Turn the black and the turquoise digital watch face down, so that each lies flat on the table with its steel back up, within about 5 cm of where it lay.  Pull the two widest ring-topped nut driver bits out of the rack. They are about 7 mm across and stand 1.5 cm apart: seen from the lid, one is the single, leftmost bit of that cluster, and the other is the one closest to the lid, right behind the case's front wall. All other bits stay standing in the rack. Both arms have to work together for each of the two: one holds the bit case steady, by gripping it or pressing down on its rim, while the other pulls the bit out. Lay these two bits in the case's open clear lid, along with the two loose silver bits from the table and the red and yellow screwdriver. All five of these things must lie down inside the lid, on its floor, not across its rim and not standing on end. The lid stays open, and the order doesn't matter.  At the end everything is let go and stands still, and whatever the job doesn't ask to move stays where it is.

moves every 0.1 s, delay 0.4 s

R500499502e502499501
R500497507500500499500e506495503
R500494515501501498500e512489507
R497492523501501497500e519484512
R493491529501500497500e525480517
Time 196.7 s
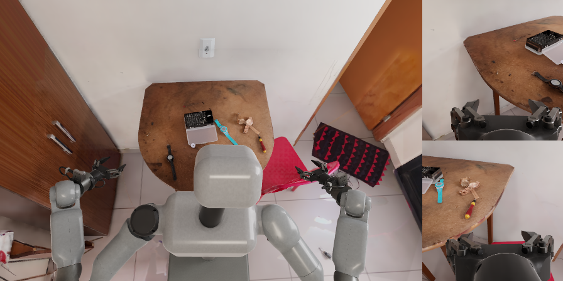C561 R613767374470556577593499537090e607733229 L393763374535556575590501457090e389735235

R489491535501500497500e529477522
R486493539500500497500e532475528
R480496540500500497500e534474533
R475501540499500498500e533474538
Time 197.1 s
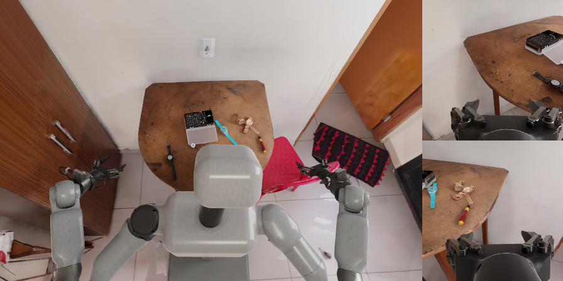C561 R613763384475555579594496533090e613727234 L393763374535556575590501457090e389735235

R469506538497500499500e533476543
R465512536496500499500e532479548
R461519532495501500500e529483551
R458525526494501501500e526488552
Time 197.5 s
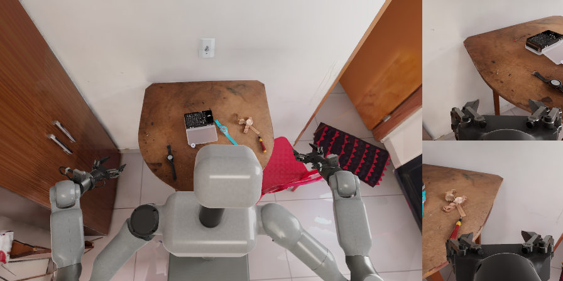C561 R609761397479555581595493529090e623719244 L393763374535556575590501457090e389735235

R457529519493500501500e522492553
R457532513492500501500e519496552
R459534507491501501500e515500550
R459534501490501501500e512504547
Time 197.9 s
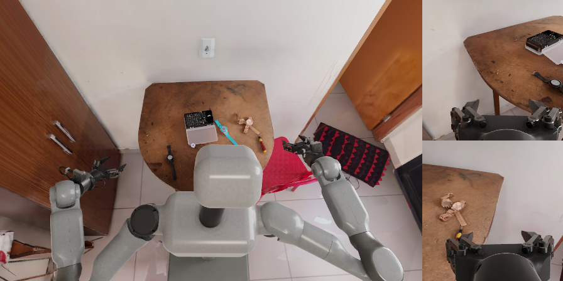C561 R598767410484560578597494524090e633713262 L393763374535556575590501457090e389735235

R462532496491500501500e509507542
R466529494492499501500e506508535
R473524493493499501500e504507529
R479517494495499500500e502506522
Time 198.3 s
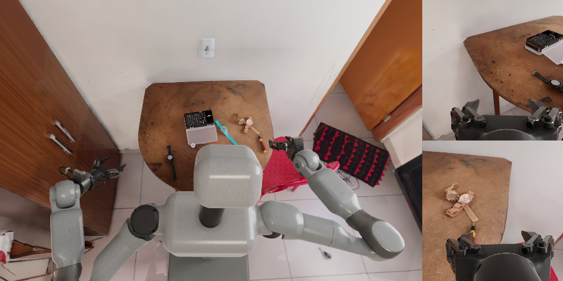C561 R586779413487569571598498520090e639712279 L393763374535556575590501457090e389735235

R486511496497499500500e501505514
R491505498e501503508
R495502499
R497500500
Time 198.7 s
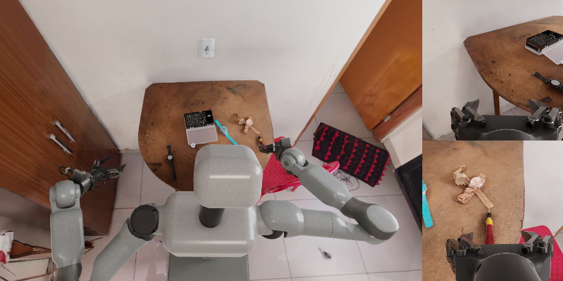C561 R577789410488575565598500519090e641714290 L393763374535556575590501457090e389735235

R497500500
R497500500
R497500500
R498500500
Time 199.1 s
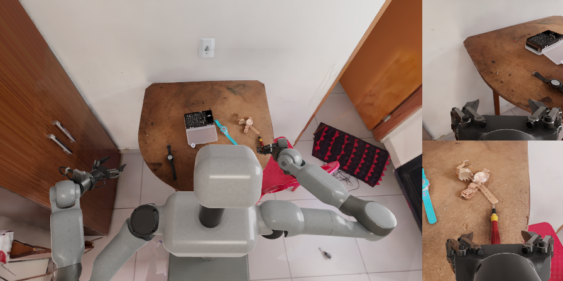C561 R575790410487576564598500520090e641714292 L393763374535556575590501457090e389735235

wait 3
R499506502500500500494
R499511504500500500494
R500511503499500500488
R500510502499500500488
R500511503500500500488
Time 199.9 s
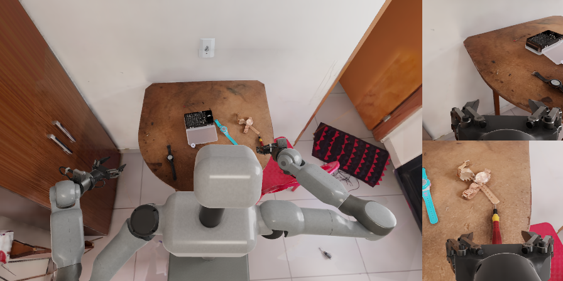C561 R574790410487576564598500520089e641715293 L393763374535556575590501457090e389735235

R500511502500500500488
R500508501500500500488
R500505501500500500488
R500503500500500500488
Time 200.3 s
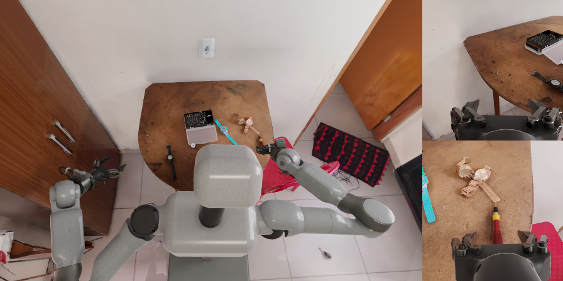C561 R574795411487576564598500520072e641716295 L393763374535556575590501457090e389735235

R501501500500500500488
R501501500500500500488
R501500500500500500488
R501500501500501500488
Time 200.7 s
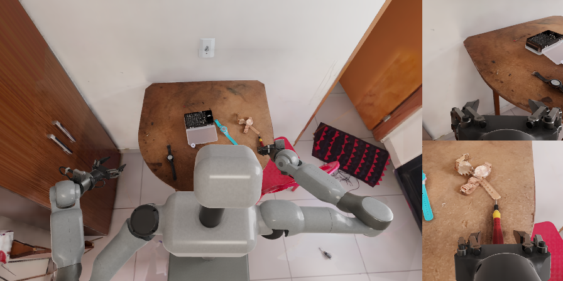C561 R574796411487576563598500520058e641716296 L393763374535556575590501457090e389735235

R501500501500501500488
R500500500500500500488
R500500500500500500488
R501500500500500500488
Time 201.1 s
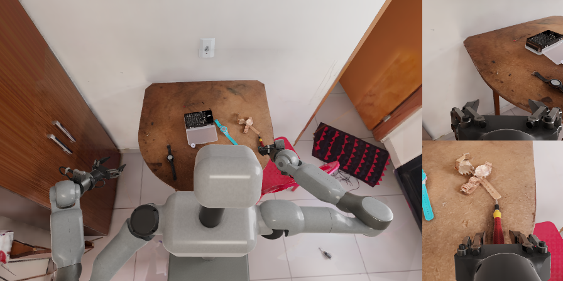C561 R574796411487576563598500520042e641716296 L393763374535556575590501457090e389735235

R501500500500500500488
R501500500500500500488
R501500500500500500488
R501500500500500500490
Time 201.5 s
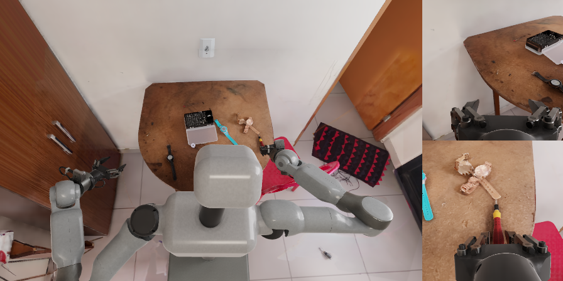C561 R574797411486576563598500520024e641716296 L393763374535556575590501457090e389735235

R501500500500500500490
R501500500500500500494
R501500500500500500494
R501494500500500500494
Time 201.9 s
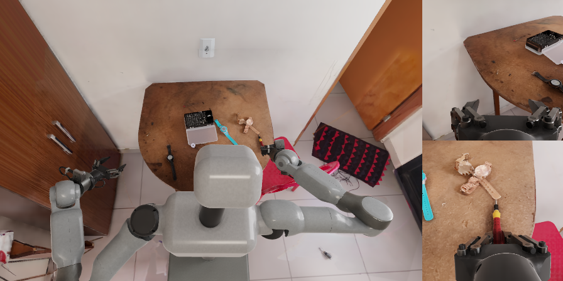C561 R574797412486576563598500521018e641716296 L393763374535556575590501457090e389735235

R501488500500500500504
R501483501
R502482501
R502482501
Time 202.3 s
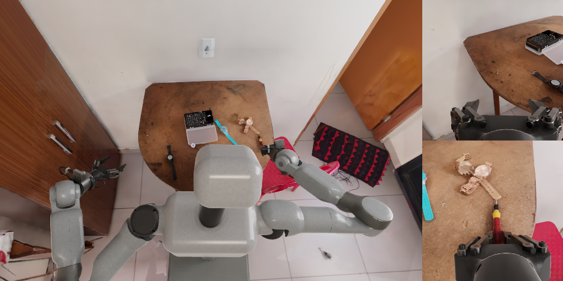C561 R573796411486576563598501521017e641716296 L393763374535556575590501457090e389735235

R502482501
R502488501
R502494501
R501498500
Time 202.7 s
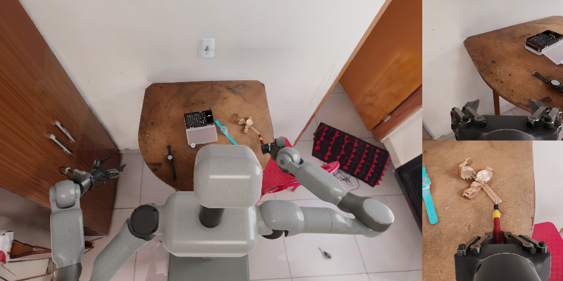C561 R573790411486577563598501521017e641716295 L393763374535556575590501457090e389735235

hold
hold
hold
hold
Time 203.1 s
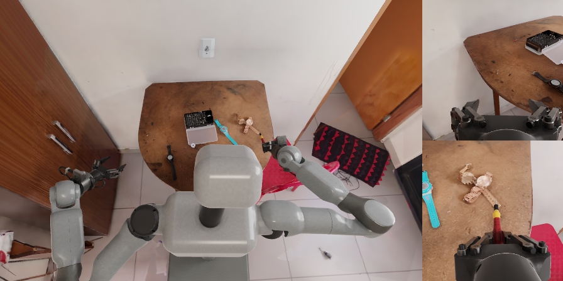C561 R574788412486576563598501521017e641716294 L393763374535556575590501457090e389735235

hold
R498499502e500501502
R491497509502498501500e500503507
R479494519505494504500e500505513
R466491528507490506500e500508522
R458489533508487506500e499510529
R448485536509483506500e498511536
R440483536510480506500e496511541
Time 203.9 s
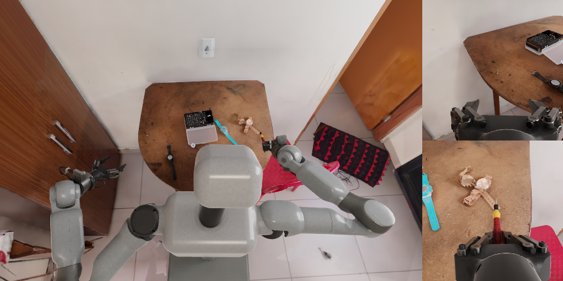C561 R571786415483574565597502523017e641716297 L393763374535556575590501457090e389735235

R434480534511478505500e494510545
R428481528511475504500e491508549
R424483520510472502500e488505551
R425488512510471499500e485502552
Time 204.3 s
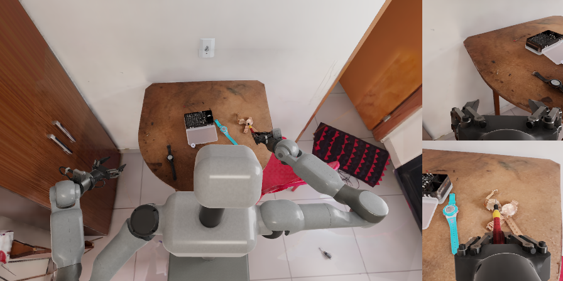C561 R553780428463563568590505544017e640719307 L393763374535556575590501457090e389735235

R427492504509470497500e482500552
R432499494508469494500e479497551
R439504489507469492500e477494549
R448511484506470490500e475491546
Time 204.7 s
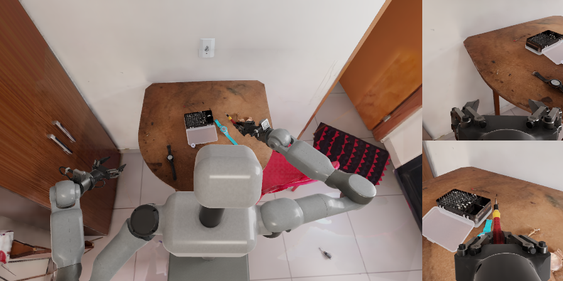C561 R523773436435552555563497577017e635721327 L393763374535556575590501457090e389735235

R459515483505471488500e474489543
R469519482504473486500e474488538
R479519485504477486500e475488533
R486518486503481487500e478488527
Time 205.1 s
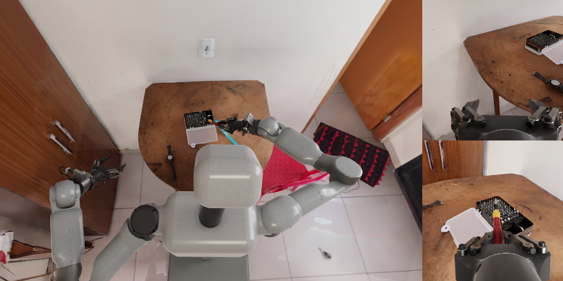C561 R504775431423555533530485594017e629719341 L393763374535556575590501457090e389735235

R491516489502484489500e481490522
R494511492501488492500e484492517
R495507495500493495500e489495511
R495503497500496498500e494498506
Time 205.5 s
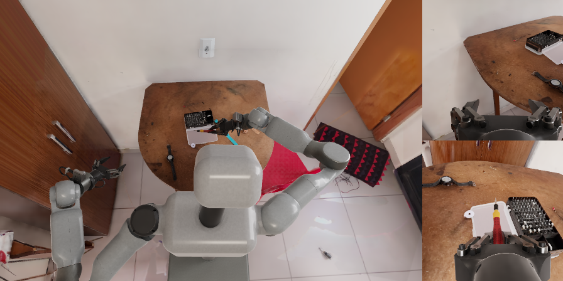C561 R498783424428569512495478597018e621715353 L393763374535556575590501457090e389735235

R495502498
R496501499
R496501498
R495502498
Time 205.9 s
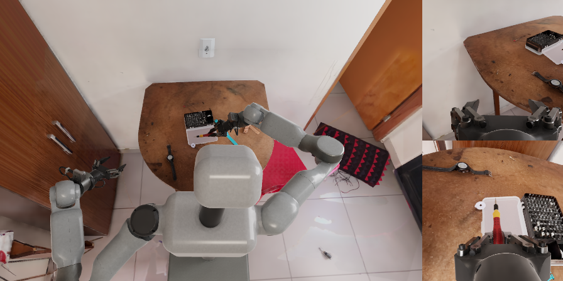C561 R497786423433574505483478596018e617713357 L393763374535556575590501457090e389735235

R497501498
R498501499
hold
hold
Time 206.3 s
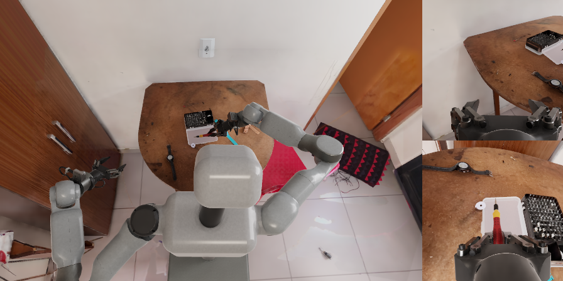C561 R496786422433574504482478596018e616713358 L393763374535556575590501457090e389735235

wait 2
R501506499
R501512499
R501514499
R501513499
R501512500
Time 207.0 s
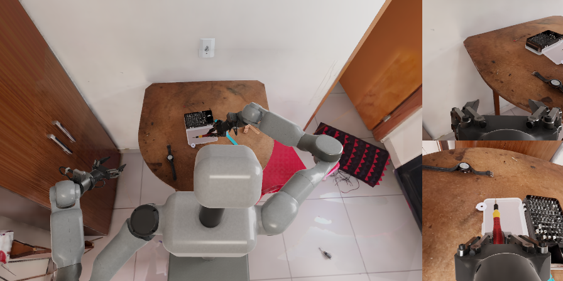C561 R496786422433574504481478596018e616713358 L393763374535556575590501457090e389735235

R500512500
R500509501500501500500
R500505501
R500503500
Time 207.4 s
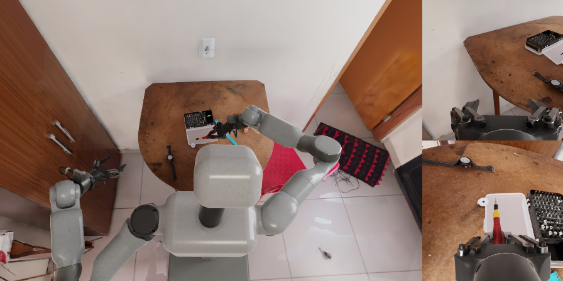C561 R496792422433574504481478596018e616715358 L393763374535556575590501457090e389735235

R500502500500500500514
R500501500500500500507
hold
hold
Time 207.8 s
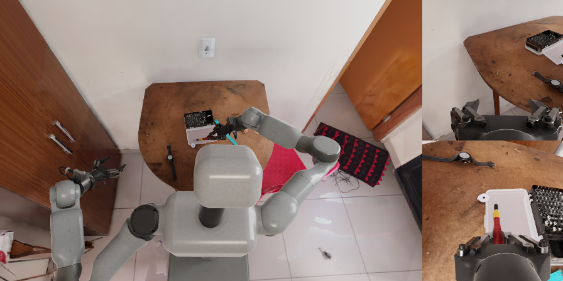C561 R496794422433574505482478596018e616716359 L393763374535556575590501457090e389735235

hold
hold
R500494499
R500488499
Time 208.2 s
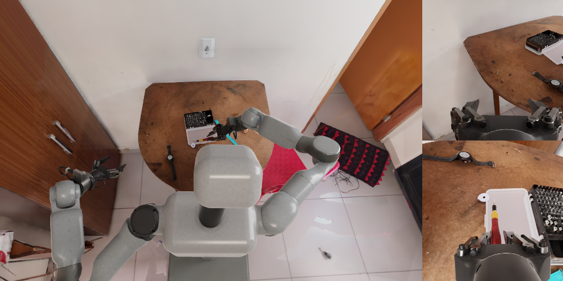C561 R496794422433574505482478596025e616716359 L393763374535556575590501457090e389735235

R500485499
R501483500
R502483500
R503484502
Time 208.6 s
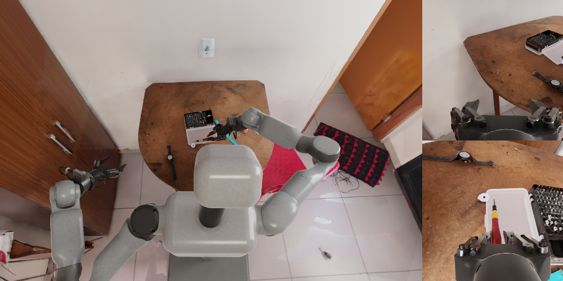C561 R496793422433574504482478596025e616716359 L393763374535556575590501457090e389735235

R504490503
R505495502
R505498502
R505498502
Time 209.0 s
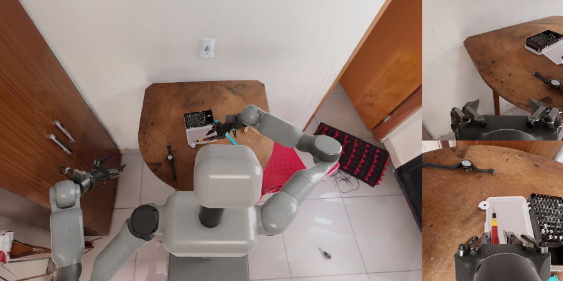C561 R495788421433574504481478596025e616714358 L393763374535556575590501457090e389735235

R504498502
R504498502
R503499501
R502499501
hold
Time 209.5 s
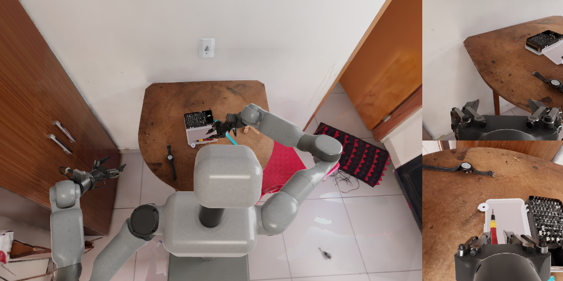C561 R495787421433574504481478596025e616713358 L393763374535556575590501457090e389735235

hold
hold
hold
R499500498502498499500e500498500
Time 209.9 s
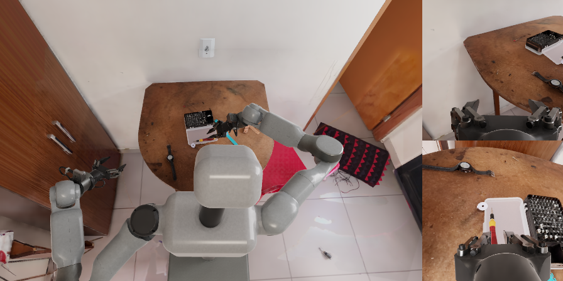C561 R496786422433574505482477596025e616712358 L393763374535556575590501457090e389735235

R494498492507493497500e498493502
R488496484513484495500e495487504
R482494474518476493500e492480506
R479495464522469490500e488474508
R480497455524463488500e486468508
R486501449525458486500e485464507
R497505446525456483500e484461504
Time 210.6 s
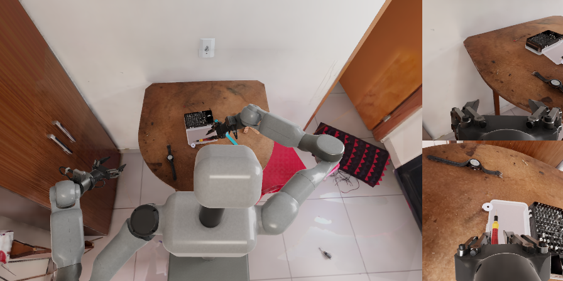C561 R494785417437577505463464586025e615708358 L393763374535556575590501457090e389735235

R508509446524455481500e483459501
R519512450522455480500e483458498
R529514456520457479500e484460496
R535513464517461479500e484463494
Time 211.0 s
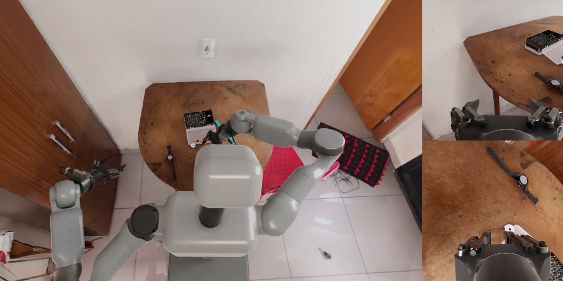C561 R491786396453588503416454527025e611694359 L393763374535556575590501457090e389735235

R537510472514466480500e485467493
R535507481511472482500e487472493
R528504487508479486500e489478495
R517503493505488491500e492486497
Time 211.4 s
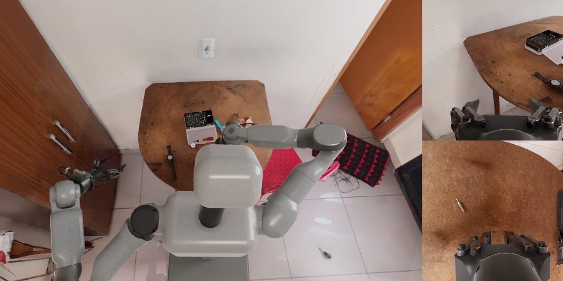C561 R502790382473596507407476471025e607682357 L393763374535556575590501457090e389735235

R507502496502495496500e494493500
R502502498501497498500
R500501498
R500501497
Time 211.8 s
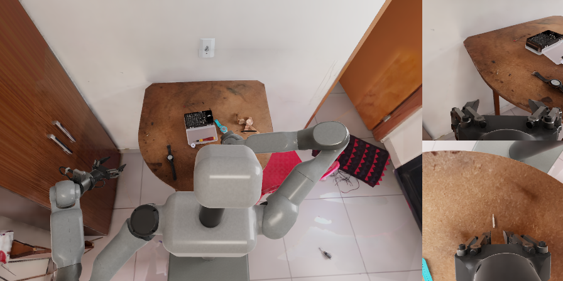C561 R513792377489598513417498444025e604674355 L393763374535556575590501457090e389735235

R500501498
R500502498
hold
hold
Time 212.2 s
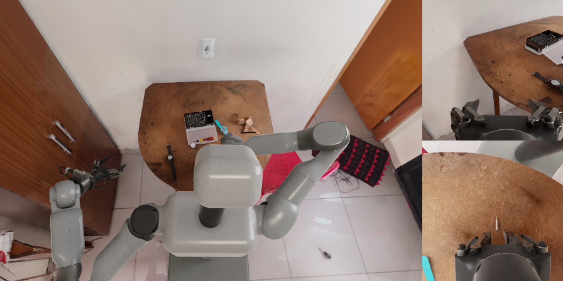C561 R514792377489598514418499442025e603672354 L393763374535556575590501457090e389735235

hold
hold
hold
R501505499499501500494
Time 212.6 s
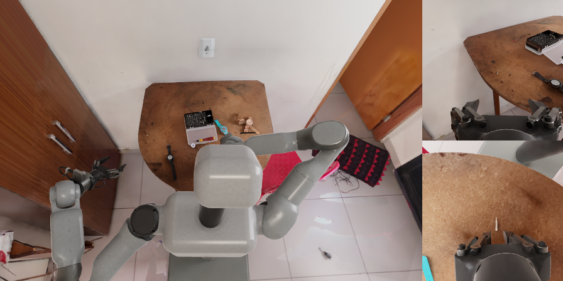C561 R514792377490599514419500442025e603672355 L393763374535556575590501457090e389735235

R502509498499501500494
R503511497500501500490
R503510497500501500493
R503509497500501500495
R502506499e497498501
R501505499e496496501
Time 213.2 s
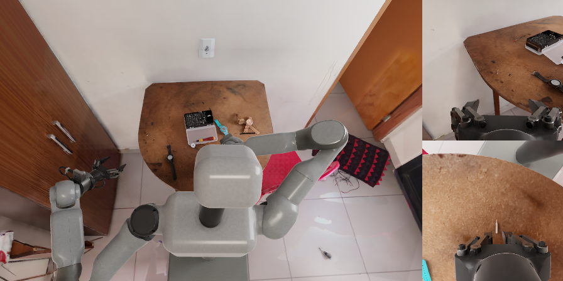C561 R514795376490599514418500442018e602673355 L393763374535556575590501457090e389735235

R501503501
R500502501
R501503500
R501503500500500500495
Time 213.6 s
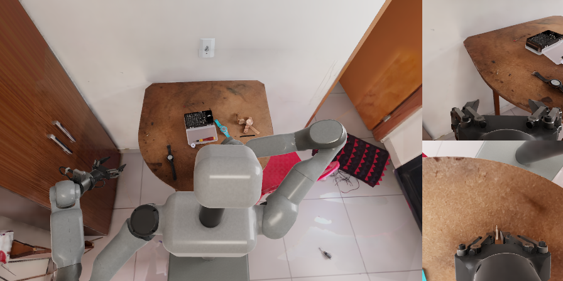C561 R515798375490599514418500443013e602674356 L393763374535556575590501457090e389735235

R501502499499500500495
R501502498499501500494
R500502498499501500495
R500501498
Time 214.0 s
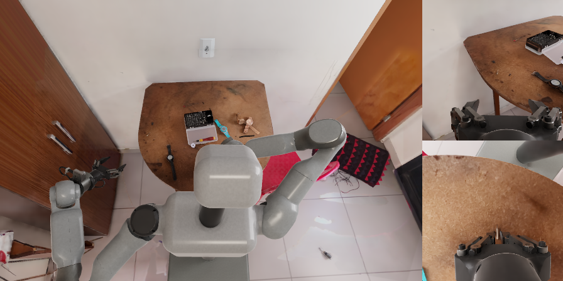C561 R515798376490598515418500442011e601673356 L393763374535556575590501457090e389735235

hold
hold
hold
R500495499499500500504
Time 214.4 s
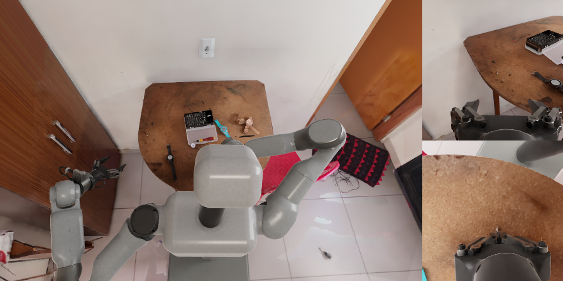C561 R515798376490598514418500443003e601673356 L393763374535556575590501457090e389735235

R500489499
R500484502
R499481505
R499487505e500489491
R500493506e499493494
R501497504
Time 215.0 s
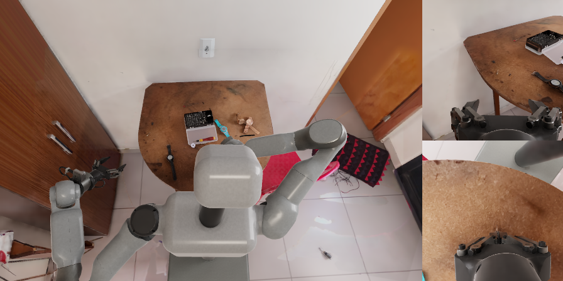C561 R515796374491599512418499442003e601672355 L393763374535556575590501457090e389735235

R500498503
R499498503
R499498503
R499498503
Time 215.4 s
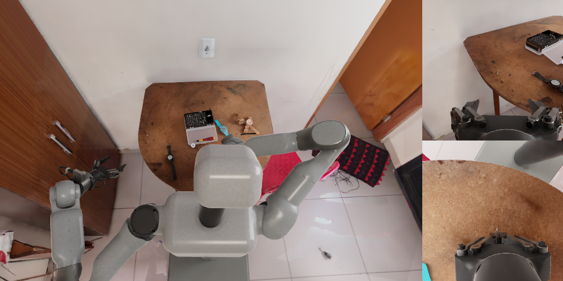C561 R515793375490599512418499443003e602669353 L393763374535556575590501457090e389735235

R500498502
hold
hold
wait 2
R497499510502503500500e497500503
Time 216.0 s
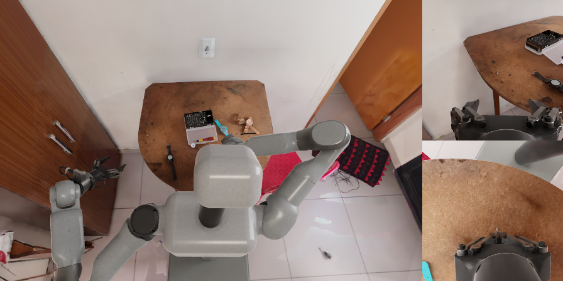C561 R515793375490599513418499443003e601669353 L393763374535556575590501457090e389735235

R490497534505509502500e491503510
R482495563507517503500e483507520
R479494584509525504500e476512527
R478493592509529505500e472516531
R481494586508529506500e471519530
R485496575506528505500e472520527
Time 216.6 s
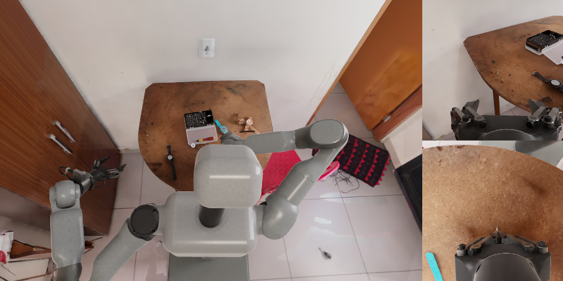C561 R512791389490597521411501454003e598671357 L393763374535556575590501457090e389735235

R490500554503523504500e476518522
R492502531501514503500e484512514
R495503511500505501500e493506506
R497502501
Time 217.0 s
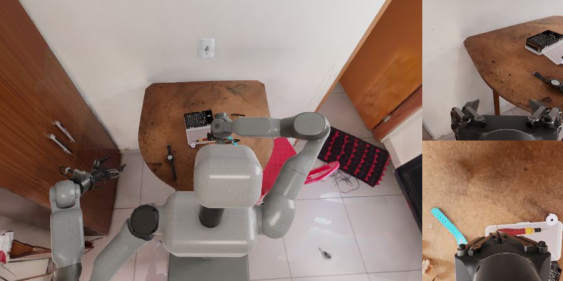C561 R504787427496593537400496499003e588677367 L393763374535556575590501457090e389735235

R499501499
hold
hold
R499507500
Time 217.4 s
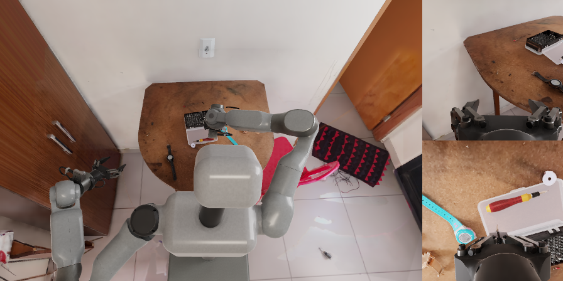C561 R503787432497592538400494507003e584680370 L393763374535556575590501457090e389735235

R499512500
R500516500
R500516501
R500512501
R500507500
R500503500500501500514
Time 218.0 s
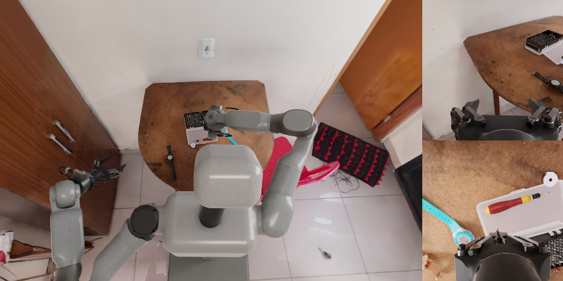C561 R503790433497592538400494507003e583681371 L393763374535556575590501457090e389735235

R500502500500501500509
R500502499500500500506
hold
hold
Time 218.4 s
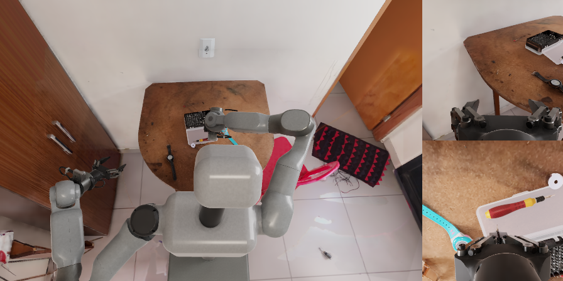C561 R503793433497592538400494507005e583683372 L393763374535556575590501457090e389735235

hold
R500495499500500500506
R500489498500500500506
R500484499
R500483500
R501484501
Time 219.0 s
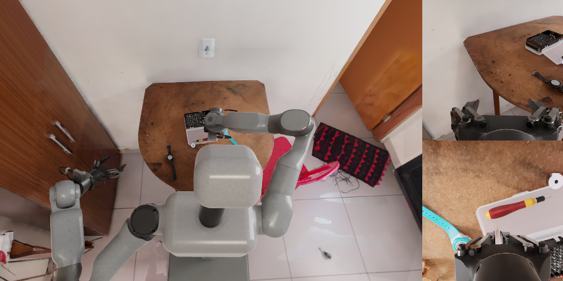C561 R503794433497592538400494508013e583682372 L393763374535556575590501457090e389735235

R502484502
R503486503501497501500
R503487504502495502500
R504490505502492503500
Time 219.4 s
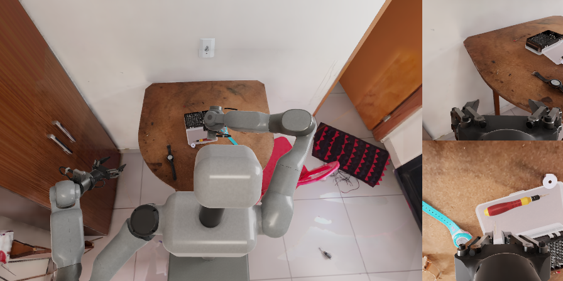C561 R502788432498592538400495507017e583680371 L393763374535556575590501457090e389735235

R503491505502489503500
R505494506503487503500
R505497506504485503500
R506499506504484504500
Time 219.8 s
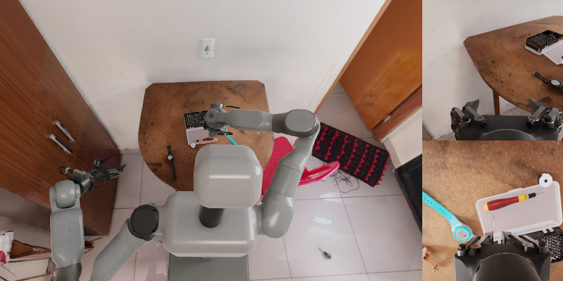C561 R501784433491592539400492495017e587679368 L393763374535556575590501457090e389735235

R506499506503484504500
R507500506503484504500
R506500507504483504500
R507501507503484504500
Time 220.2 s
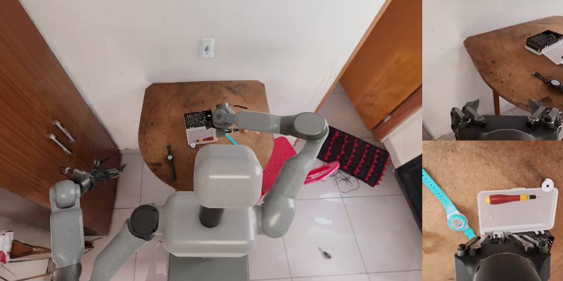C561 R500782434479589541404490473017e594680365 L393763374535556575590501457090e389735235

R508501507503484504500
R507500508504484504500
R507500507503484504500e508498493
R507499507503484504500e502493495
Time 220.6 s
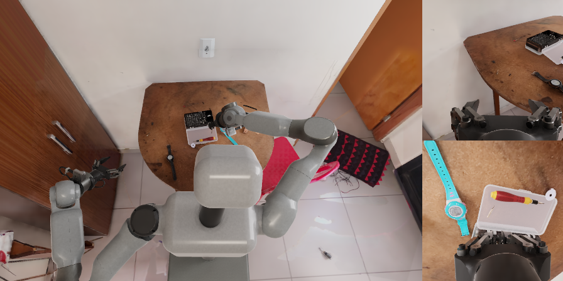C561 R499782435464586537416487448017e602685362 L393763374535556575590501457090e389735235

R509499510505484503500
R504499509504483503500
R505501508503483503500e495499504
R506501509504483503500e492498506
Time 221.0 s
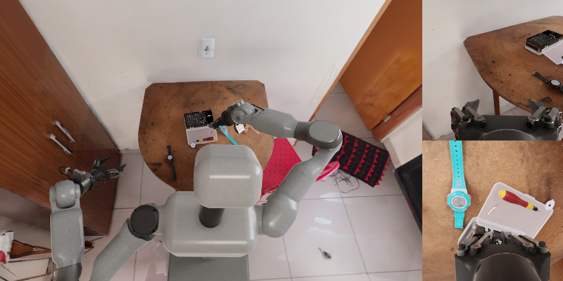C561 R500782436450581530433486427017e606687361 L393763374535556575590501457090e389735235

R504502507505482502500
R502501508504483503500
R502502507504483503500
R501502507504482502500
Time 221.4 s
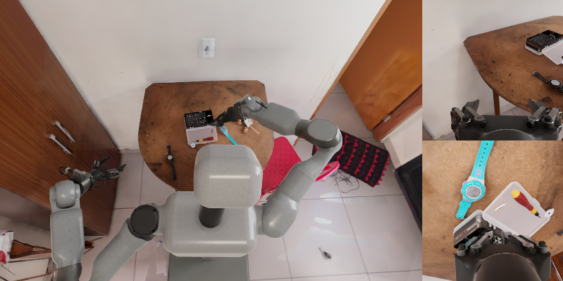C561 R500782438438576518459488410017e604687362 L393763374535556575590501457090e389735235

R501503507504482502500
R500503508504482503500
R500503507504482503500
R500502507504482502500
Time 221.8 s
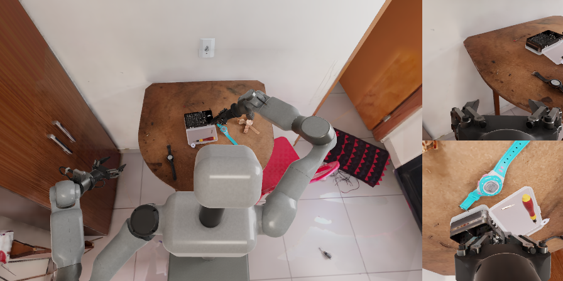C561 R500781439431572505485493401017e599690367 L393763374535556575590501457090e389735235

R499501507504482503500
R498501506503490502500
R498503505
hold
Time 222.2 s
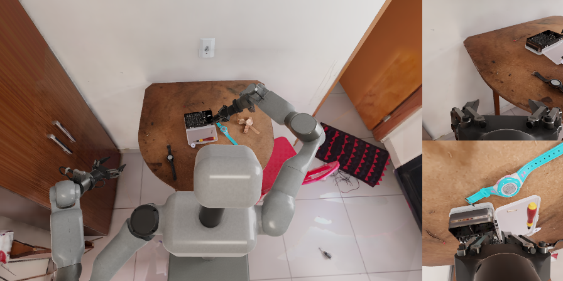C561 R501782440429570491509497400017e593695372 L393763374535556575590501457090e389735235

hold
hold
hold
R498502500 L500500500500500500492
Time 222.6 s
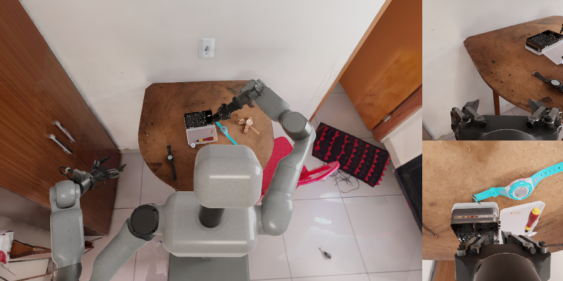C561 R501782442428569487518500402017e588698375 L393763374535556575590501457090e389735234

R498504499 L500500500500500500492
R497504498 L500500500500500500484e498480496
R497504497499501500500 L500500500500500500484e497473496
R497505497 L500502499499500501484
R498504497 L500500500500500500484
R500504498 L501499501501500500484e498478498
R501505499 L500499501500500500484e497472497
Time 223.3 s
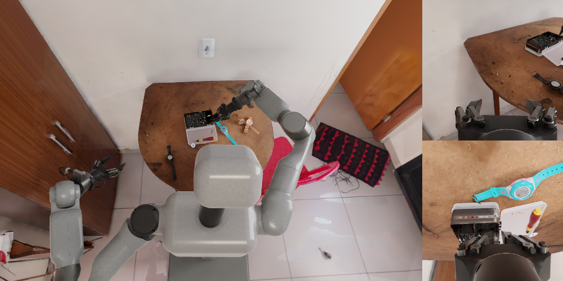C561 R499783442428569487517500402017e588699375 L393763374535556575590500457073e389732234

R501506499 L500501499499500500484
R501506499 L500499501500500500484
R500505499 L500500500500500500484e499479499
R500505499 L500500500500500500484e499476499
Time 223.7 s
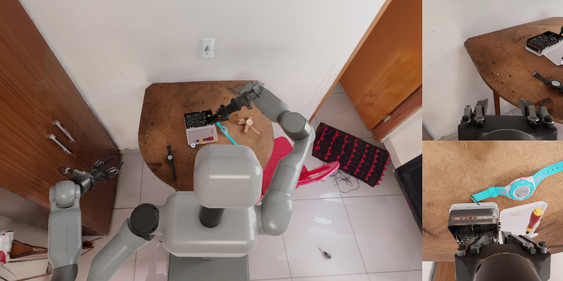C561 R499785441428568487517500402017e588699375 L393764374535557575590501457052e389727233

R501504499500501500492 L500501500500500500484
R501502499500501499492 L500499501500500500484
R502501499500500499489 L500499501500500499488
R503499501500500500491 L500500500500500500493
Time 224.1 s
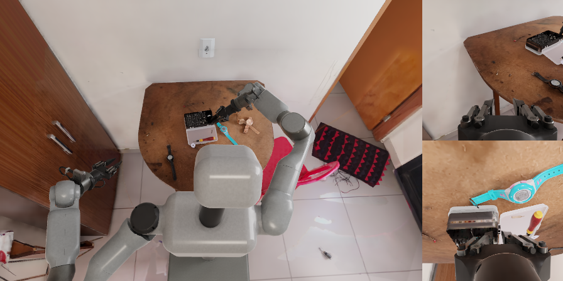C561 R498786441428568487517500401017e588700375 L393764374535557575590501457031e388722233

R502499501500500500493
hold
hold
hold
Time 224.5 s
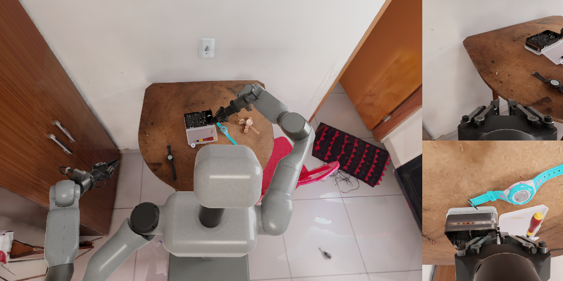C561 R498787441429569488517500401002e588700375 L393763374535557575590500457015e388720233

hold
hold
hold
hold
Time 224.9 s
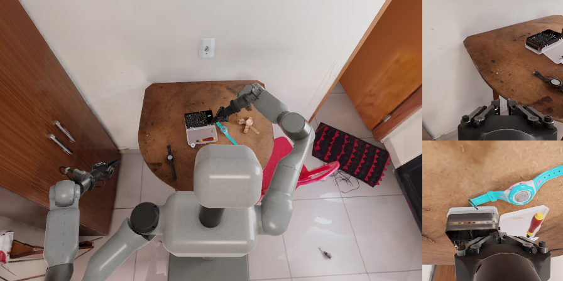C561 R498787441429569488517500401002e588700375 L393764374535557575590501457014e387720234

L502501503500500499500e498502502
L508504511501501496500e491507509
L517509521500503493500e482513521
L524514530499505490500e473518533
L532518538498507489500e468519544
L539522542496508490500e465517554
L544524544494509491500e466513563
L546526544492509494500e468506571
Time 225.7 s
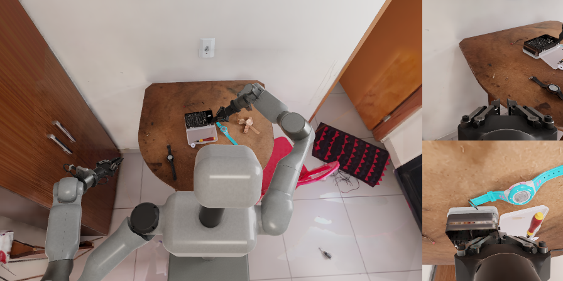C561 R498787441429569488517500401002e588700375 L399766382543553573588493454014e381723242

L544528541491509499500e472496576
L538529537490509503500e478484577
L527530533489508508500e485474577
L512529530489506513500e492465572
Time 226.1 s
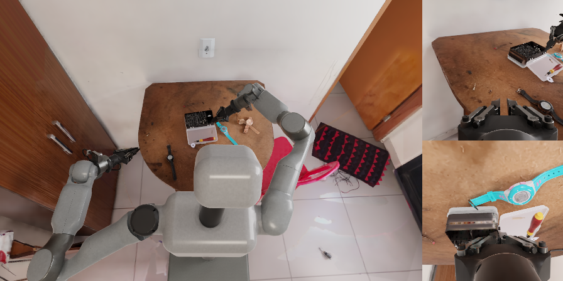C561 R498787441429569487517500401002e588700375 L416775399557552564581478445014e368727265

L498525527490504516500e499458564
L485520525492501517500e505454554
L469513523494499520500e510449543
L462505521496498519500e512453533
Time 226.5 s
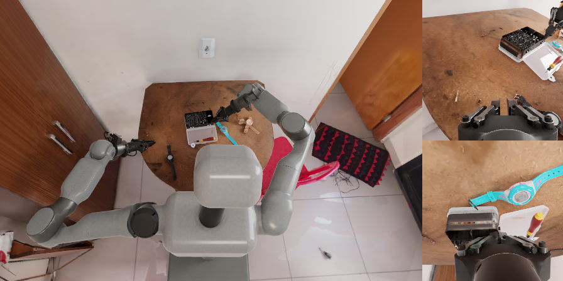C561 R498787441429569487517500401002e588700375 L429788414557568547576478439014e361716296

L462500517497497516500e512460523
L467498512498497513500e510470515
L478497508499498508500e507482508
L490498503500499503500e503492503
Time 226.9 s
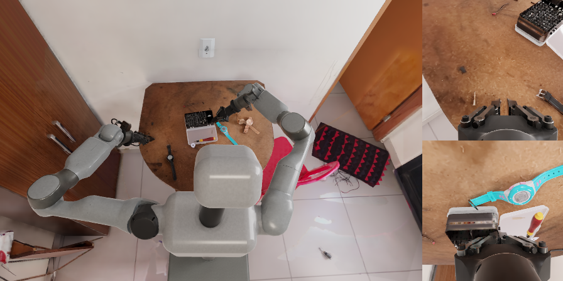C561 R498787441429569487517500401002e588700375 L420792422540582541580491440014e363702312

L495500501
L498500500
hold
hold
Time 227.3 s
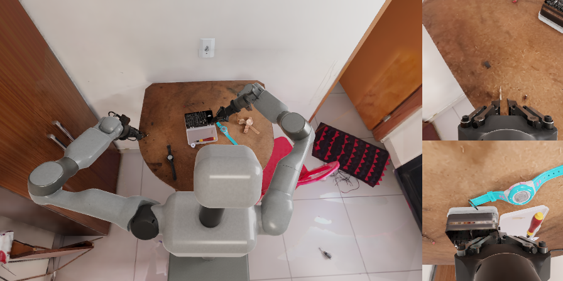C561 R498787441429569487517500401002e588700375 L411791425529586541582499443014e366693318

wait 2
L502503504
L505507508
L505507510e513481521
L504508508e514479520
L500509505
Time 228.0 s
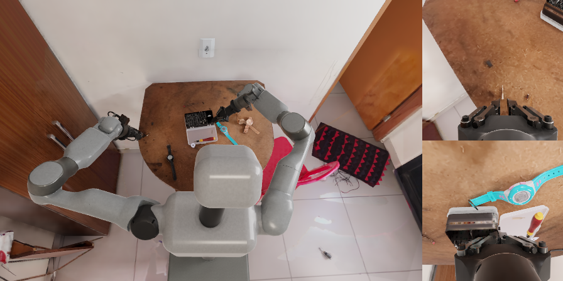C561 R498787441429569488517500401002e588700375 L412792426529587541582499443014e367690320

L500510503
L501508504e510490513
L501503504e511487512
L498503501
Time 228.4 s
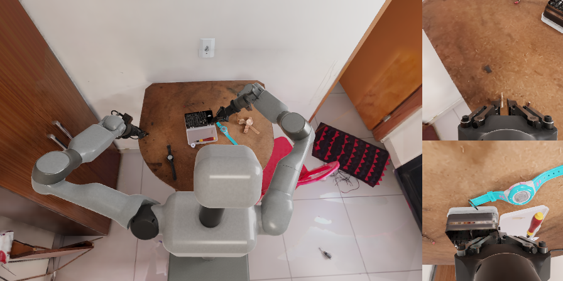C561 R498787441429569488517500401002e588700375 L414794429529586541582499443014e371685326

L498504500
L499503501
L499503500e507492507
L499502500500500500495e507492506
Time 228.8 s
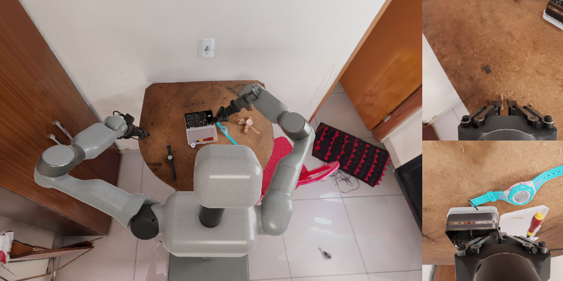C561 R498787441429569488517500401002e588700375 L414797430529587541582499443014e373683329

L498502499499500501495
L499501499499500500493
L499501499499500500495
L499501500500500500495
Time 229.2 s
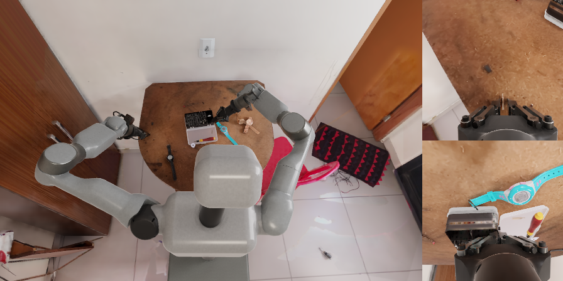C561 R498787441429569488517500401002e588700375 L414797430529586541582499443013e374681330

hold
hold
hold
L499495499500500500504
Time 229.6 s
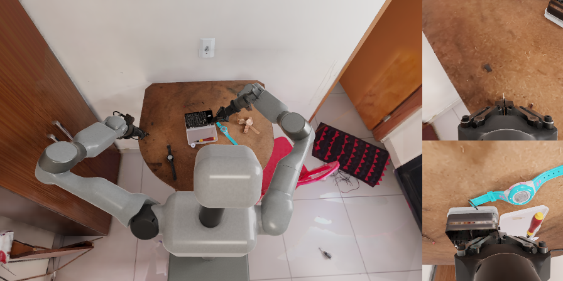C561 R498787441429569488517500401002e588700375 L414797430529587540582499443004e375680331

L499489499
L501490500
L502489501e506489500
L502487500e508485500
L502489501
L502495500
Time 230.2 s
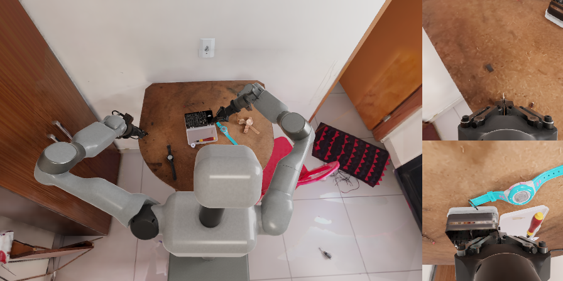C561 R498787441429569488517500401002e588700375 L413795430529587541582499443004e376678330

L502499499
L502498500
L502498500
L502498500
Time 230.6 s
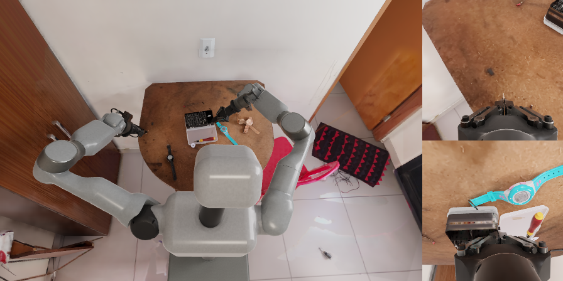C561 R498787441429569488517500401002e588700375 L413792430529587541582499443004e377676330

L502499500
hold
hold
hold
L514497504502502501500e505496505
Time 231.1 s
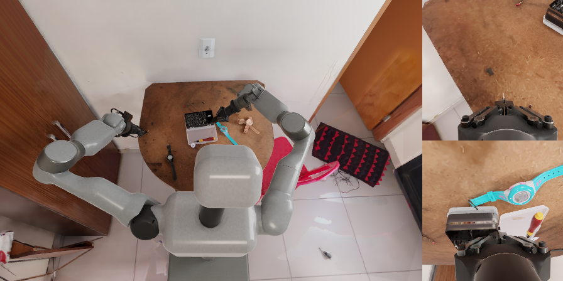C561 R498787441429569488517500401002e588700375 L414792430529587541582500443004e379674332

L549490511506507503500e517486517
L593484512511513505500e533477531
L625486499513517504500e545474539
L631496477510518503500e550478539
L611504463506515502500e546485534
L571506467503510501500e531492521
L529505482500504500500e512497509
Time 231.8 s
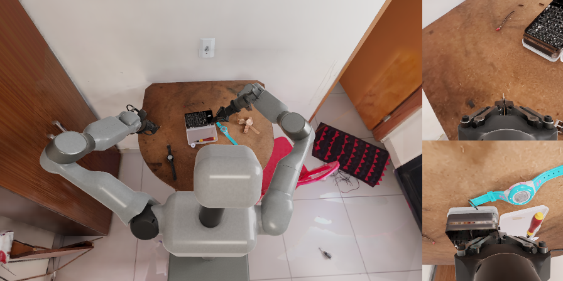C561 R498787441429569488517500401002e588700375 L451785435531581550571515432004e390668341

L505502495
hold
hold
hold
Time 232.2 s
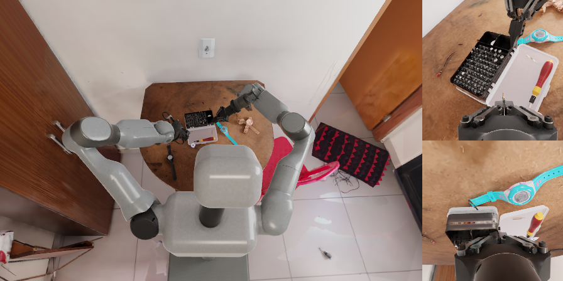C561 R498787441429569488517500401002e588700375 L476787425536579549563519424004e401664350

L500506501
L501511501
L501513501
L501511502
L501509502
L500506502
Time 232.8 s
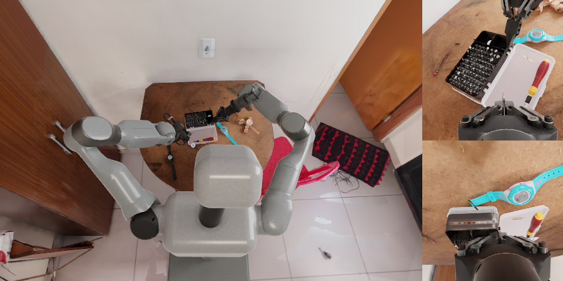C561 R498787441429569488517500401002e588700375 L476790425536579549563518425004e402665351

L500504502
L500501502501500500514
L500500501501500500510
L500500501500500500507
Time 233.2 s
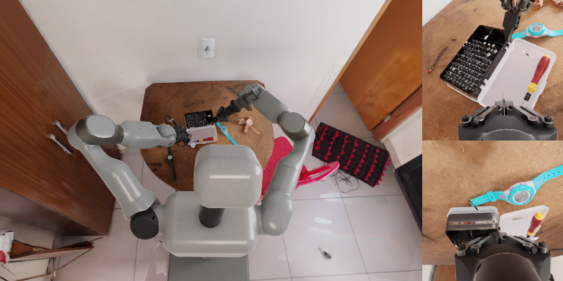C561 R498787441429569488517500401002e588700375 L476793426536579549563518425004e402667353

hold
hold
hold
L500494500
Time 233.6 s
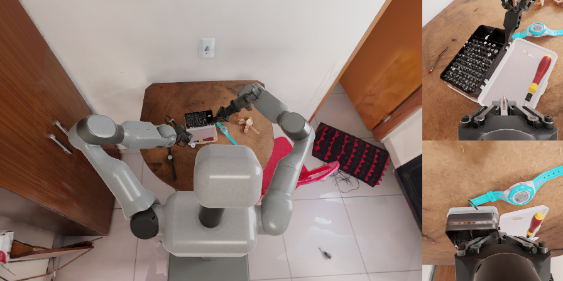C561 R498787441429569488517500401002e588700375 L476793426536579550563519425013e402667354

L500488499
L501486499
L501486498
L500485498
L501485500
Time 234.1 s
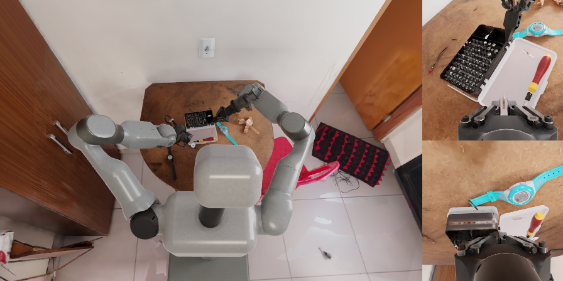C561 R498787441429569488517500401002e588700375 L476790426535579550563519425013e402665352

L501492500
L501497499
hold
hold
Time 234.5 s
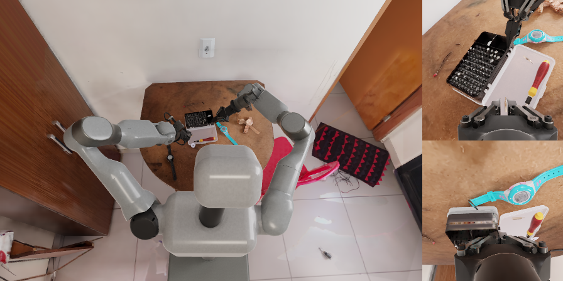C561 R498787441429569488517500401002e588700375 L476785426535579550563519425013e401663350

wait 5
L503498504501499499500e501501502
L510494514503495497500e504503507
L518489527505489494500e508508513
L524486536506484492500e512511519
L525485538506480490500e514515523
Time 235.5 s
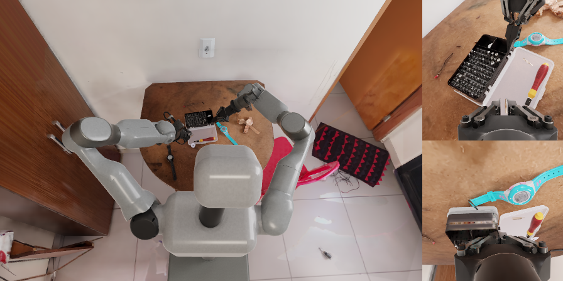C561 R498787441429569488517500401002e588700375 L477784426536579550564518425013e402663350

L522488535504476489500e516518525
L517494528501474490500e516521526
L513500519498474492500e517522525
L509506508496475493500e516522522
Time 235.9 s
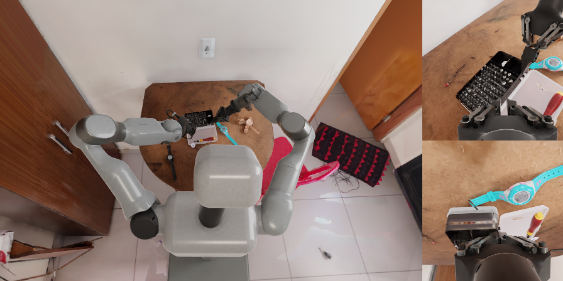C561 R498787441429569488517500401002e588700375 L485779440529570565584514448013e406668357

L506509500494478495500e514520519
L504511494494483496500e511516514
L504506496496490498500e507510508
L502503498498496499500e504504504
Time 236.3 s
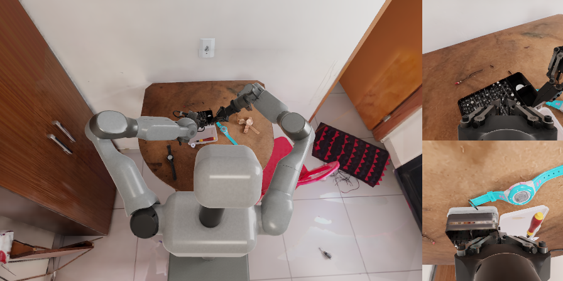C561 R498787441429569488517500401002e588700375 L488779447513569571598504479013e410674364

L502500501
hold
hold
hold
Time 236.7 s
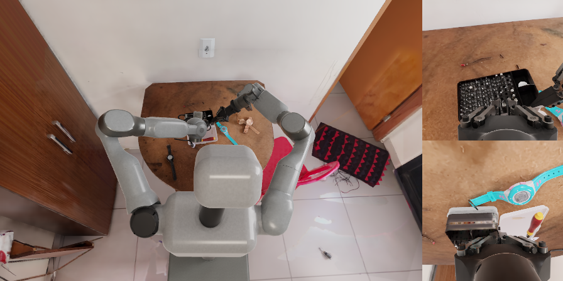C561 R498787441429569488517500401002e588700375 L489782445504574568600499495013e413679369

L500506501
L499511501
L499512500
L499508501e494515504
L500505501e492516504
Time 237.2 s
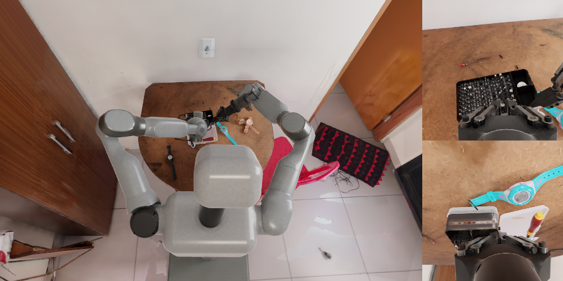C561 R498787441429569488517500401002e588700375 L489783445504573568600499495013e414680369

L499504500
hold
L499500501500500500495
L500500501500500500495
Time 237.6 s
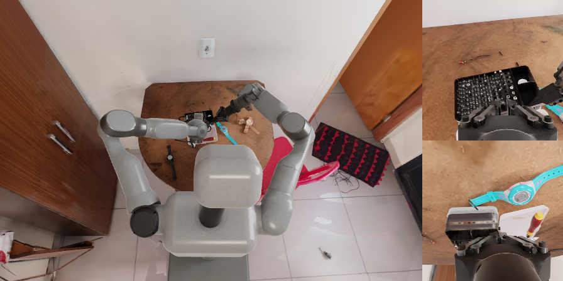C561 R498787441429569488517500401002e588700375 L489786445504573568600499495013e413683370

L500500501500500500492
L500500500500500500494
L500500500500500500495
hold
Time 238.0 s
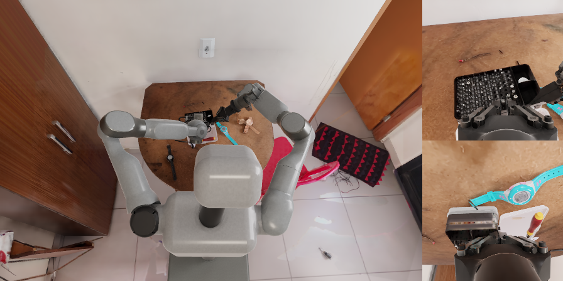C561 R498787441429569488517500401002e588700375 L489786445504574568600499495007e412685371

hold
L499494500
L499488500
L500489500e493504498
L501489500e492506499
L501489499
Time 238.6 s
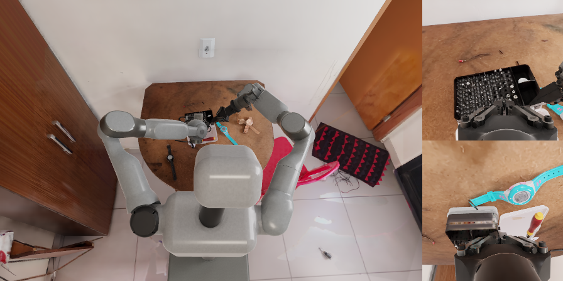C561 R498787441429569488517500401002e588700375 L489786445504574567600499495006e412685371

L500490500
L501490499
L500488499
L501489499e494505499
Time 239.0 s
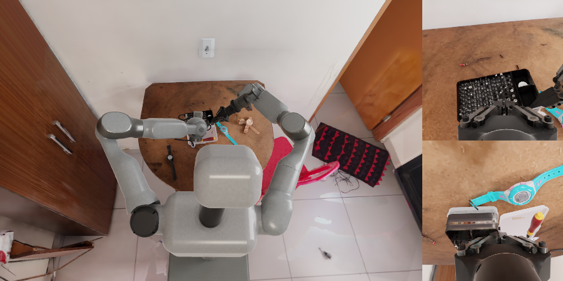C561 R498787441429569488517500401002e588700375 L489781445504574568600499495006e410685370

L501495499e494508500
L502501498
L501501498
hold
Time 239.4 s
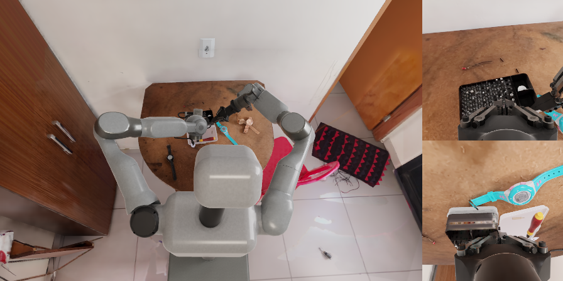C561 R498787441429569488517500401002e588700375 L488776446504573568600499495006e408684369

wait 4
L499501496506505498496
L498502493512510497496
L494509485512512496496
L496509484512513496496
L495509485512512496496
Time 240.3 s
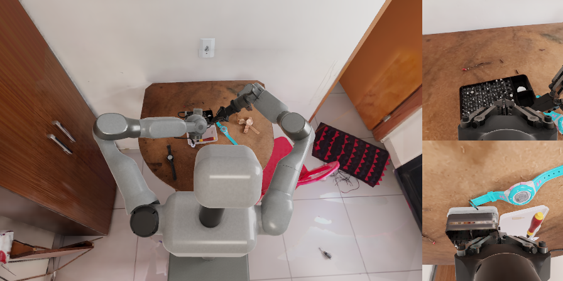C561 R498787441429569488517500401002e588700375 L489775446507570571600498492006e405687367

L496509485512512496496
L495509485512512496496
L494509486512511496496
L494510487511510496496
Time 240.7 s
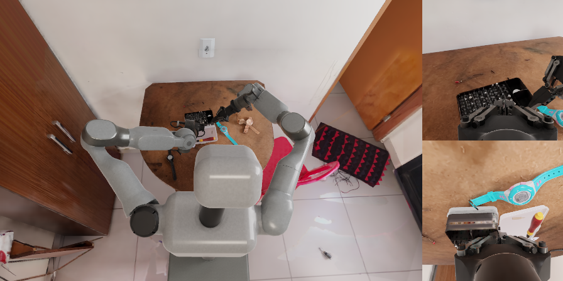C561 R498787441429569488517500401002e588700375 L488776442524553581596496474006e395690362

L495511488510510496496
L495512490508508497496
L494513494507506498496
L496512496506505499496
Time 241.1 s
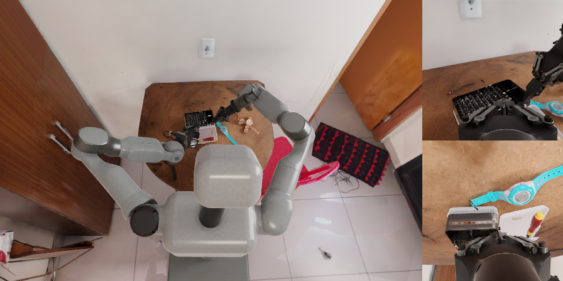C561 R498787441429569488517500401002e588700375 L487778436543533584589497455006e386697357

L495514496504503499496
L497514497e492521496
L497516498501501500496e492522495
L498510500
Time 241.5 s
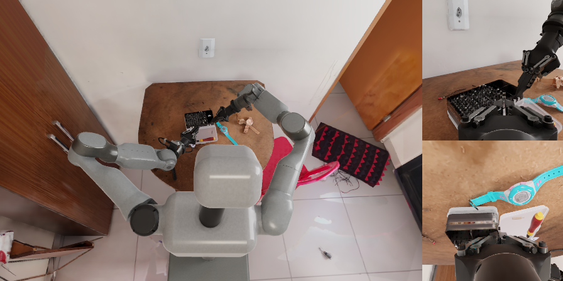C561 R498787441429569488517500401002e588700375 L486781433552523582585500447006e383702355

L499506501
L499501502500500500514
L500500502500500500508e497506497
L500500501500500500505e497506497
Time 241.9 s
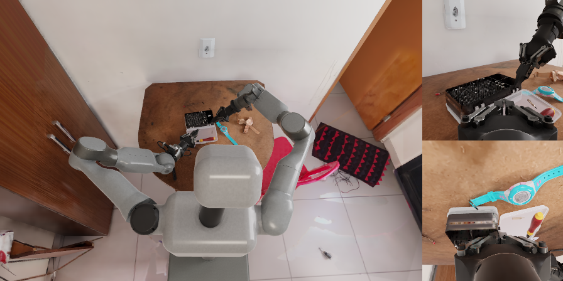C561 R498787441429569488517500401002e588700375 L486786432553521582584500445006e382708354

hold
hold
hold
L500495501
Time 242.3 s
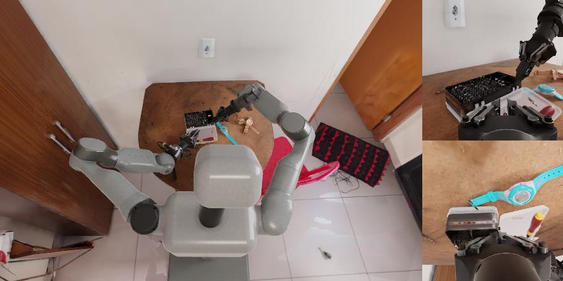C561 R498787441429569488517500401002e588700375 L486786432554521582584500445014e381709353

L500490501
L501486501499498500500
L502488500498498500500
L504489501497497501500e497498496
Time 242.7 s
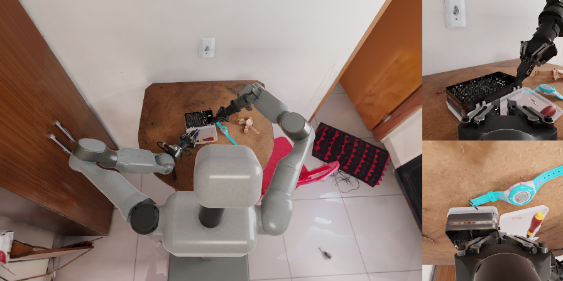C561 R498787441429569488517500401002e588700375 L485786432554522582584500445014e381709353

L503491502495496501500e499497498
L505491503494495501500
L505493504493494502500
L508494505491493503500
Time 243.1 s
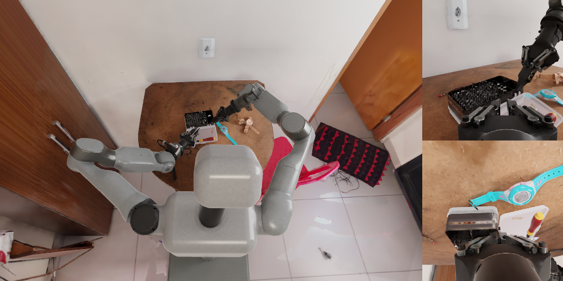C561 R498787441429569488517500401002e588700375 L485783433550525583585500448014e380707352

L508495506490491503500
L510494506490491503500
L510496505491493503500
L507496506493494502500
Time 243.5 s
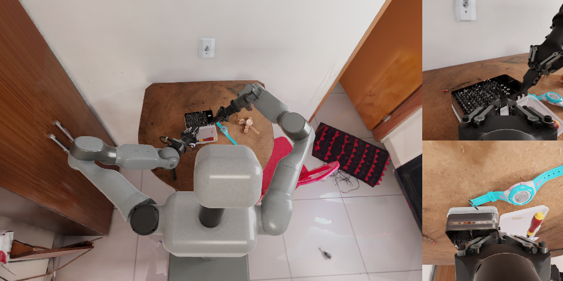C561 R498787441429569488517500401002e588700375 L486782435540537584591497458014e383704355

L504498507493494502500
L504498506494494503500
L505497507495494502500
L505498505495495502500
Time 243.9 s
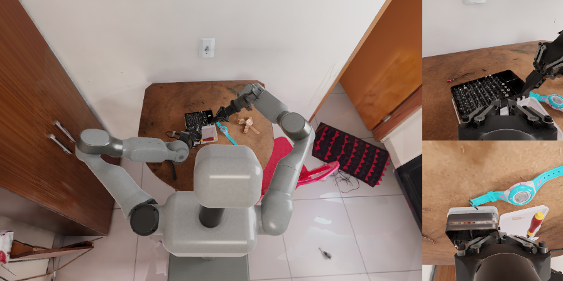C561 R498787441429569488517500401002e588700375 L488781437528551581595495470014e390700361

L503498505495496502500
L504498505495496501500
L503498506495495501500
L504498506495495502500
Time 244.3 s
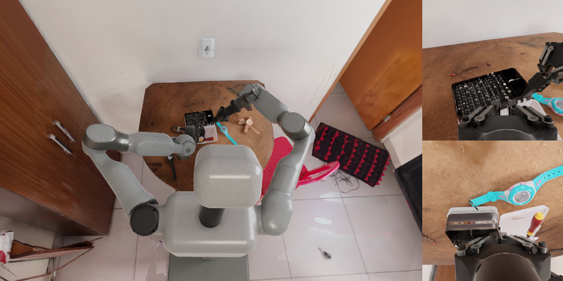C561 R498787441429569488517500401002e588700375 L489782439520558579597496478014e395698364

L503498505496496502500
L503498505496496501500
L502499504495495502500
L504498505495495502500
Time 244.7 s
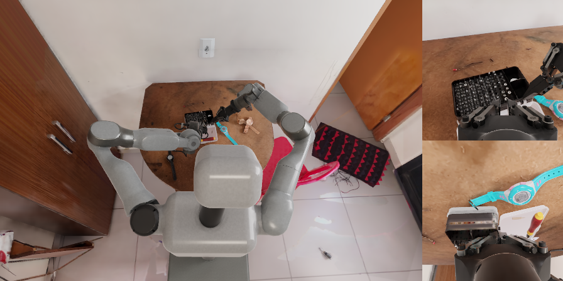C561 R498787441429569488517500401002e588700375 L490782441513565575599497485014e399697367

L505498506495495501500
L503498505496496501500
L502498503
L500499501
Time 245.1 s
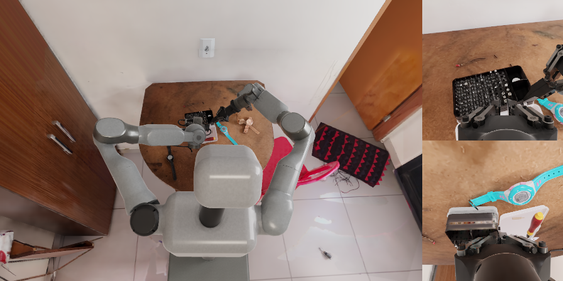C561 R498787441429569488517500401002e588700375 L491782442506571570600499492014e405696370

L500500500
hold
L500505501
L500511501
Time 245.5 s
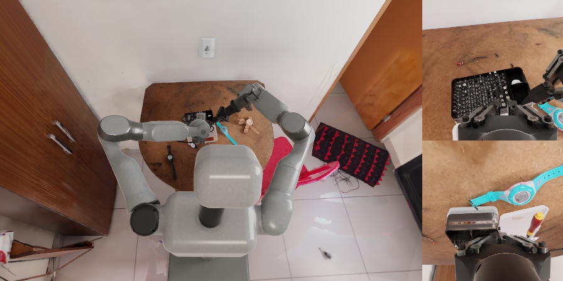C561 R498787441429569488517500401002e588700375 L492782443504573568600499495014e407695372

L500512500
L500509499
L501506500
L500505500
L500504500
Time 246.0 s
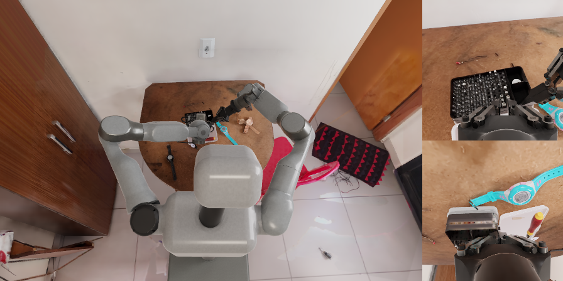C561 R498787441429569488517500401002e588700375 L492784443504573568600499495014e408696372

L500503500499500500495
L500502500499500500495
L500502499499500500492
L501501499500500500493
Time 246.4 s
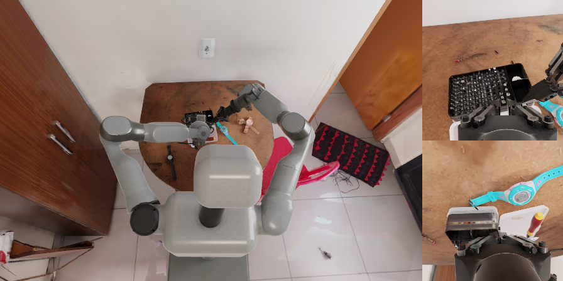C561 R498787441429569488517500401002e588700375 L492785443504573568600499495014e408697373

L500501499500500500496
hold
hold
L500495499
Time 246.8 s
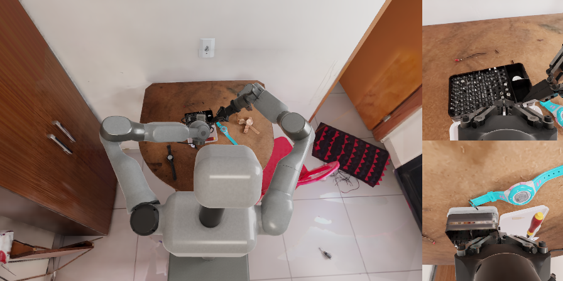C561 R498787441429569488517500401002e588700375 L492786444504573568600499495006e408697373

L500489499
L501489500
L501487501
L500485500
L500487501
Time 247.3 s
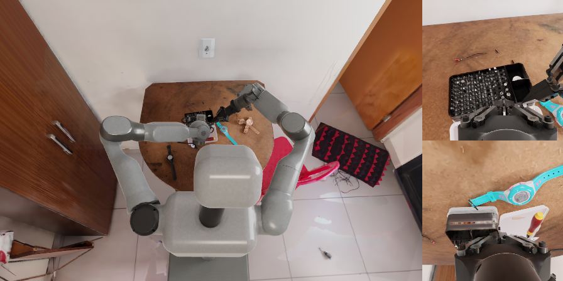C561 R498787440429569487517499401002e588700375 L492784443504574568600500495006e408696372

L500488501
L499486500
L500487501
L500494501
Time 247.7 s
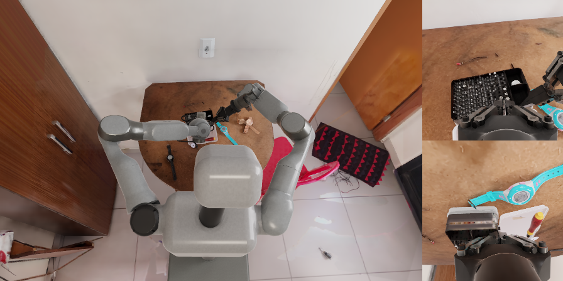C561 R498787440429569487517500401002e588700375 L492780443504574568600500495006e407694371

hold
hold
hold
hold
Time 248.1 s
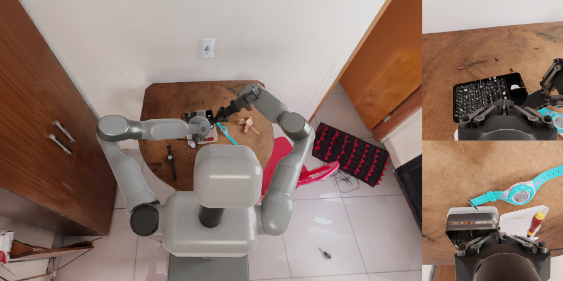C561 R498787440429569487517500401002e588700375 L492777443504573568600499495006e406693370

hold
L501500497506505498496
L502501495512510496496
L500508489512512496496
L501510487512513496496
L501508488513513496496
L500510487512512496496
L501510488512512496496
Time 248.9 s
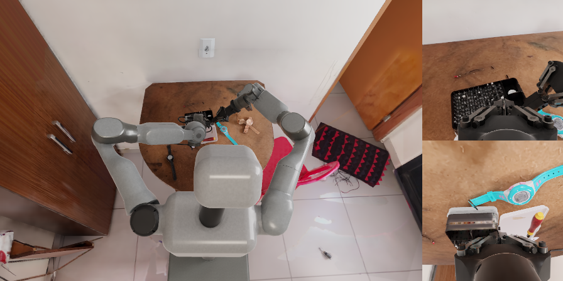C561 R498787440429569487517500401002e588700375 L493776443515562577599496484006e400695367

L500509489512512496496
L499510490511510496496
L499511491510509497496
L500512491508508498496
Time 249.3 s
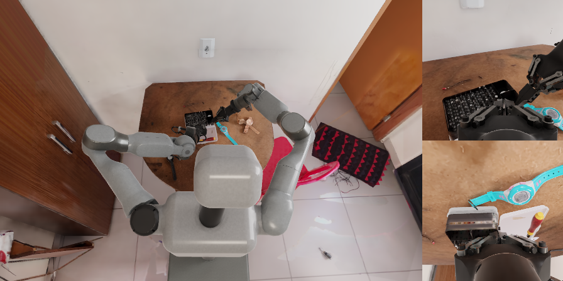C561 R498787440429569487517500401002e588700375 L494777440533544584593496465006e392700362

L498513494507507498496
L498513496506505498496
L497515497504503499496
L499515498502502500496
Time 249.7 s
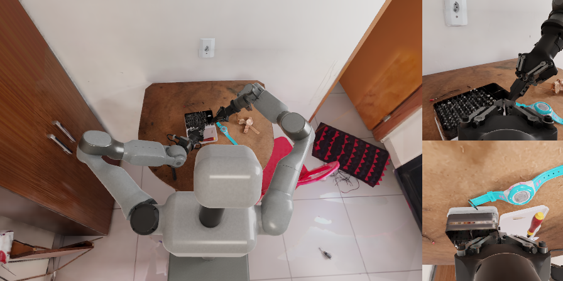C561 R498787440429569487517500401002e588700375 L495779436547528583587498451006e387706359

L499515498
L500510499501501500496
R500500500500500500514 L500507499e497511498
R500500500500500500513 L500505500e496511497
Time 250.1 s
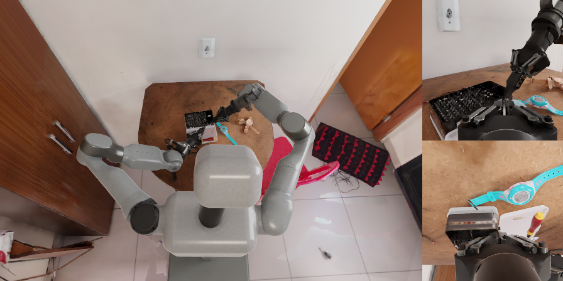C561 R498787440429569487517500401002e588700375 L495783434552522582584500446006e386710359

R501497500500500500511 L500503501500500500514
R500493499 L501501501500500500508
R501491499 L500501501500500500505
R501492499
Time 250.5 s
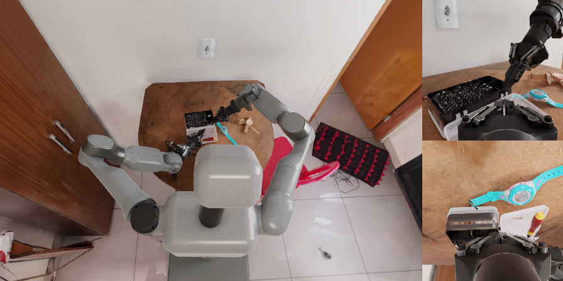C561 R499787441429569488517500401011e588700375 L495787434553521582584500446006e386713359

R503491499500500500540 L500495500500500500540
R504488499500500500540 L500488500500500500540e493499493
R504490500500500501532 L501488500500500500533e493499493
R504489500500500501512 L501487500500500499514
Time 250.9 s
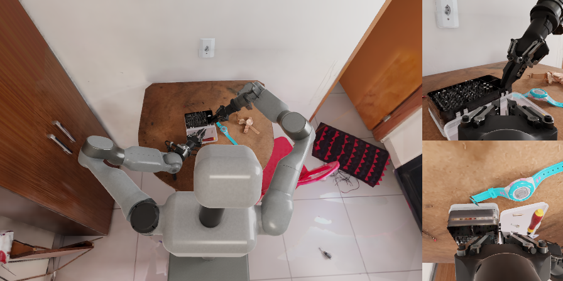C561 R498784441429569488517500401014e588698375 L495787434553521582584500446013e385714358

R506489500 L501487499500501499505
R505490500 L500488499
R503495500 L500495499
R502498499
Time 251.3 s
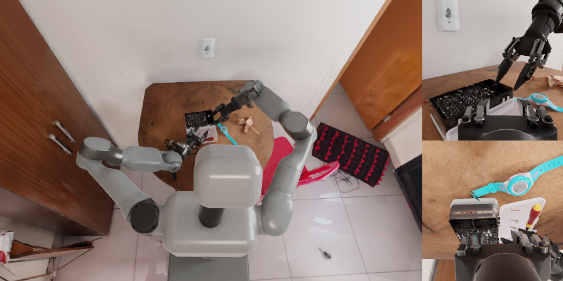C561 R499781441428569488517500401055e589697374 L495783434553521582584500446055e384713357

hold
hold
hold
hold
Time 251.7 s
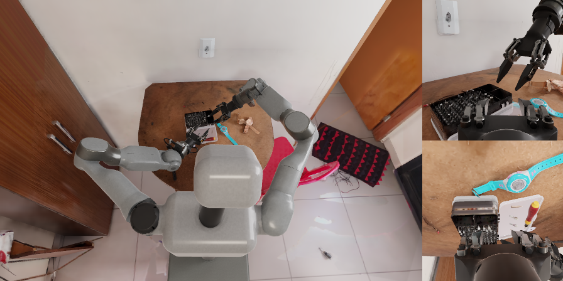C561 R500778441428569488517500401055e590696374 L494780434553521582584500445056e382712355

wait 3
L498499500e498500498
L492497501499499499500e493501492
L482495502499499497500e484504482
L473492503500499496500e477506472
L463491503501498495500e472508462
L455489500501498494500e470509452
L447487497501497494500e469508442
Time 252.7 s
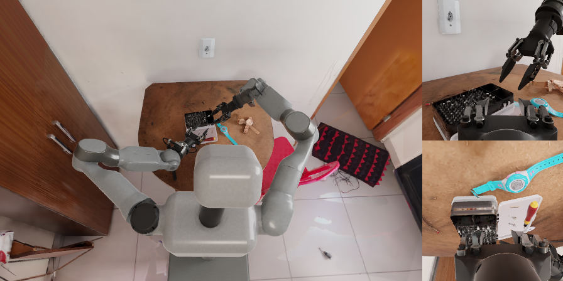C561 R501778441428569488517500401055e590696373 L491779434554520582584498445056e379713350

L440485494502496495500e471507434
L437484488502497495500e475506427
L433484482503497496500e481505420
L430484476504496498500e489503416
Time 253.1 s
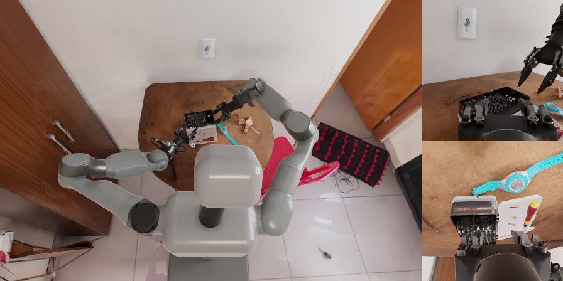C561 R501778441428569488517500401055e590696373 L474774434553515583585492447056e368716331

L431485470503496499500e497500415
L434486464503497500500e505497416
L438486459503497501500e513496418
L442488456503496503500e520493423
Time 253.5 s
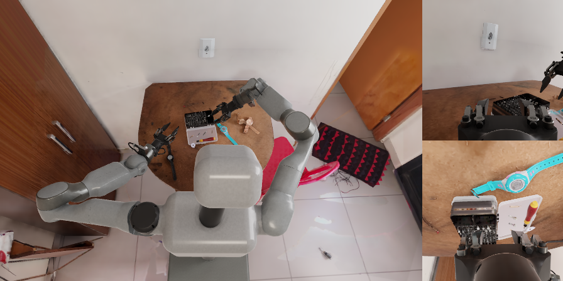C561 R501778441428569488517500401055e590696373 L447768426551509586586489450056e361717300

L450489454502497504500e525492430
L458491454501497504500e529491438
L465492457501497504500e530491447
L473494462500498504500e528491457
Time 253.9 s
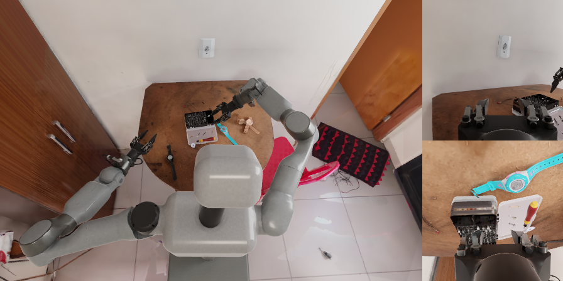C561 R501778441428569488517500401055e590696373 L422762409547506588588493453056e366716268

L479495468500499504500e525493467
L485496476500499503500e519494476
L491498486e511496487
L497499495e504498495
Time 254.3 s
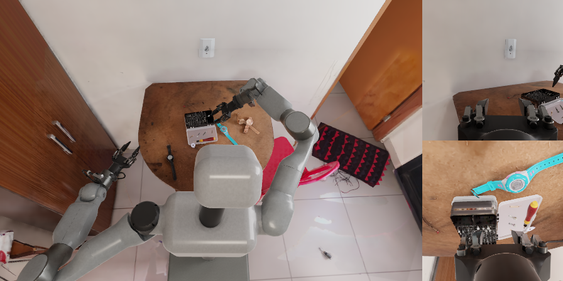C561 R501778441428569488517500401055e590696373 L408759391544507589590498456056e377713246

hold
hold
hold
hold
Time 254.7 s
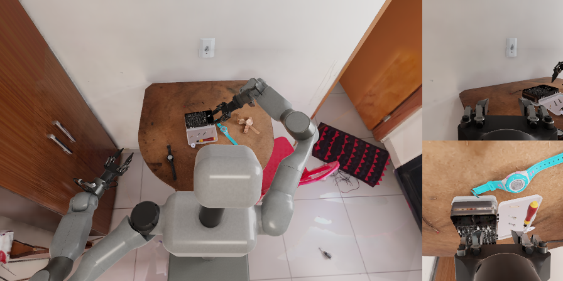C561 R501778441428569488517500401055e590695373 L404758384543509590590500457056e383711238

R499500501500501500500e500499500
R499500502501503501500e503498498
R498501504502505502500e507495495
R499502504502507502500e511494493
R500502504503509503500e514492490
R501501504503512504500e518489487
R504501503503514505500e520489484
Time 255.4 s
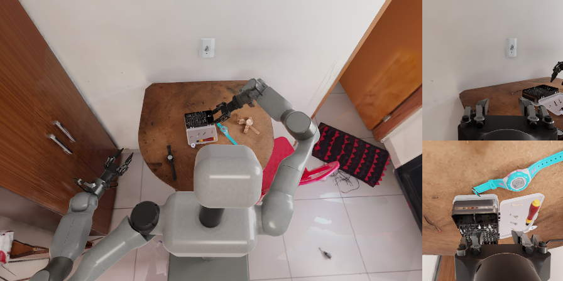C561 R500778442427568492513502401055e592694372 L404758384543509590590500457056e383711238

R506502501502516505500e521489482
R509503499502517505500e522489480
R512504497501518504500e523490479
R516505495500519504500e523491477
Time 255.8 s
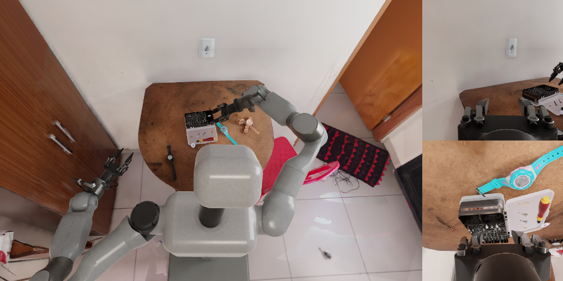C561 R499778445422562510493507401055e599691367 L404758384543509590590500457056e383711238

R519506492500520504500e523492476
R521507488499520504500e522493476
R522508484498520503500e521494476
R523509482497519502500e519496477
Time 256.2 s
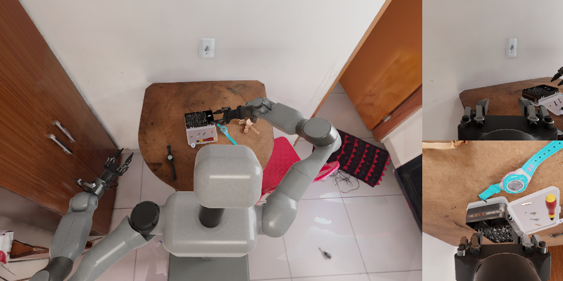C561 R503779446424558530469508405055e606687360 L404758384543509590590500457056e383711238

R522510479496517502500e518498478
R521509479496516502500e515499480
R519509479497514501500e513499483
R514507481497510500500e510500486
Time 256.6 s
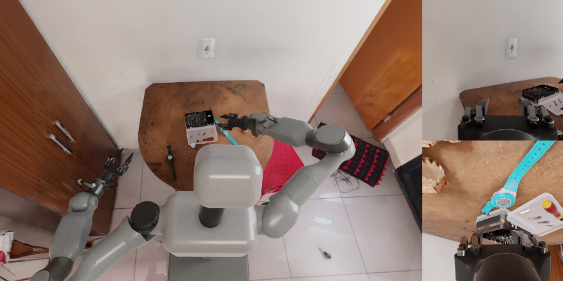C561 R512783443433556550443505418055e614685352 L404758384543509590590500457056e383711238

R510506485497507500500e508500490
R507503491499505500500e504500494
R503502496e502500497
hold
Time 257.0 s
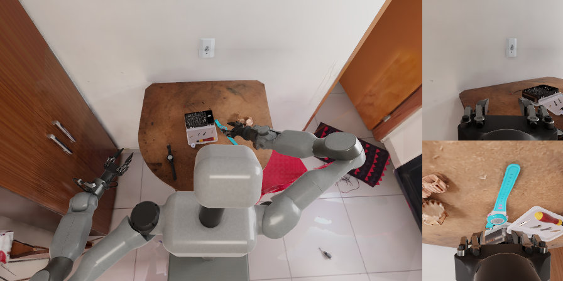C561 R519786435443557559428501431055e619684345 L404758384543509590590500457056e383711238

hold
hold
hold
R499505503
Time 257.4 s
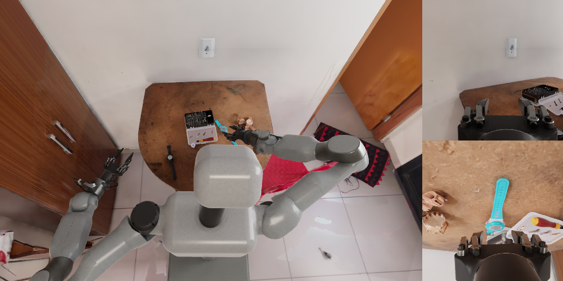C561 R521787433446558561425500434055e621685344 L404758384543509590590500457056e383711238

R496510506
R496508504
R493509503
R492510506
R493508504
R492508504
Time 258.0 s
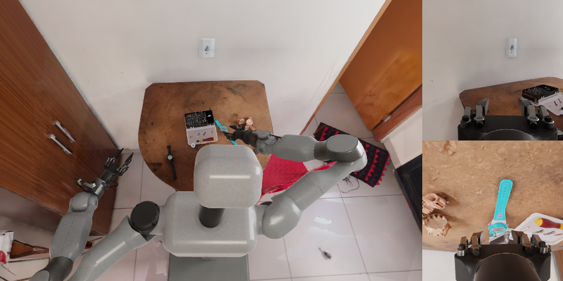C561 R521789435446558562424499435055e620686346 L404758384543509590590500457056e383711238

R490509507
R492508504
R495504500500498499494
R496501499500498500494
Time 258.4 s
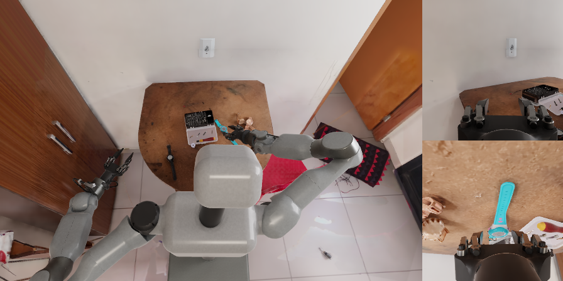C561 R519792437446558562424499435055e618687349 L404758384543509590590500457056e383711238

R497500500500499500488
R497501500500499499488
R497501500500499499488
R497500499500499500488
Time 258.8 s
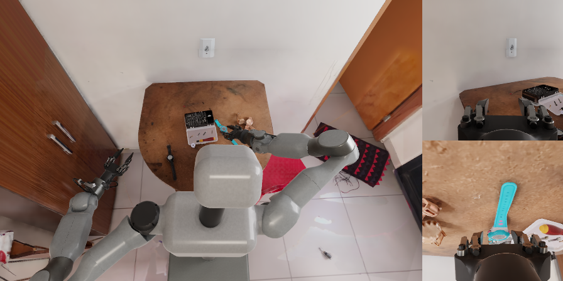C561 R518793438446558561425499434049e616688351 L404758384543509590590500457056e383711238

R499500500500499500488
R499500500500500500488
R500500500500500500494
R499500499500500500494
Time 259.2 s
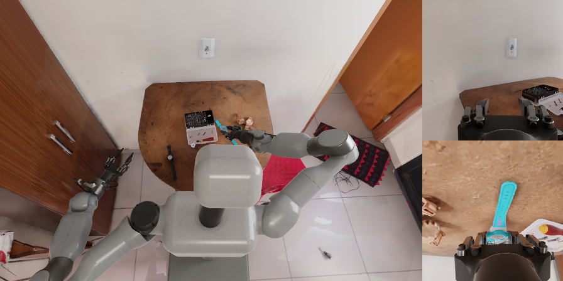C561 R518794438446558561425500434039e616688351 L404758384543509590590500457056e383711238

R499494499500500500494
R500488500500500500504
R500489501
R501487502
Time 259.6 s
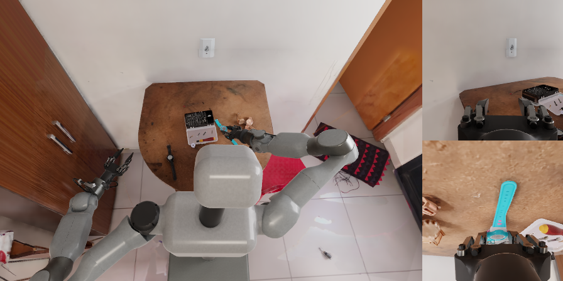C561 R518794438446558561425500434039e616687351 L404758384543509590590500457056e383711238

R502486501
R502487502
R503486502
R503485501
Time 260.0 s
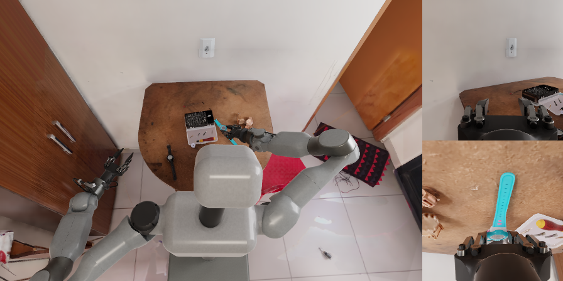C561 R517791438446559560426500433039e616686350 L404758384543509590590500457056e383711238

R503487502
R503487502
R503485501
R503487502
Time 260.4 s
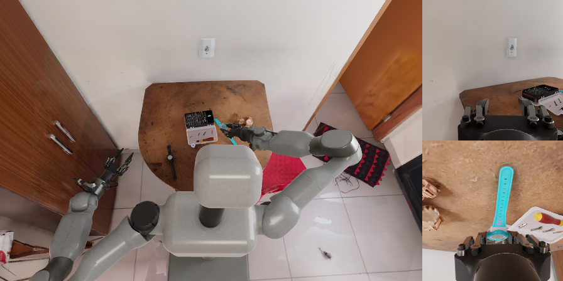C561 R517786438446559560426500433039e617684348 L404758384543509590590500457056e383711238

R502486503
R503485501
R502487502
R503490503502502502500
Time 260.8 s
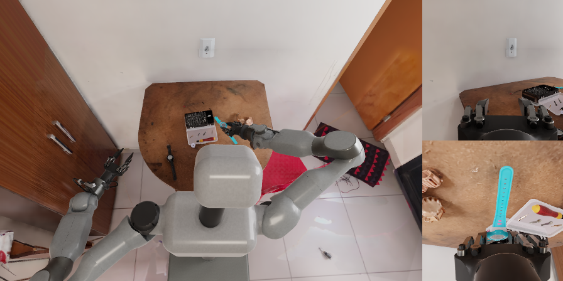C561 R517781438446558560426500433039e618681345 L404758384543509590590500457056e383711238

R505492503504503503500
R507496504506505506500
R508502504507506507500
R507506500504504504500
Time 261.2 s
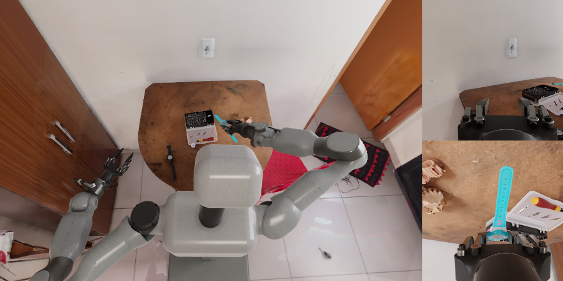C561 R517778438446558561426500433039e619681344 L404758384543509590590500457056e383711238

R506507499502503503500
R506503503504504504500
R506506502504504504500
R506507500503503503500
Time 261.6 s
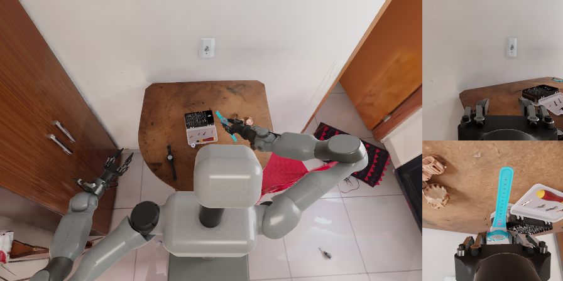C561 R518777439445549568422501437039e621685344 L404758384543509590590500457056e383711238

R506506501503503503500
R506505502503504503500
R506506501503504503500
R505505501503503504500
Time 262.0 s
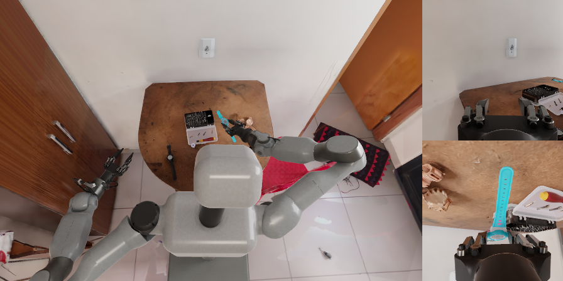C561 R519778440446542573420501440039e621688345 L404758384543509590590500457056e383711238

R505505501503503504500
R507505503503503503500
R507505503503503503500e508521497
R507505503504504503500e510525496
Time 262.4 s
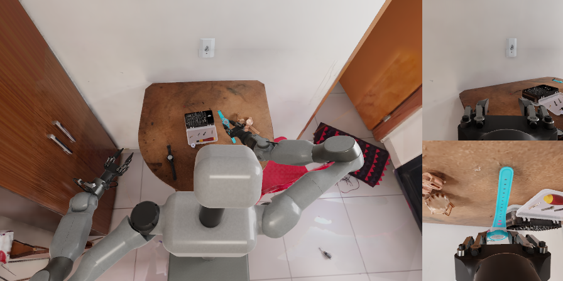C561 R519780441447536577418501443039e621692347 L404758384543509590590500457056e383711238

R508505502503504503500
R506504501501502502500
R506500502
R505498502
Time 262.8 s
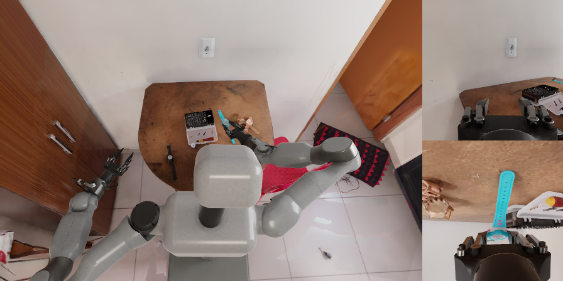C561 R520781442448530580416501445039e622697348 L404758384543509590590500457056e383711238

R505498502
R505498502
R504499501
R502499501
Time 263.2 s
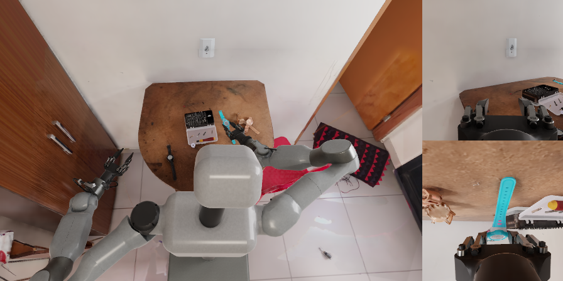C561 R521782442448528581416500446039e623700348 L404758384543509590590500457056e383711238

hold
hold
R501500500488507518500
R500500500477513537500
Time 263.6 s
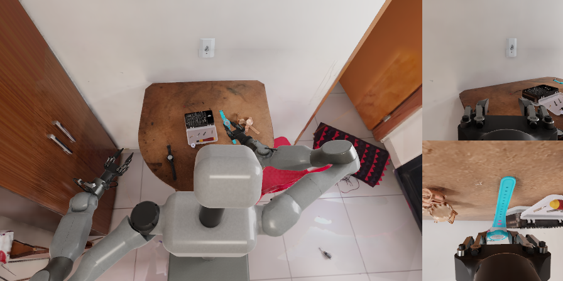C561 R522782442449528581415500447039e624701347 L404758384543509590590500457056e383711238

R500500499474515544500
R501501499474515544500e516538478
R502501499474515544500e514536479
R503502499473515545500
R501502499473515544500
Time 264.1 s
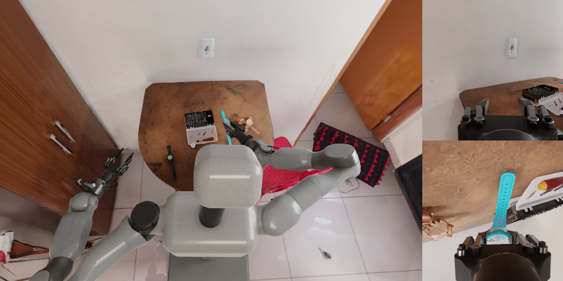C561 R522781443449529581419452466039e627707343 L404758384543509590590500457056e383711238

R500501499474515543500
R499501498474515544500
R499501498474515544500
R499501498474514544500
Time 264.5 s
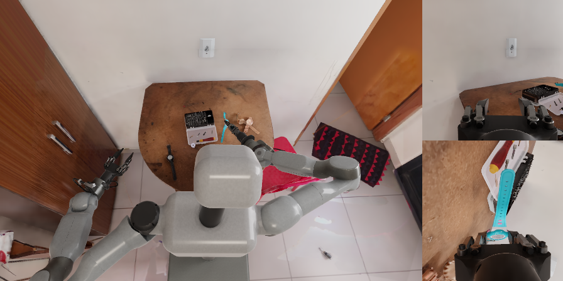C561 R523781443449528581464407509039e631719337 L404758384543509590590500457056e383711238

R499501498474514544500
R501501499474515544500
R500500499474515543500
R499500499474515543500
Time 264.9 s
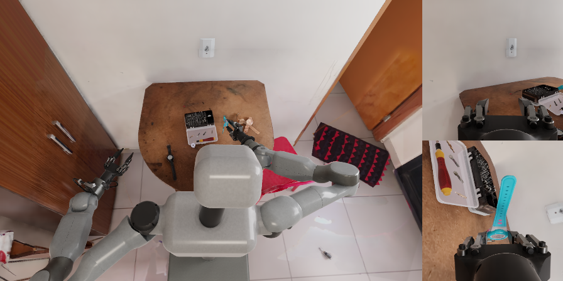C561 R523782443448527581538422550039e633726333 L404758384543509590590500457056e383711238

R498500499474514544500
R500506496485508525500
R504511495497502506500
R503510495
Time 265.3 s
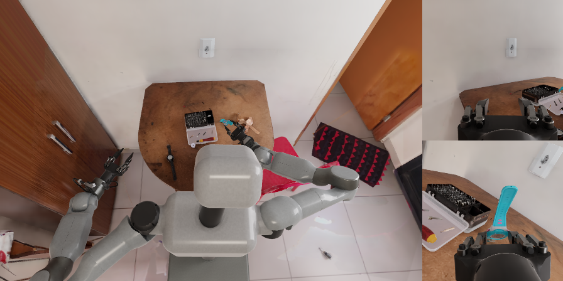C561 R523782443449527582578475557039e633729331 L404758384543509590590500457056e383711238

R503513495
R502514495
R502512496
R501512496
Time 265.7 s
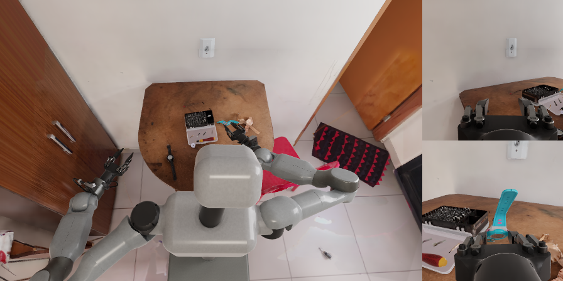C561 R524785442449527582585500553039e633731330 L404758384543509590590500457056e383711238

R501513497
R500513497
R498508498
R495505498
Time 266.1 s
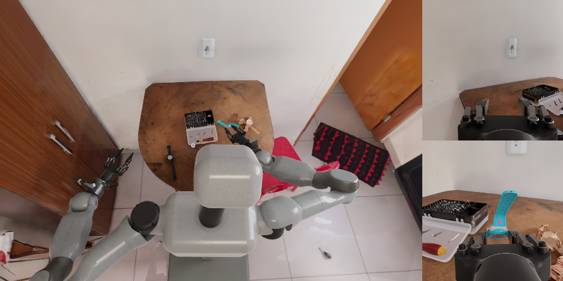C561 R525788440449526582585500553039e633732329 L404758384543509590590500457056e383711238

R495504498499500500514
R495504498499500500514
R493501498500499501511
R492500498
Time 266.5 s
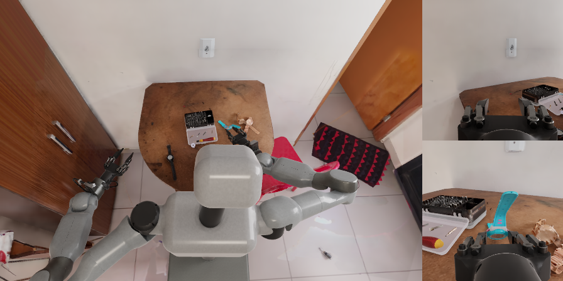C561 R526791440449526582585500552039e633732329 L404758384543509590590500457056e383711238

R493501498
R493501498
R495501499
R500499494500499500507
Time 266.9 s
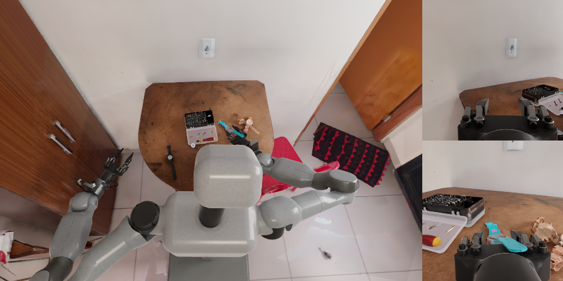C561 R527792440450527582586500552051e633733329 L404758384543509590590500457056e383711238

R504498489500500500507
R507498491500501500506
R513499493
R514498491
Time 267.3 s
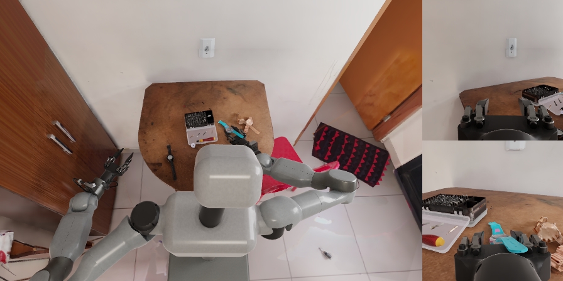C561 R524792438449526582585500553055e633733329 L404758384543509590590500457056e383711238

R513499493
R513499493
R514498491
R513499493
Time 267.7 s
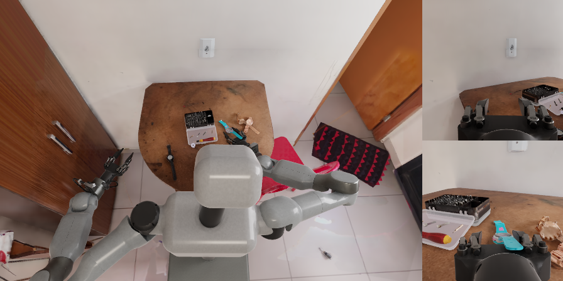C561 R526791435449526582585500553059e635731326 L404758384543509590590500457056e383711238

R514499493
R514498492
R513499493
R513498494
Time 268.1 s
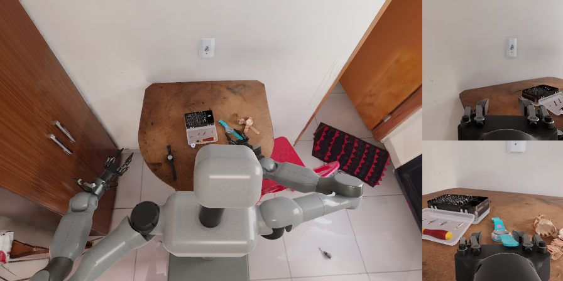C561 R529791432449526582585501553059e636730323 L404758384543509590590500457056e383711238

R512496494
R512496495
R512493495
R512490494
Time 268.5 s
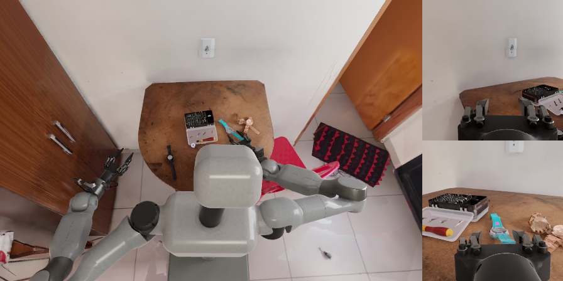C561 R531790430449526582585501553059e638728319 L404758384543509590590500457056e383711238

R512487495
R511486497
R508489499
R508489499
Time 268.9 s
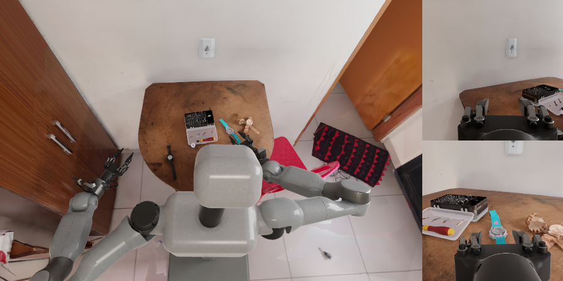C561 R534788427448527581585501553059e639726315 L404758384543509590590500457056e383711238

R508487498
R508489499
R507494500
R506498500
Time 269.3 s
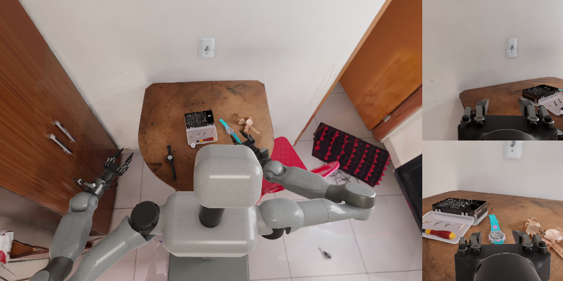C561 R535783425449527581585501553059e640723311 L404758384543509590590500457056e383711238

R506499501
R506499501
R506499501
R504499501
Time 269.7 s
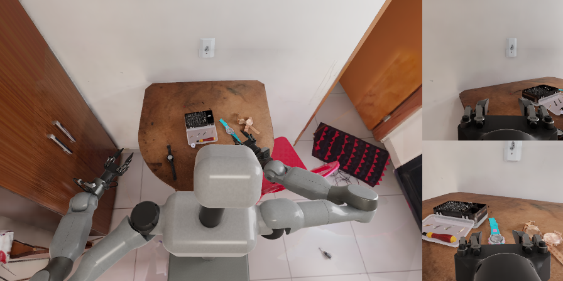C561 R536781425449526582585500553059e640722310 L404758384543509590590500457056e383711238

R502500501
hold
hold
R497500501499500501500e500501502
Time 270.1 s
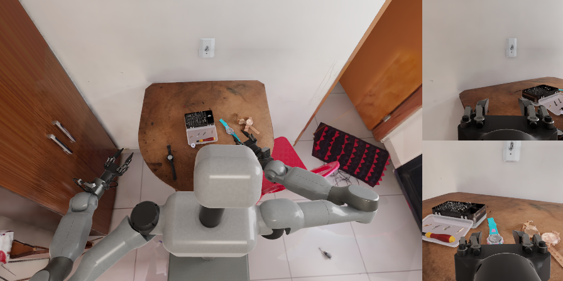C561 R537781425449527582585500553059e640722309 L404758384543509590590500457056e383711238

R488500504498500502500e498505512
R472499507498500504500e495511527
R451498509497498506500e489517544
R434499506494497506500e483520557
R422499503493496505500e475520567
R409498495493494505500e466518574
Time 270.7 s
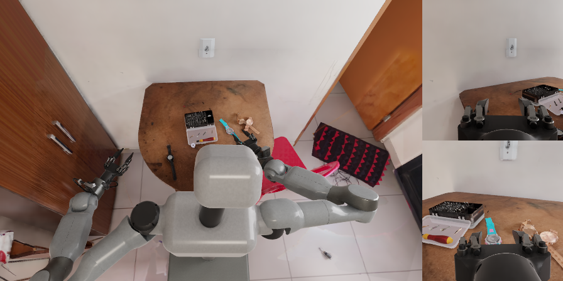C561 R535781427451527583586503550059e639724314 L404758384543509590590500457056e383711238

R402500485492492503500e457515577
R400501474491491499500e447510577
R402501464491490496500e439504574
R405501455493488494500e433499568
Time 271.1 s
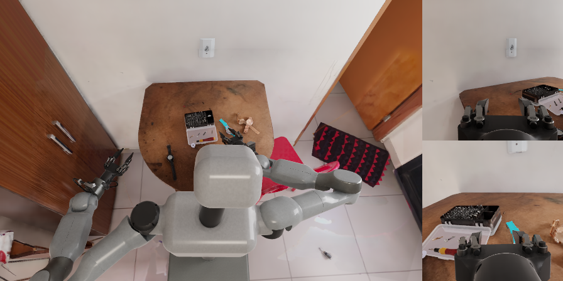C561 R511782430449532580586514550059e630729335 L404758384543509590590500457056e383711238

R414502448495487492500e429494560
R425503445496488490500e428490551
R437503445498488489500e429488542
R448502448499489489500e435487532
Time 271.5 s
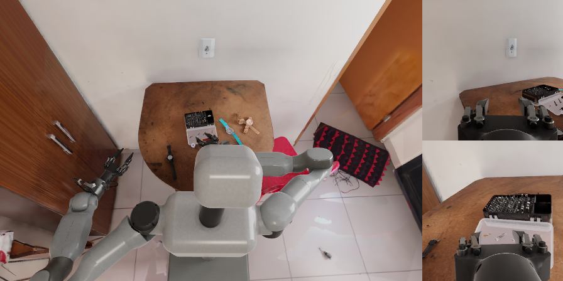C561 R476786416444547568582515556059e606731363 L404758384543509590590500457056e383711238

R461502455500490490500e445488523
R471500464501492493500e457491515
R482500477501495496500e473494509
R489500487501497498500e486497504
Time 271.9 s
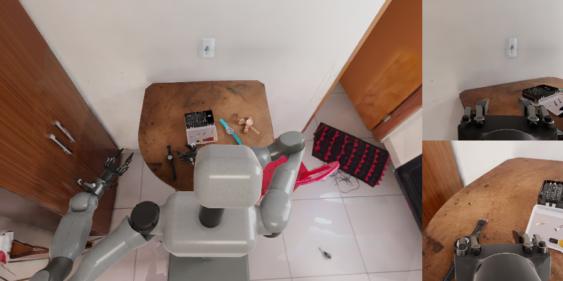C561 R458788399446558561577506563059e586728376 L404758384543509590590500457056e383711238

R494500493
R495500495
R496500496
R496500496
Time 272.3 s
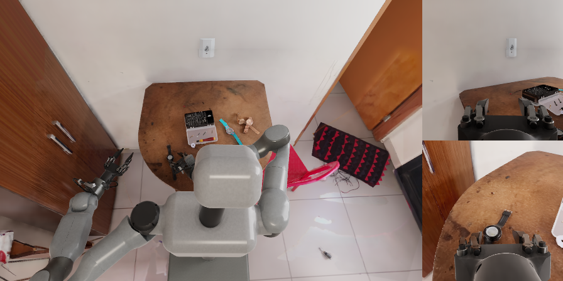C561 R452788391446561558573500568059e574725381 L404758384543509590590500457056e383711238

R497500497
R498500498
hold
hold
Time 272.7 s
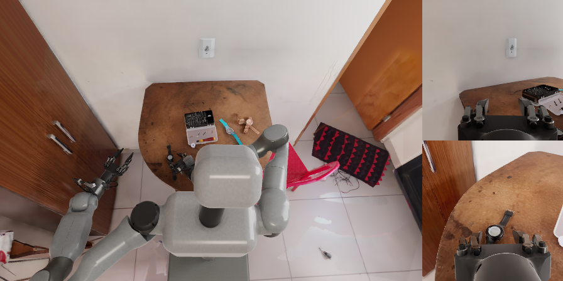C561 R451788390446561558573500568059e573725381 L404758384543509590590500457056e383711238

hold
R498505503500503500500
R495510505500507500500
R495509502499505500500
R493509500499503500500
R494510505500505501500
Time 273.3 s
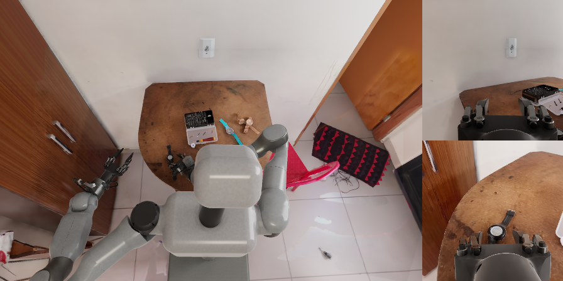C561 R451788391447561559574500567059e571726382 L404758384543509590590500457056e383711238

R495508503500503501500
R495509502499501500500
R495510506499502500500
R496508504
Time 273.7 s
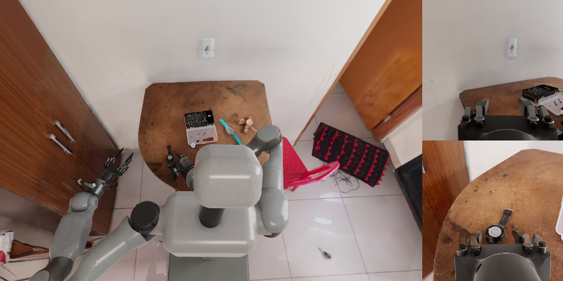C561 R449792393451560563579500561059e566729382 L404758384543509590590500457056e383711238

R497504500500500500494
R499501499500500500494
R500501499500500500488
R500500499500500500488
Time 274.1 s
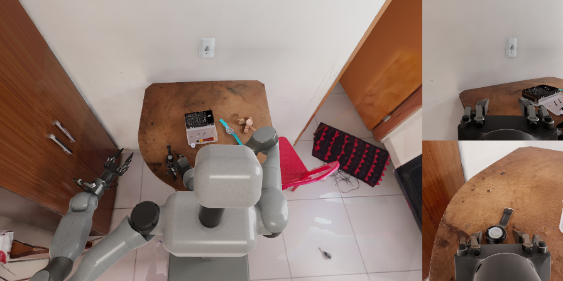C561 R447795395453561564580500560059e563731382 L404758384543509590590500457056e383711238

R500500499499500500488
R500500500499500500488
R500500500500500500488
R501500501500500500488
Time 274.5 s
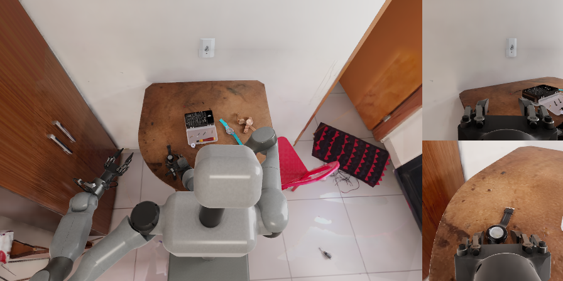C561 R447795394453561564580500560046e563731382 L404758384543509590590500457056e383711238

R500500501500500500494
R500500500500500500494
R501495501500500500494
R500490501500500500504
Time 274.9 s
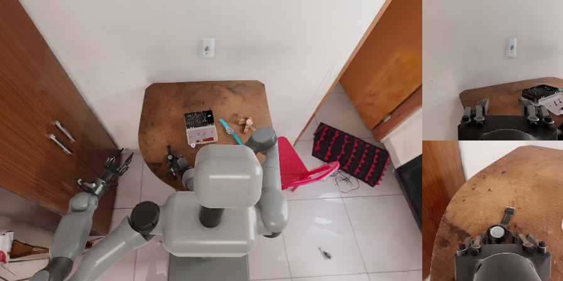C561 R447795394453561563580500560039e563731382 L404758384543509590590500457056e383711238

R499486501501497501500
R499486502501495502500
R501488504502493503500
R501488506503492503500
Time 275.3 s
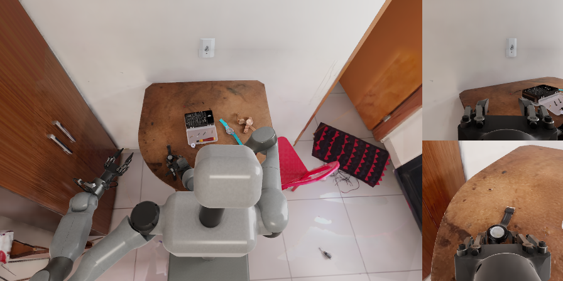C561 R447794394452561563580500560039e564731382 L404758384543509590590500457056e383711238

R502491506503489503500
R501492507503486504500
R503493509503486504500
R504493510503486504500
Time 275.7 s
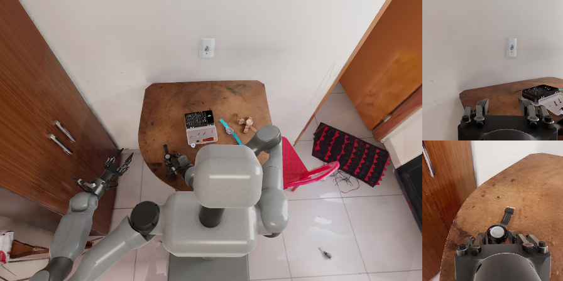C561 R444789393443558558572502569039e570727382 L404758384543509590590500457056e383711238

R503493510504485504500
R504493512504486504500
R503494511504486504500
R502494510504485505500
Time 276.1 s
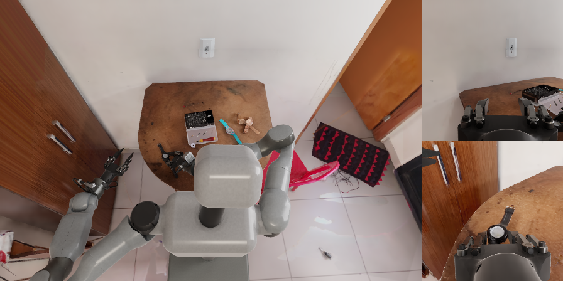C561 R440785391426552544553504585039e581723379 L404758384543509590590500457056e383711238

R502494511503485505500
R502494512503486504500
R503495512503493502500
R504499510
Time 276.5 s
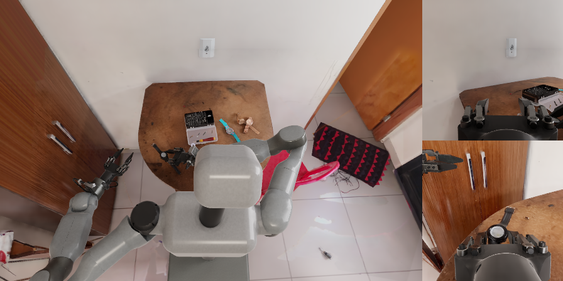C561 R438782391414544526530502595039e590719376 L404758384543509590590500457056e383711238

R503499504
R503499503
R503499504
R503499504
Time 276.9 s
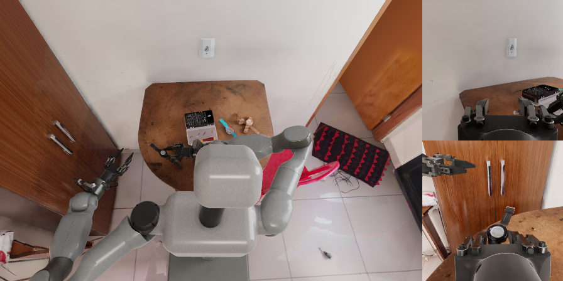C561 R438781393410540516517500599039e594718374 L404758384543509590590500457056e383711238

R502499503
R501500502
hold
hold
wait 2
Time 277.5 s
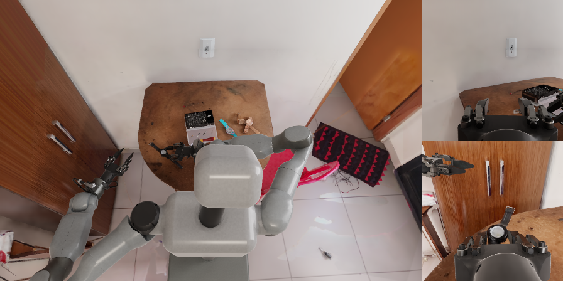C561 R438781394410540516517500598039e594716374 L404758384543509590590500457056e383711238

R500500500520491496500
R500500500540482492500
R498500497547478490500
R496501494547477490500
R496501495547477490500
R497502496548477490500
R496501496548477490500
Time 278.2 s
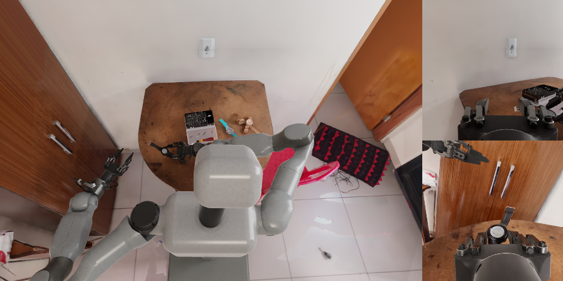C561 R439780396410540517497455589039e592710375 L404758384543509590590500457056e383711238

R497503495548478489500
R496502495548478489500
R496502494548477489500
R496502494548477489500
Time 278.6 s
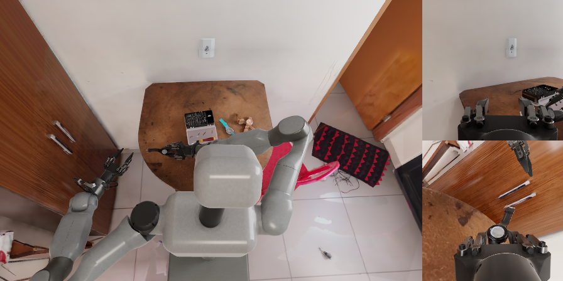C561 R439779395409539516468412534039e584697376 L404758384543509590590500457056e383711238

R497503495548477489500e469474497
R497503494548477489500e470477495
R498502497547478490500
R497503495548477489500
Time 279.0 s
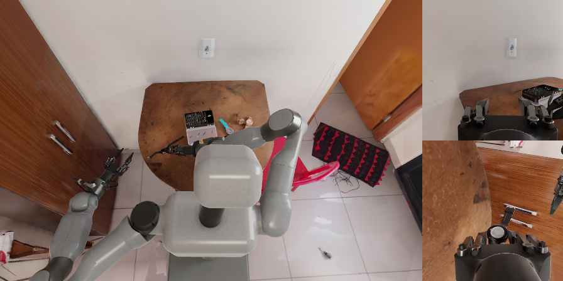C561 R439779395410540517457420459039e572684375 L404758384543509590590500457056e383711238

R497504494548477488500e452473487
R500511493528486492500e481494497
R504513495507496498500
R504511495
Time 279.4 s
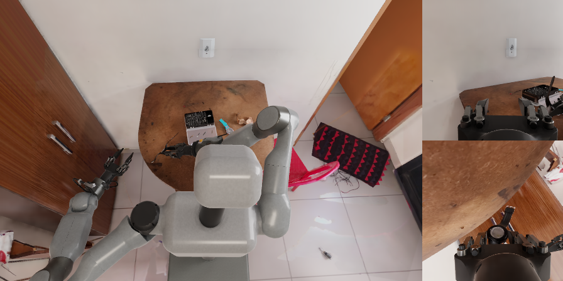C561 R439778395410539517471475408039e561674373 L404758384543509590590500457056e383711238

R505510497e517515508
R507514497e523520510
R506511498
R504511499
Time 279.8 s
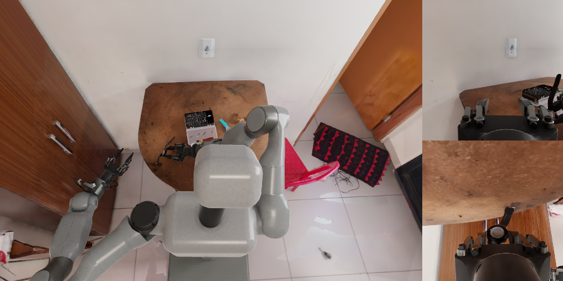C561 R439782393410541516483501402040e555672372 L404758384543509590590500457056e383711238

R504513498e518520508
R504511498e524522508
R504510500
R503512500
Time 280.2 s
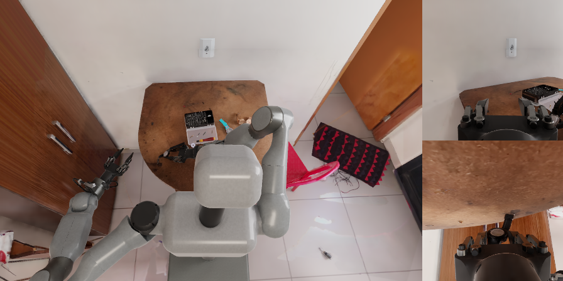C561 R441786392410541516483501401040e561678375 L404758384543509590590500457056e383711238

R502509499e518521505
R500506499e523522504
R499500502
R499500501499500501514
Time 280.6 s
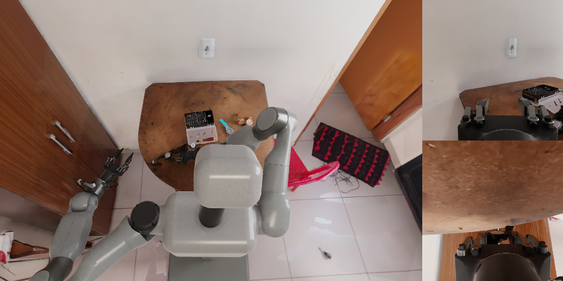C561 R443791392411542516483500402039e566684377 L404758384543509590590500457056e383711238

R499500500500500500513e506506501
R499499500500500500510e506505500
hold
hold
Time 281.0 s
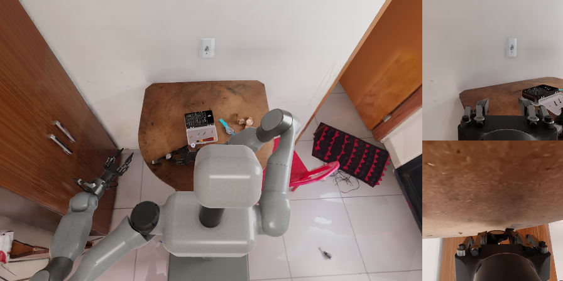C561 R443792392411542516483500402041e570689378 L404758384543509590590500457056e383711238

hold
hold
R505499498500500500522
R511498498500500500522
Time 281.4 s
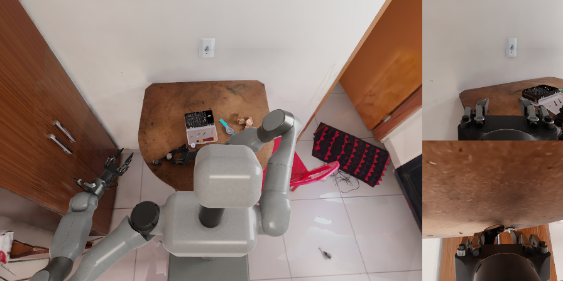C561 R443792392411542516482500402051e571690378 L404758384543509590590500457056e383711238

R515497500500500500516e529510495
R515497502e533513494
R515495505
R514496505
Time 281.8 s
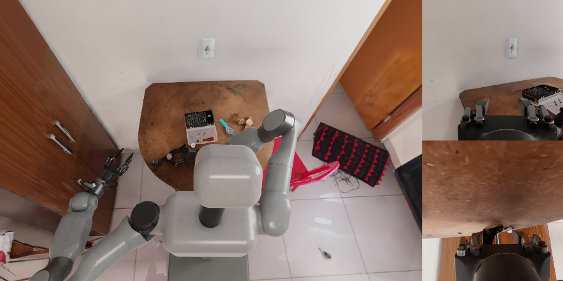C561 R445792391410542515483499402069e574690378 L404758384543509590590500457056e383711238

R514497507
R515497508e519504493
R514497509e521505493
R513496509
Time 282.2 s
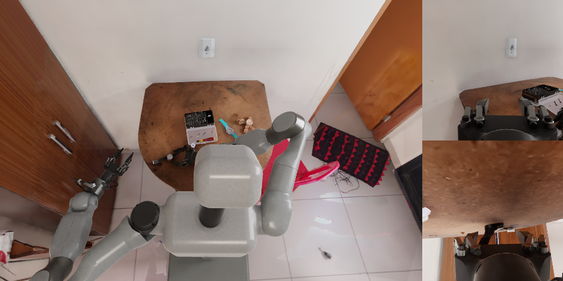C561 R450791392410542515483499401073e583692376 L404758384543509590590500457056e383711238

R509497507
R508496506
R509494506
R510492506e514498492
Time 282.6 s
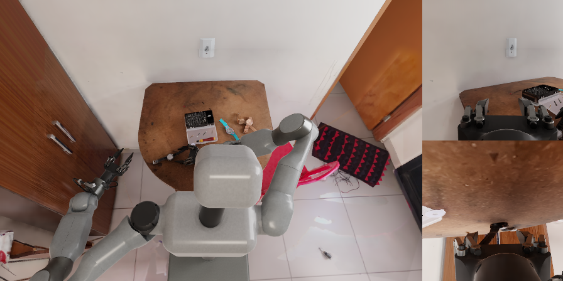C561 R455790394410542515483499401073e588692373 L404758384543509590590500457056e383711238

R509490505e514498492
R507486504
R506485504
R506484504
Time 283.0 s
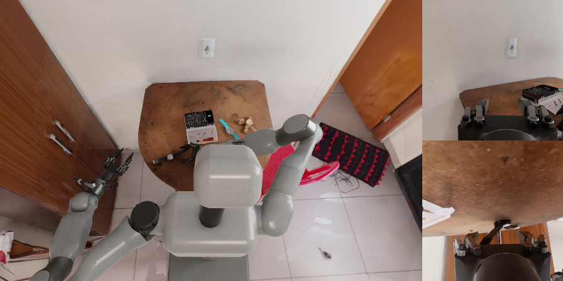C561 R458787396411542515483499401073e592691371 L404758384543509590590500457056e383711238

R506484503
R503490503
R501496502
hold
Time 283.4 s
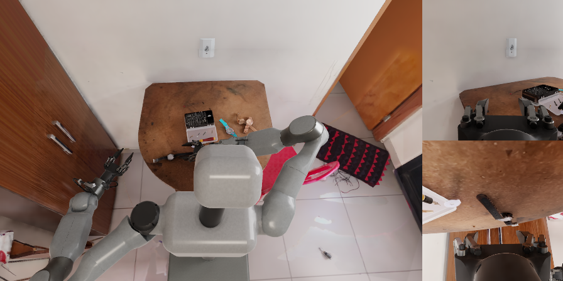C561 R460783396410542515483499401073e595690369 L404758384543509590590500457056e383711238

hold
hold
hold
hold
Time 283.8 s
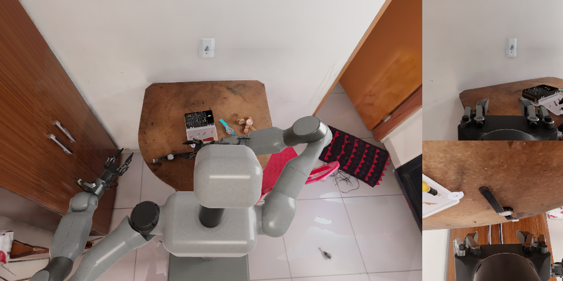C561 R461780397410542515483500401073e597688367 L404758384543509590590500457056e383711238

hold
hold
hold
hold
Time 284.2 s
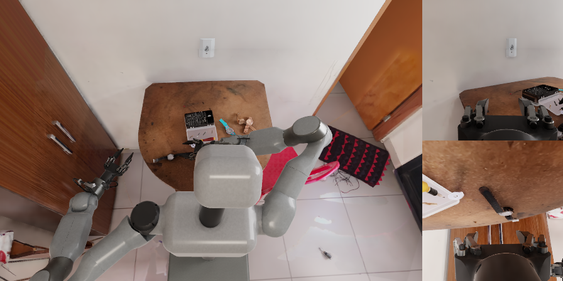C561 R461781397410542516483500402073e597688367 L404758384543509590590500457056e383711238

hold
hold
hold
hold
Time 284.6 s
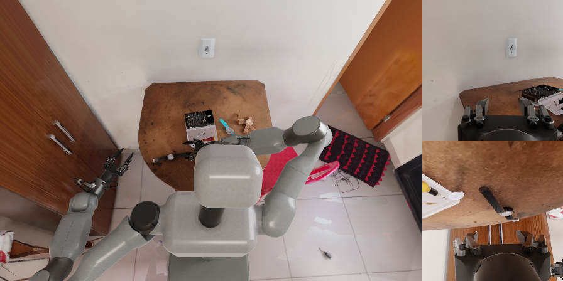C561 R461780397410542516483500402073e597688367 L404758384543509590590500457056e383711238

done
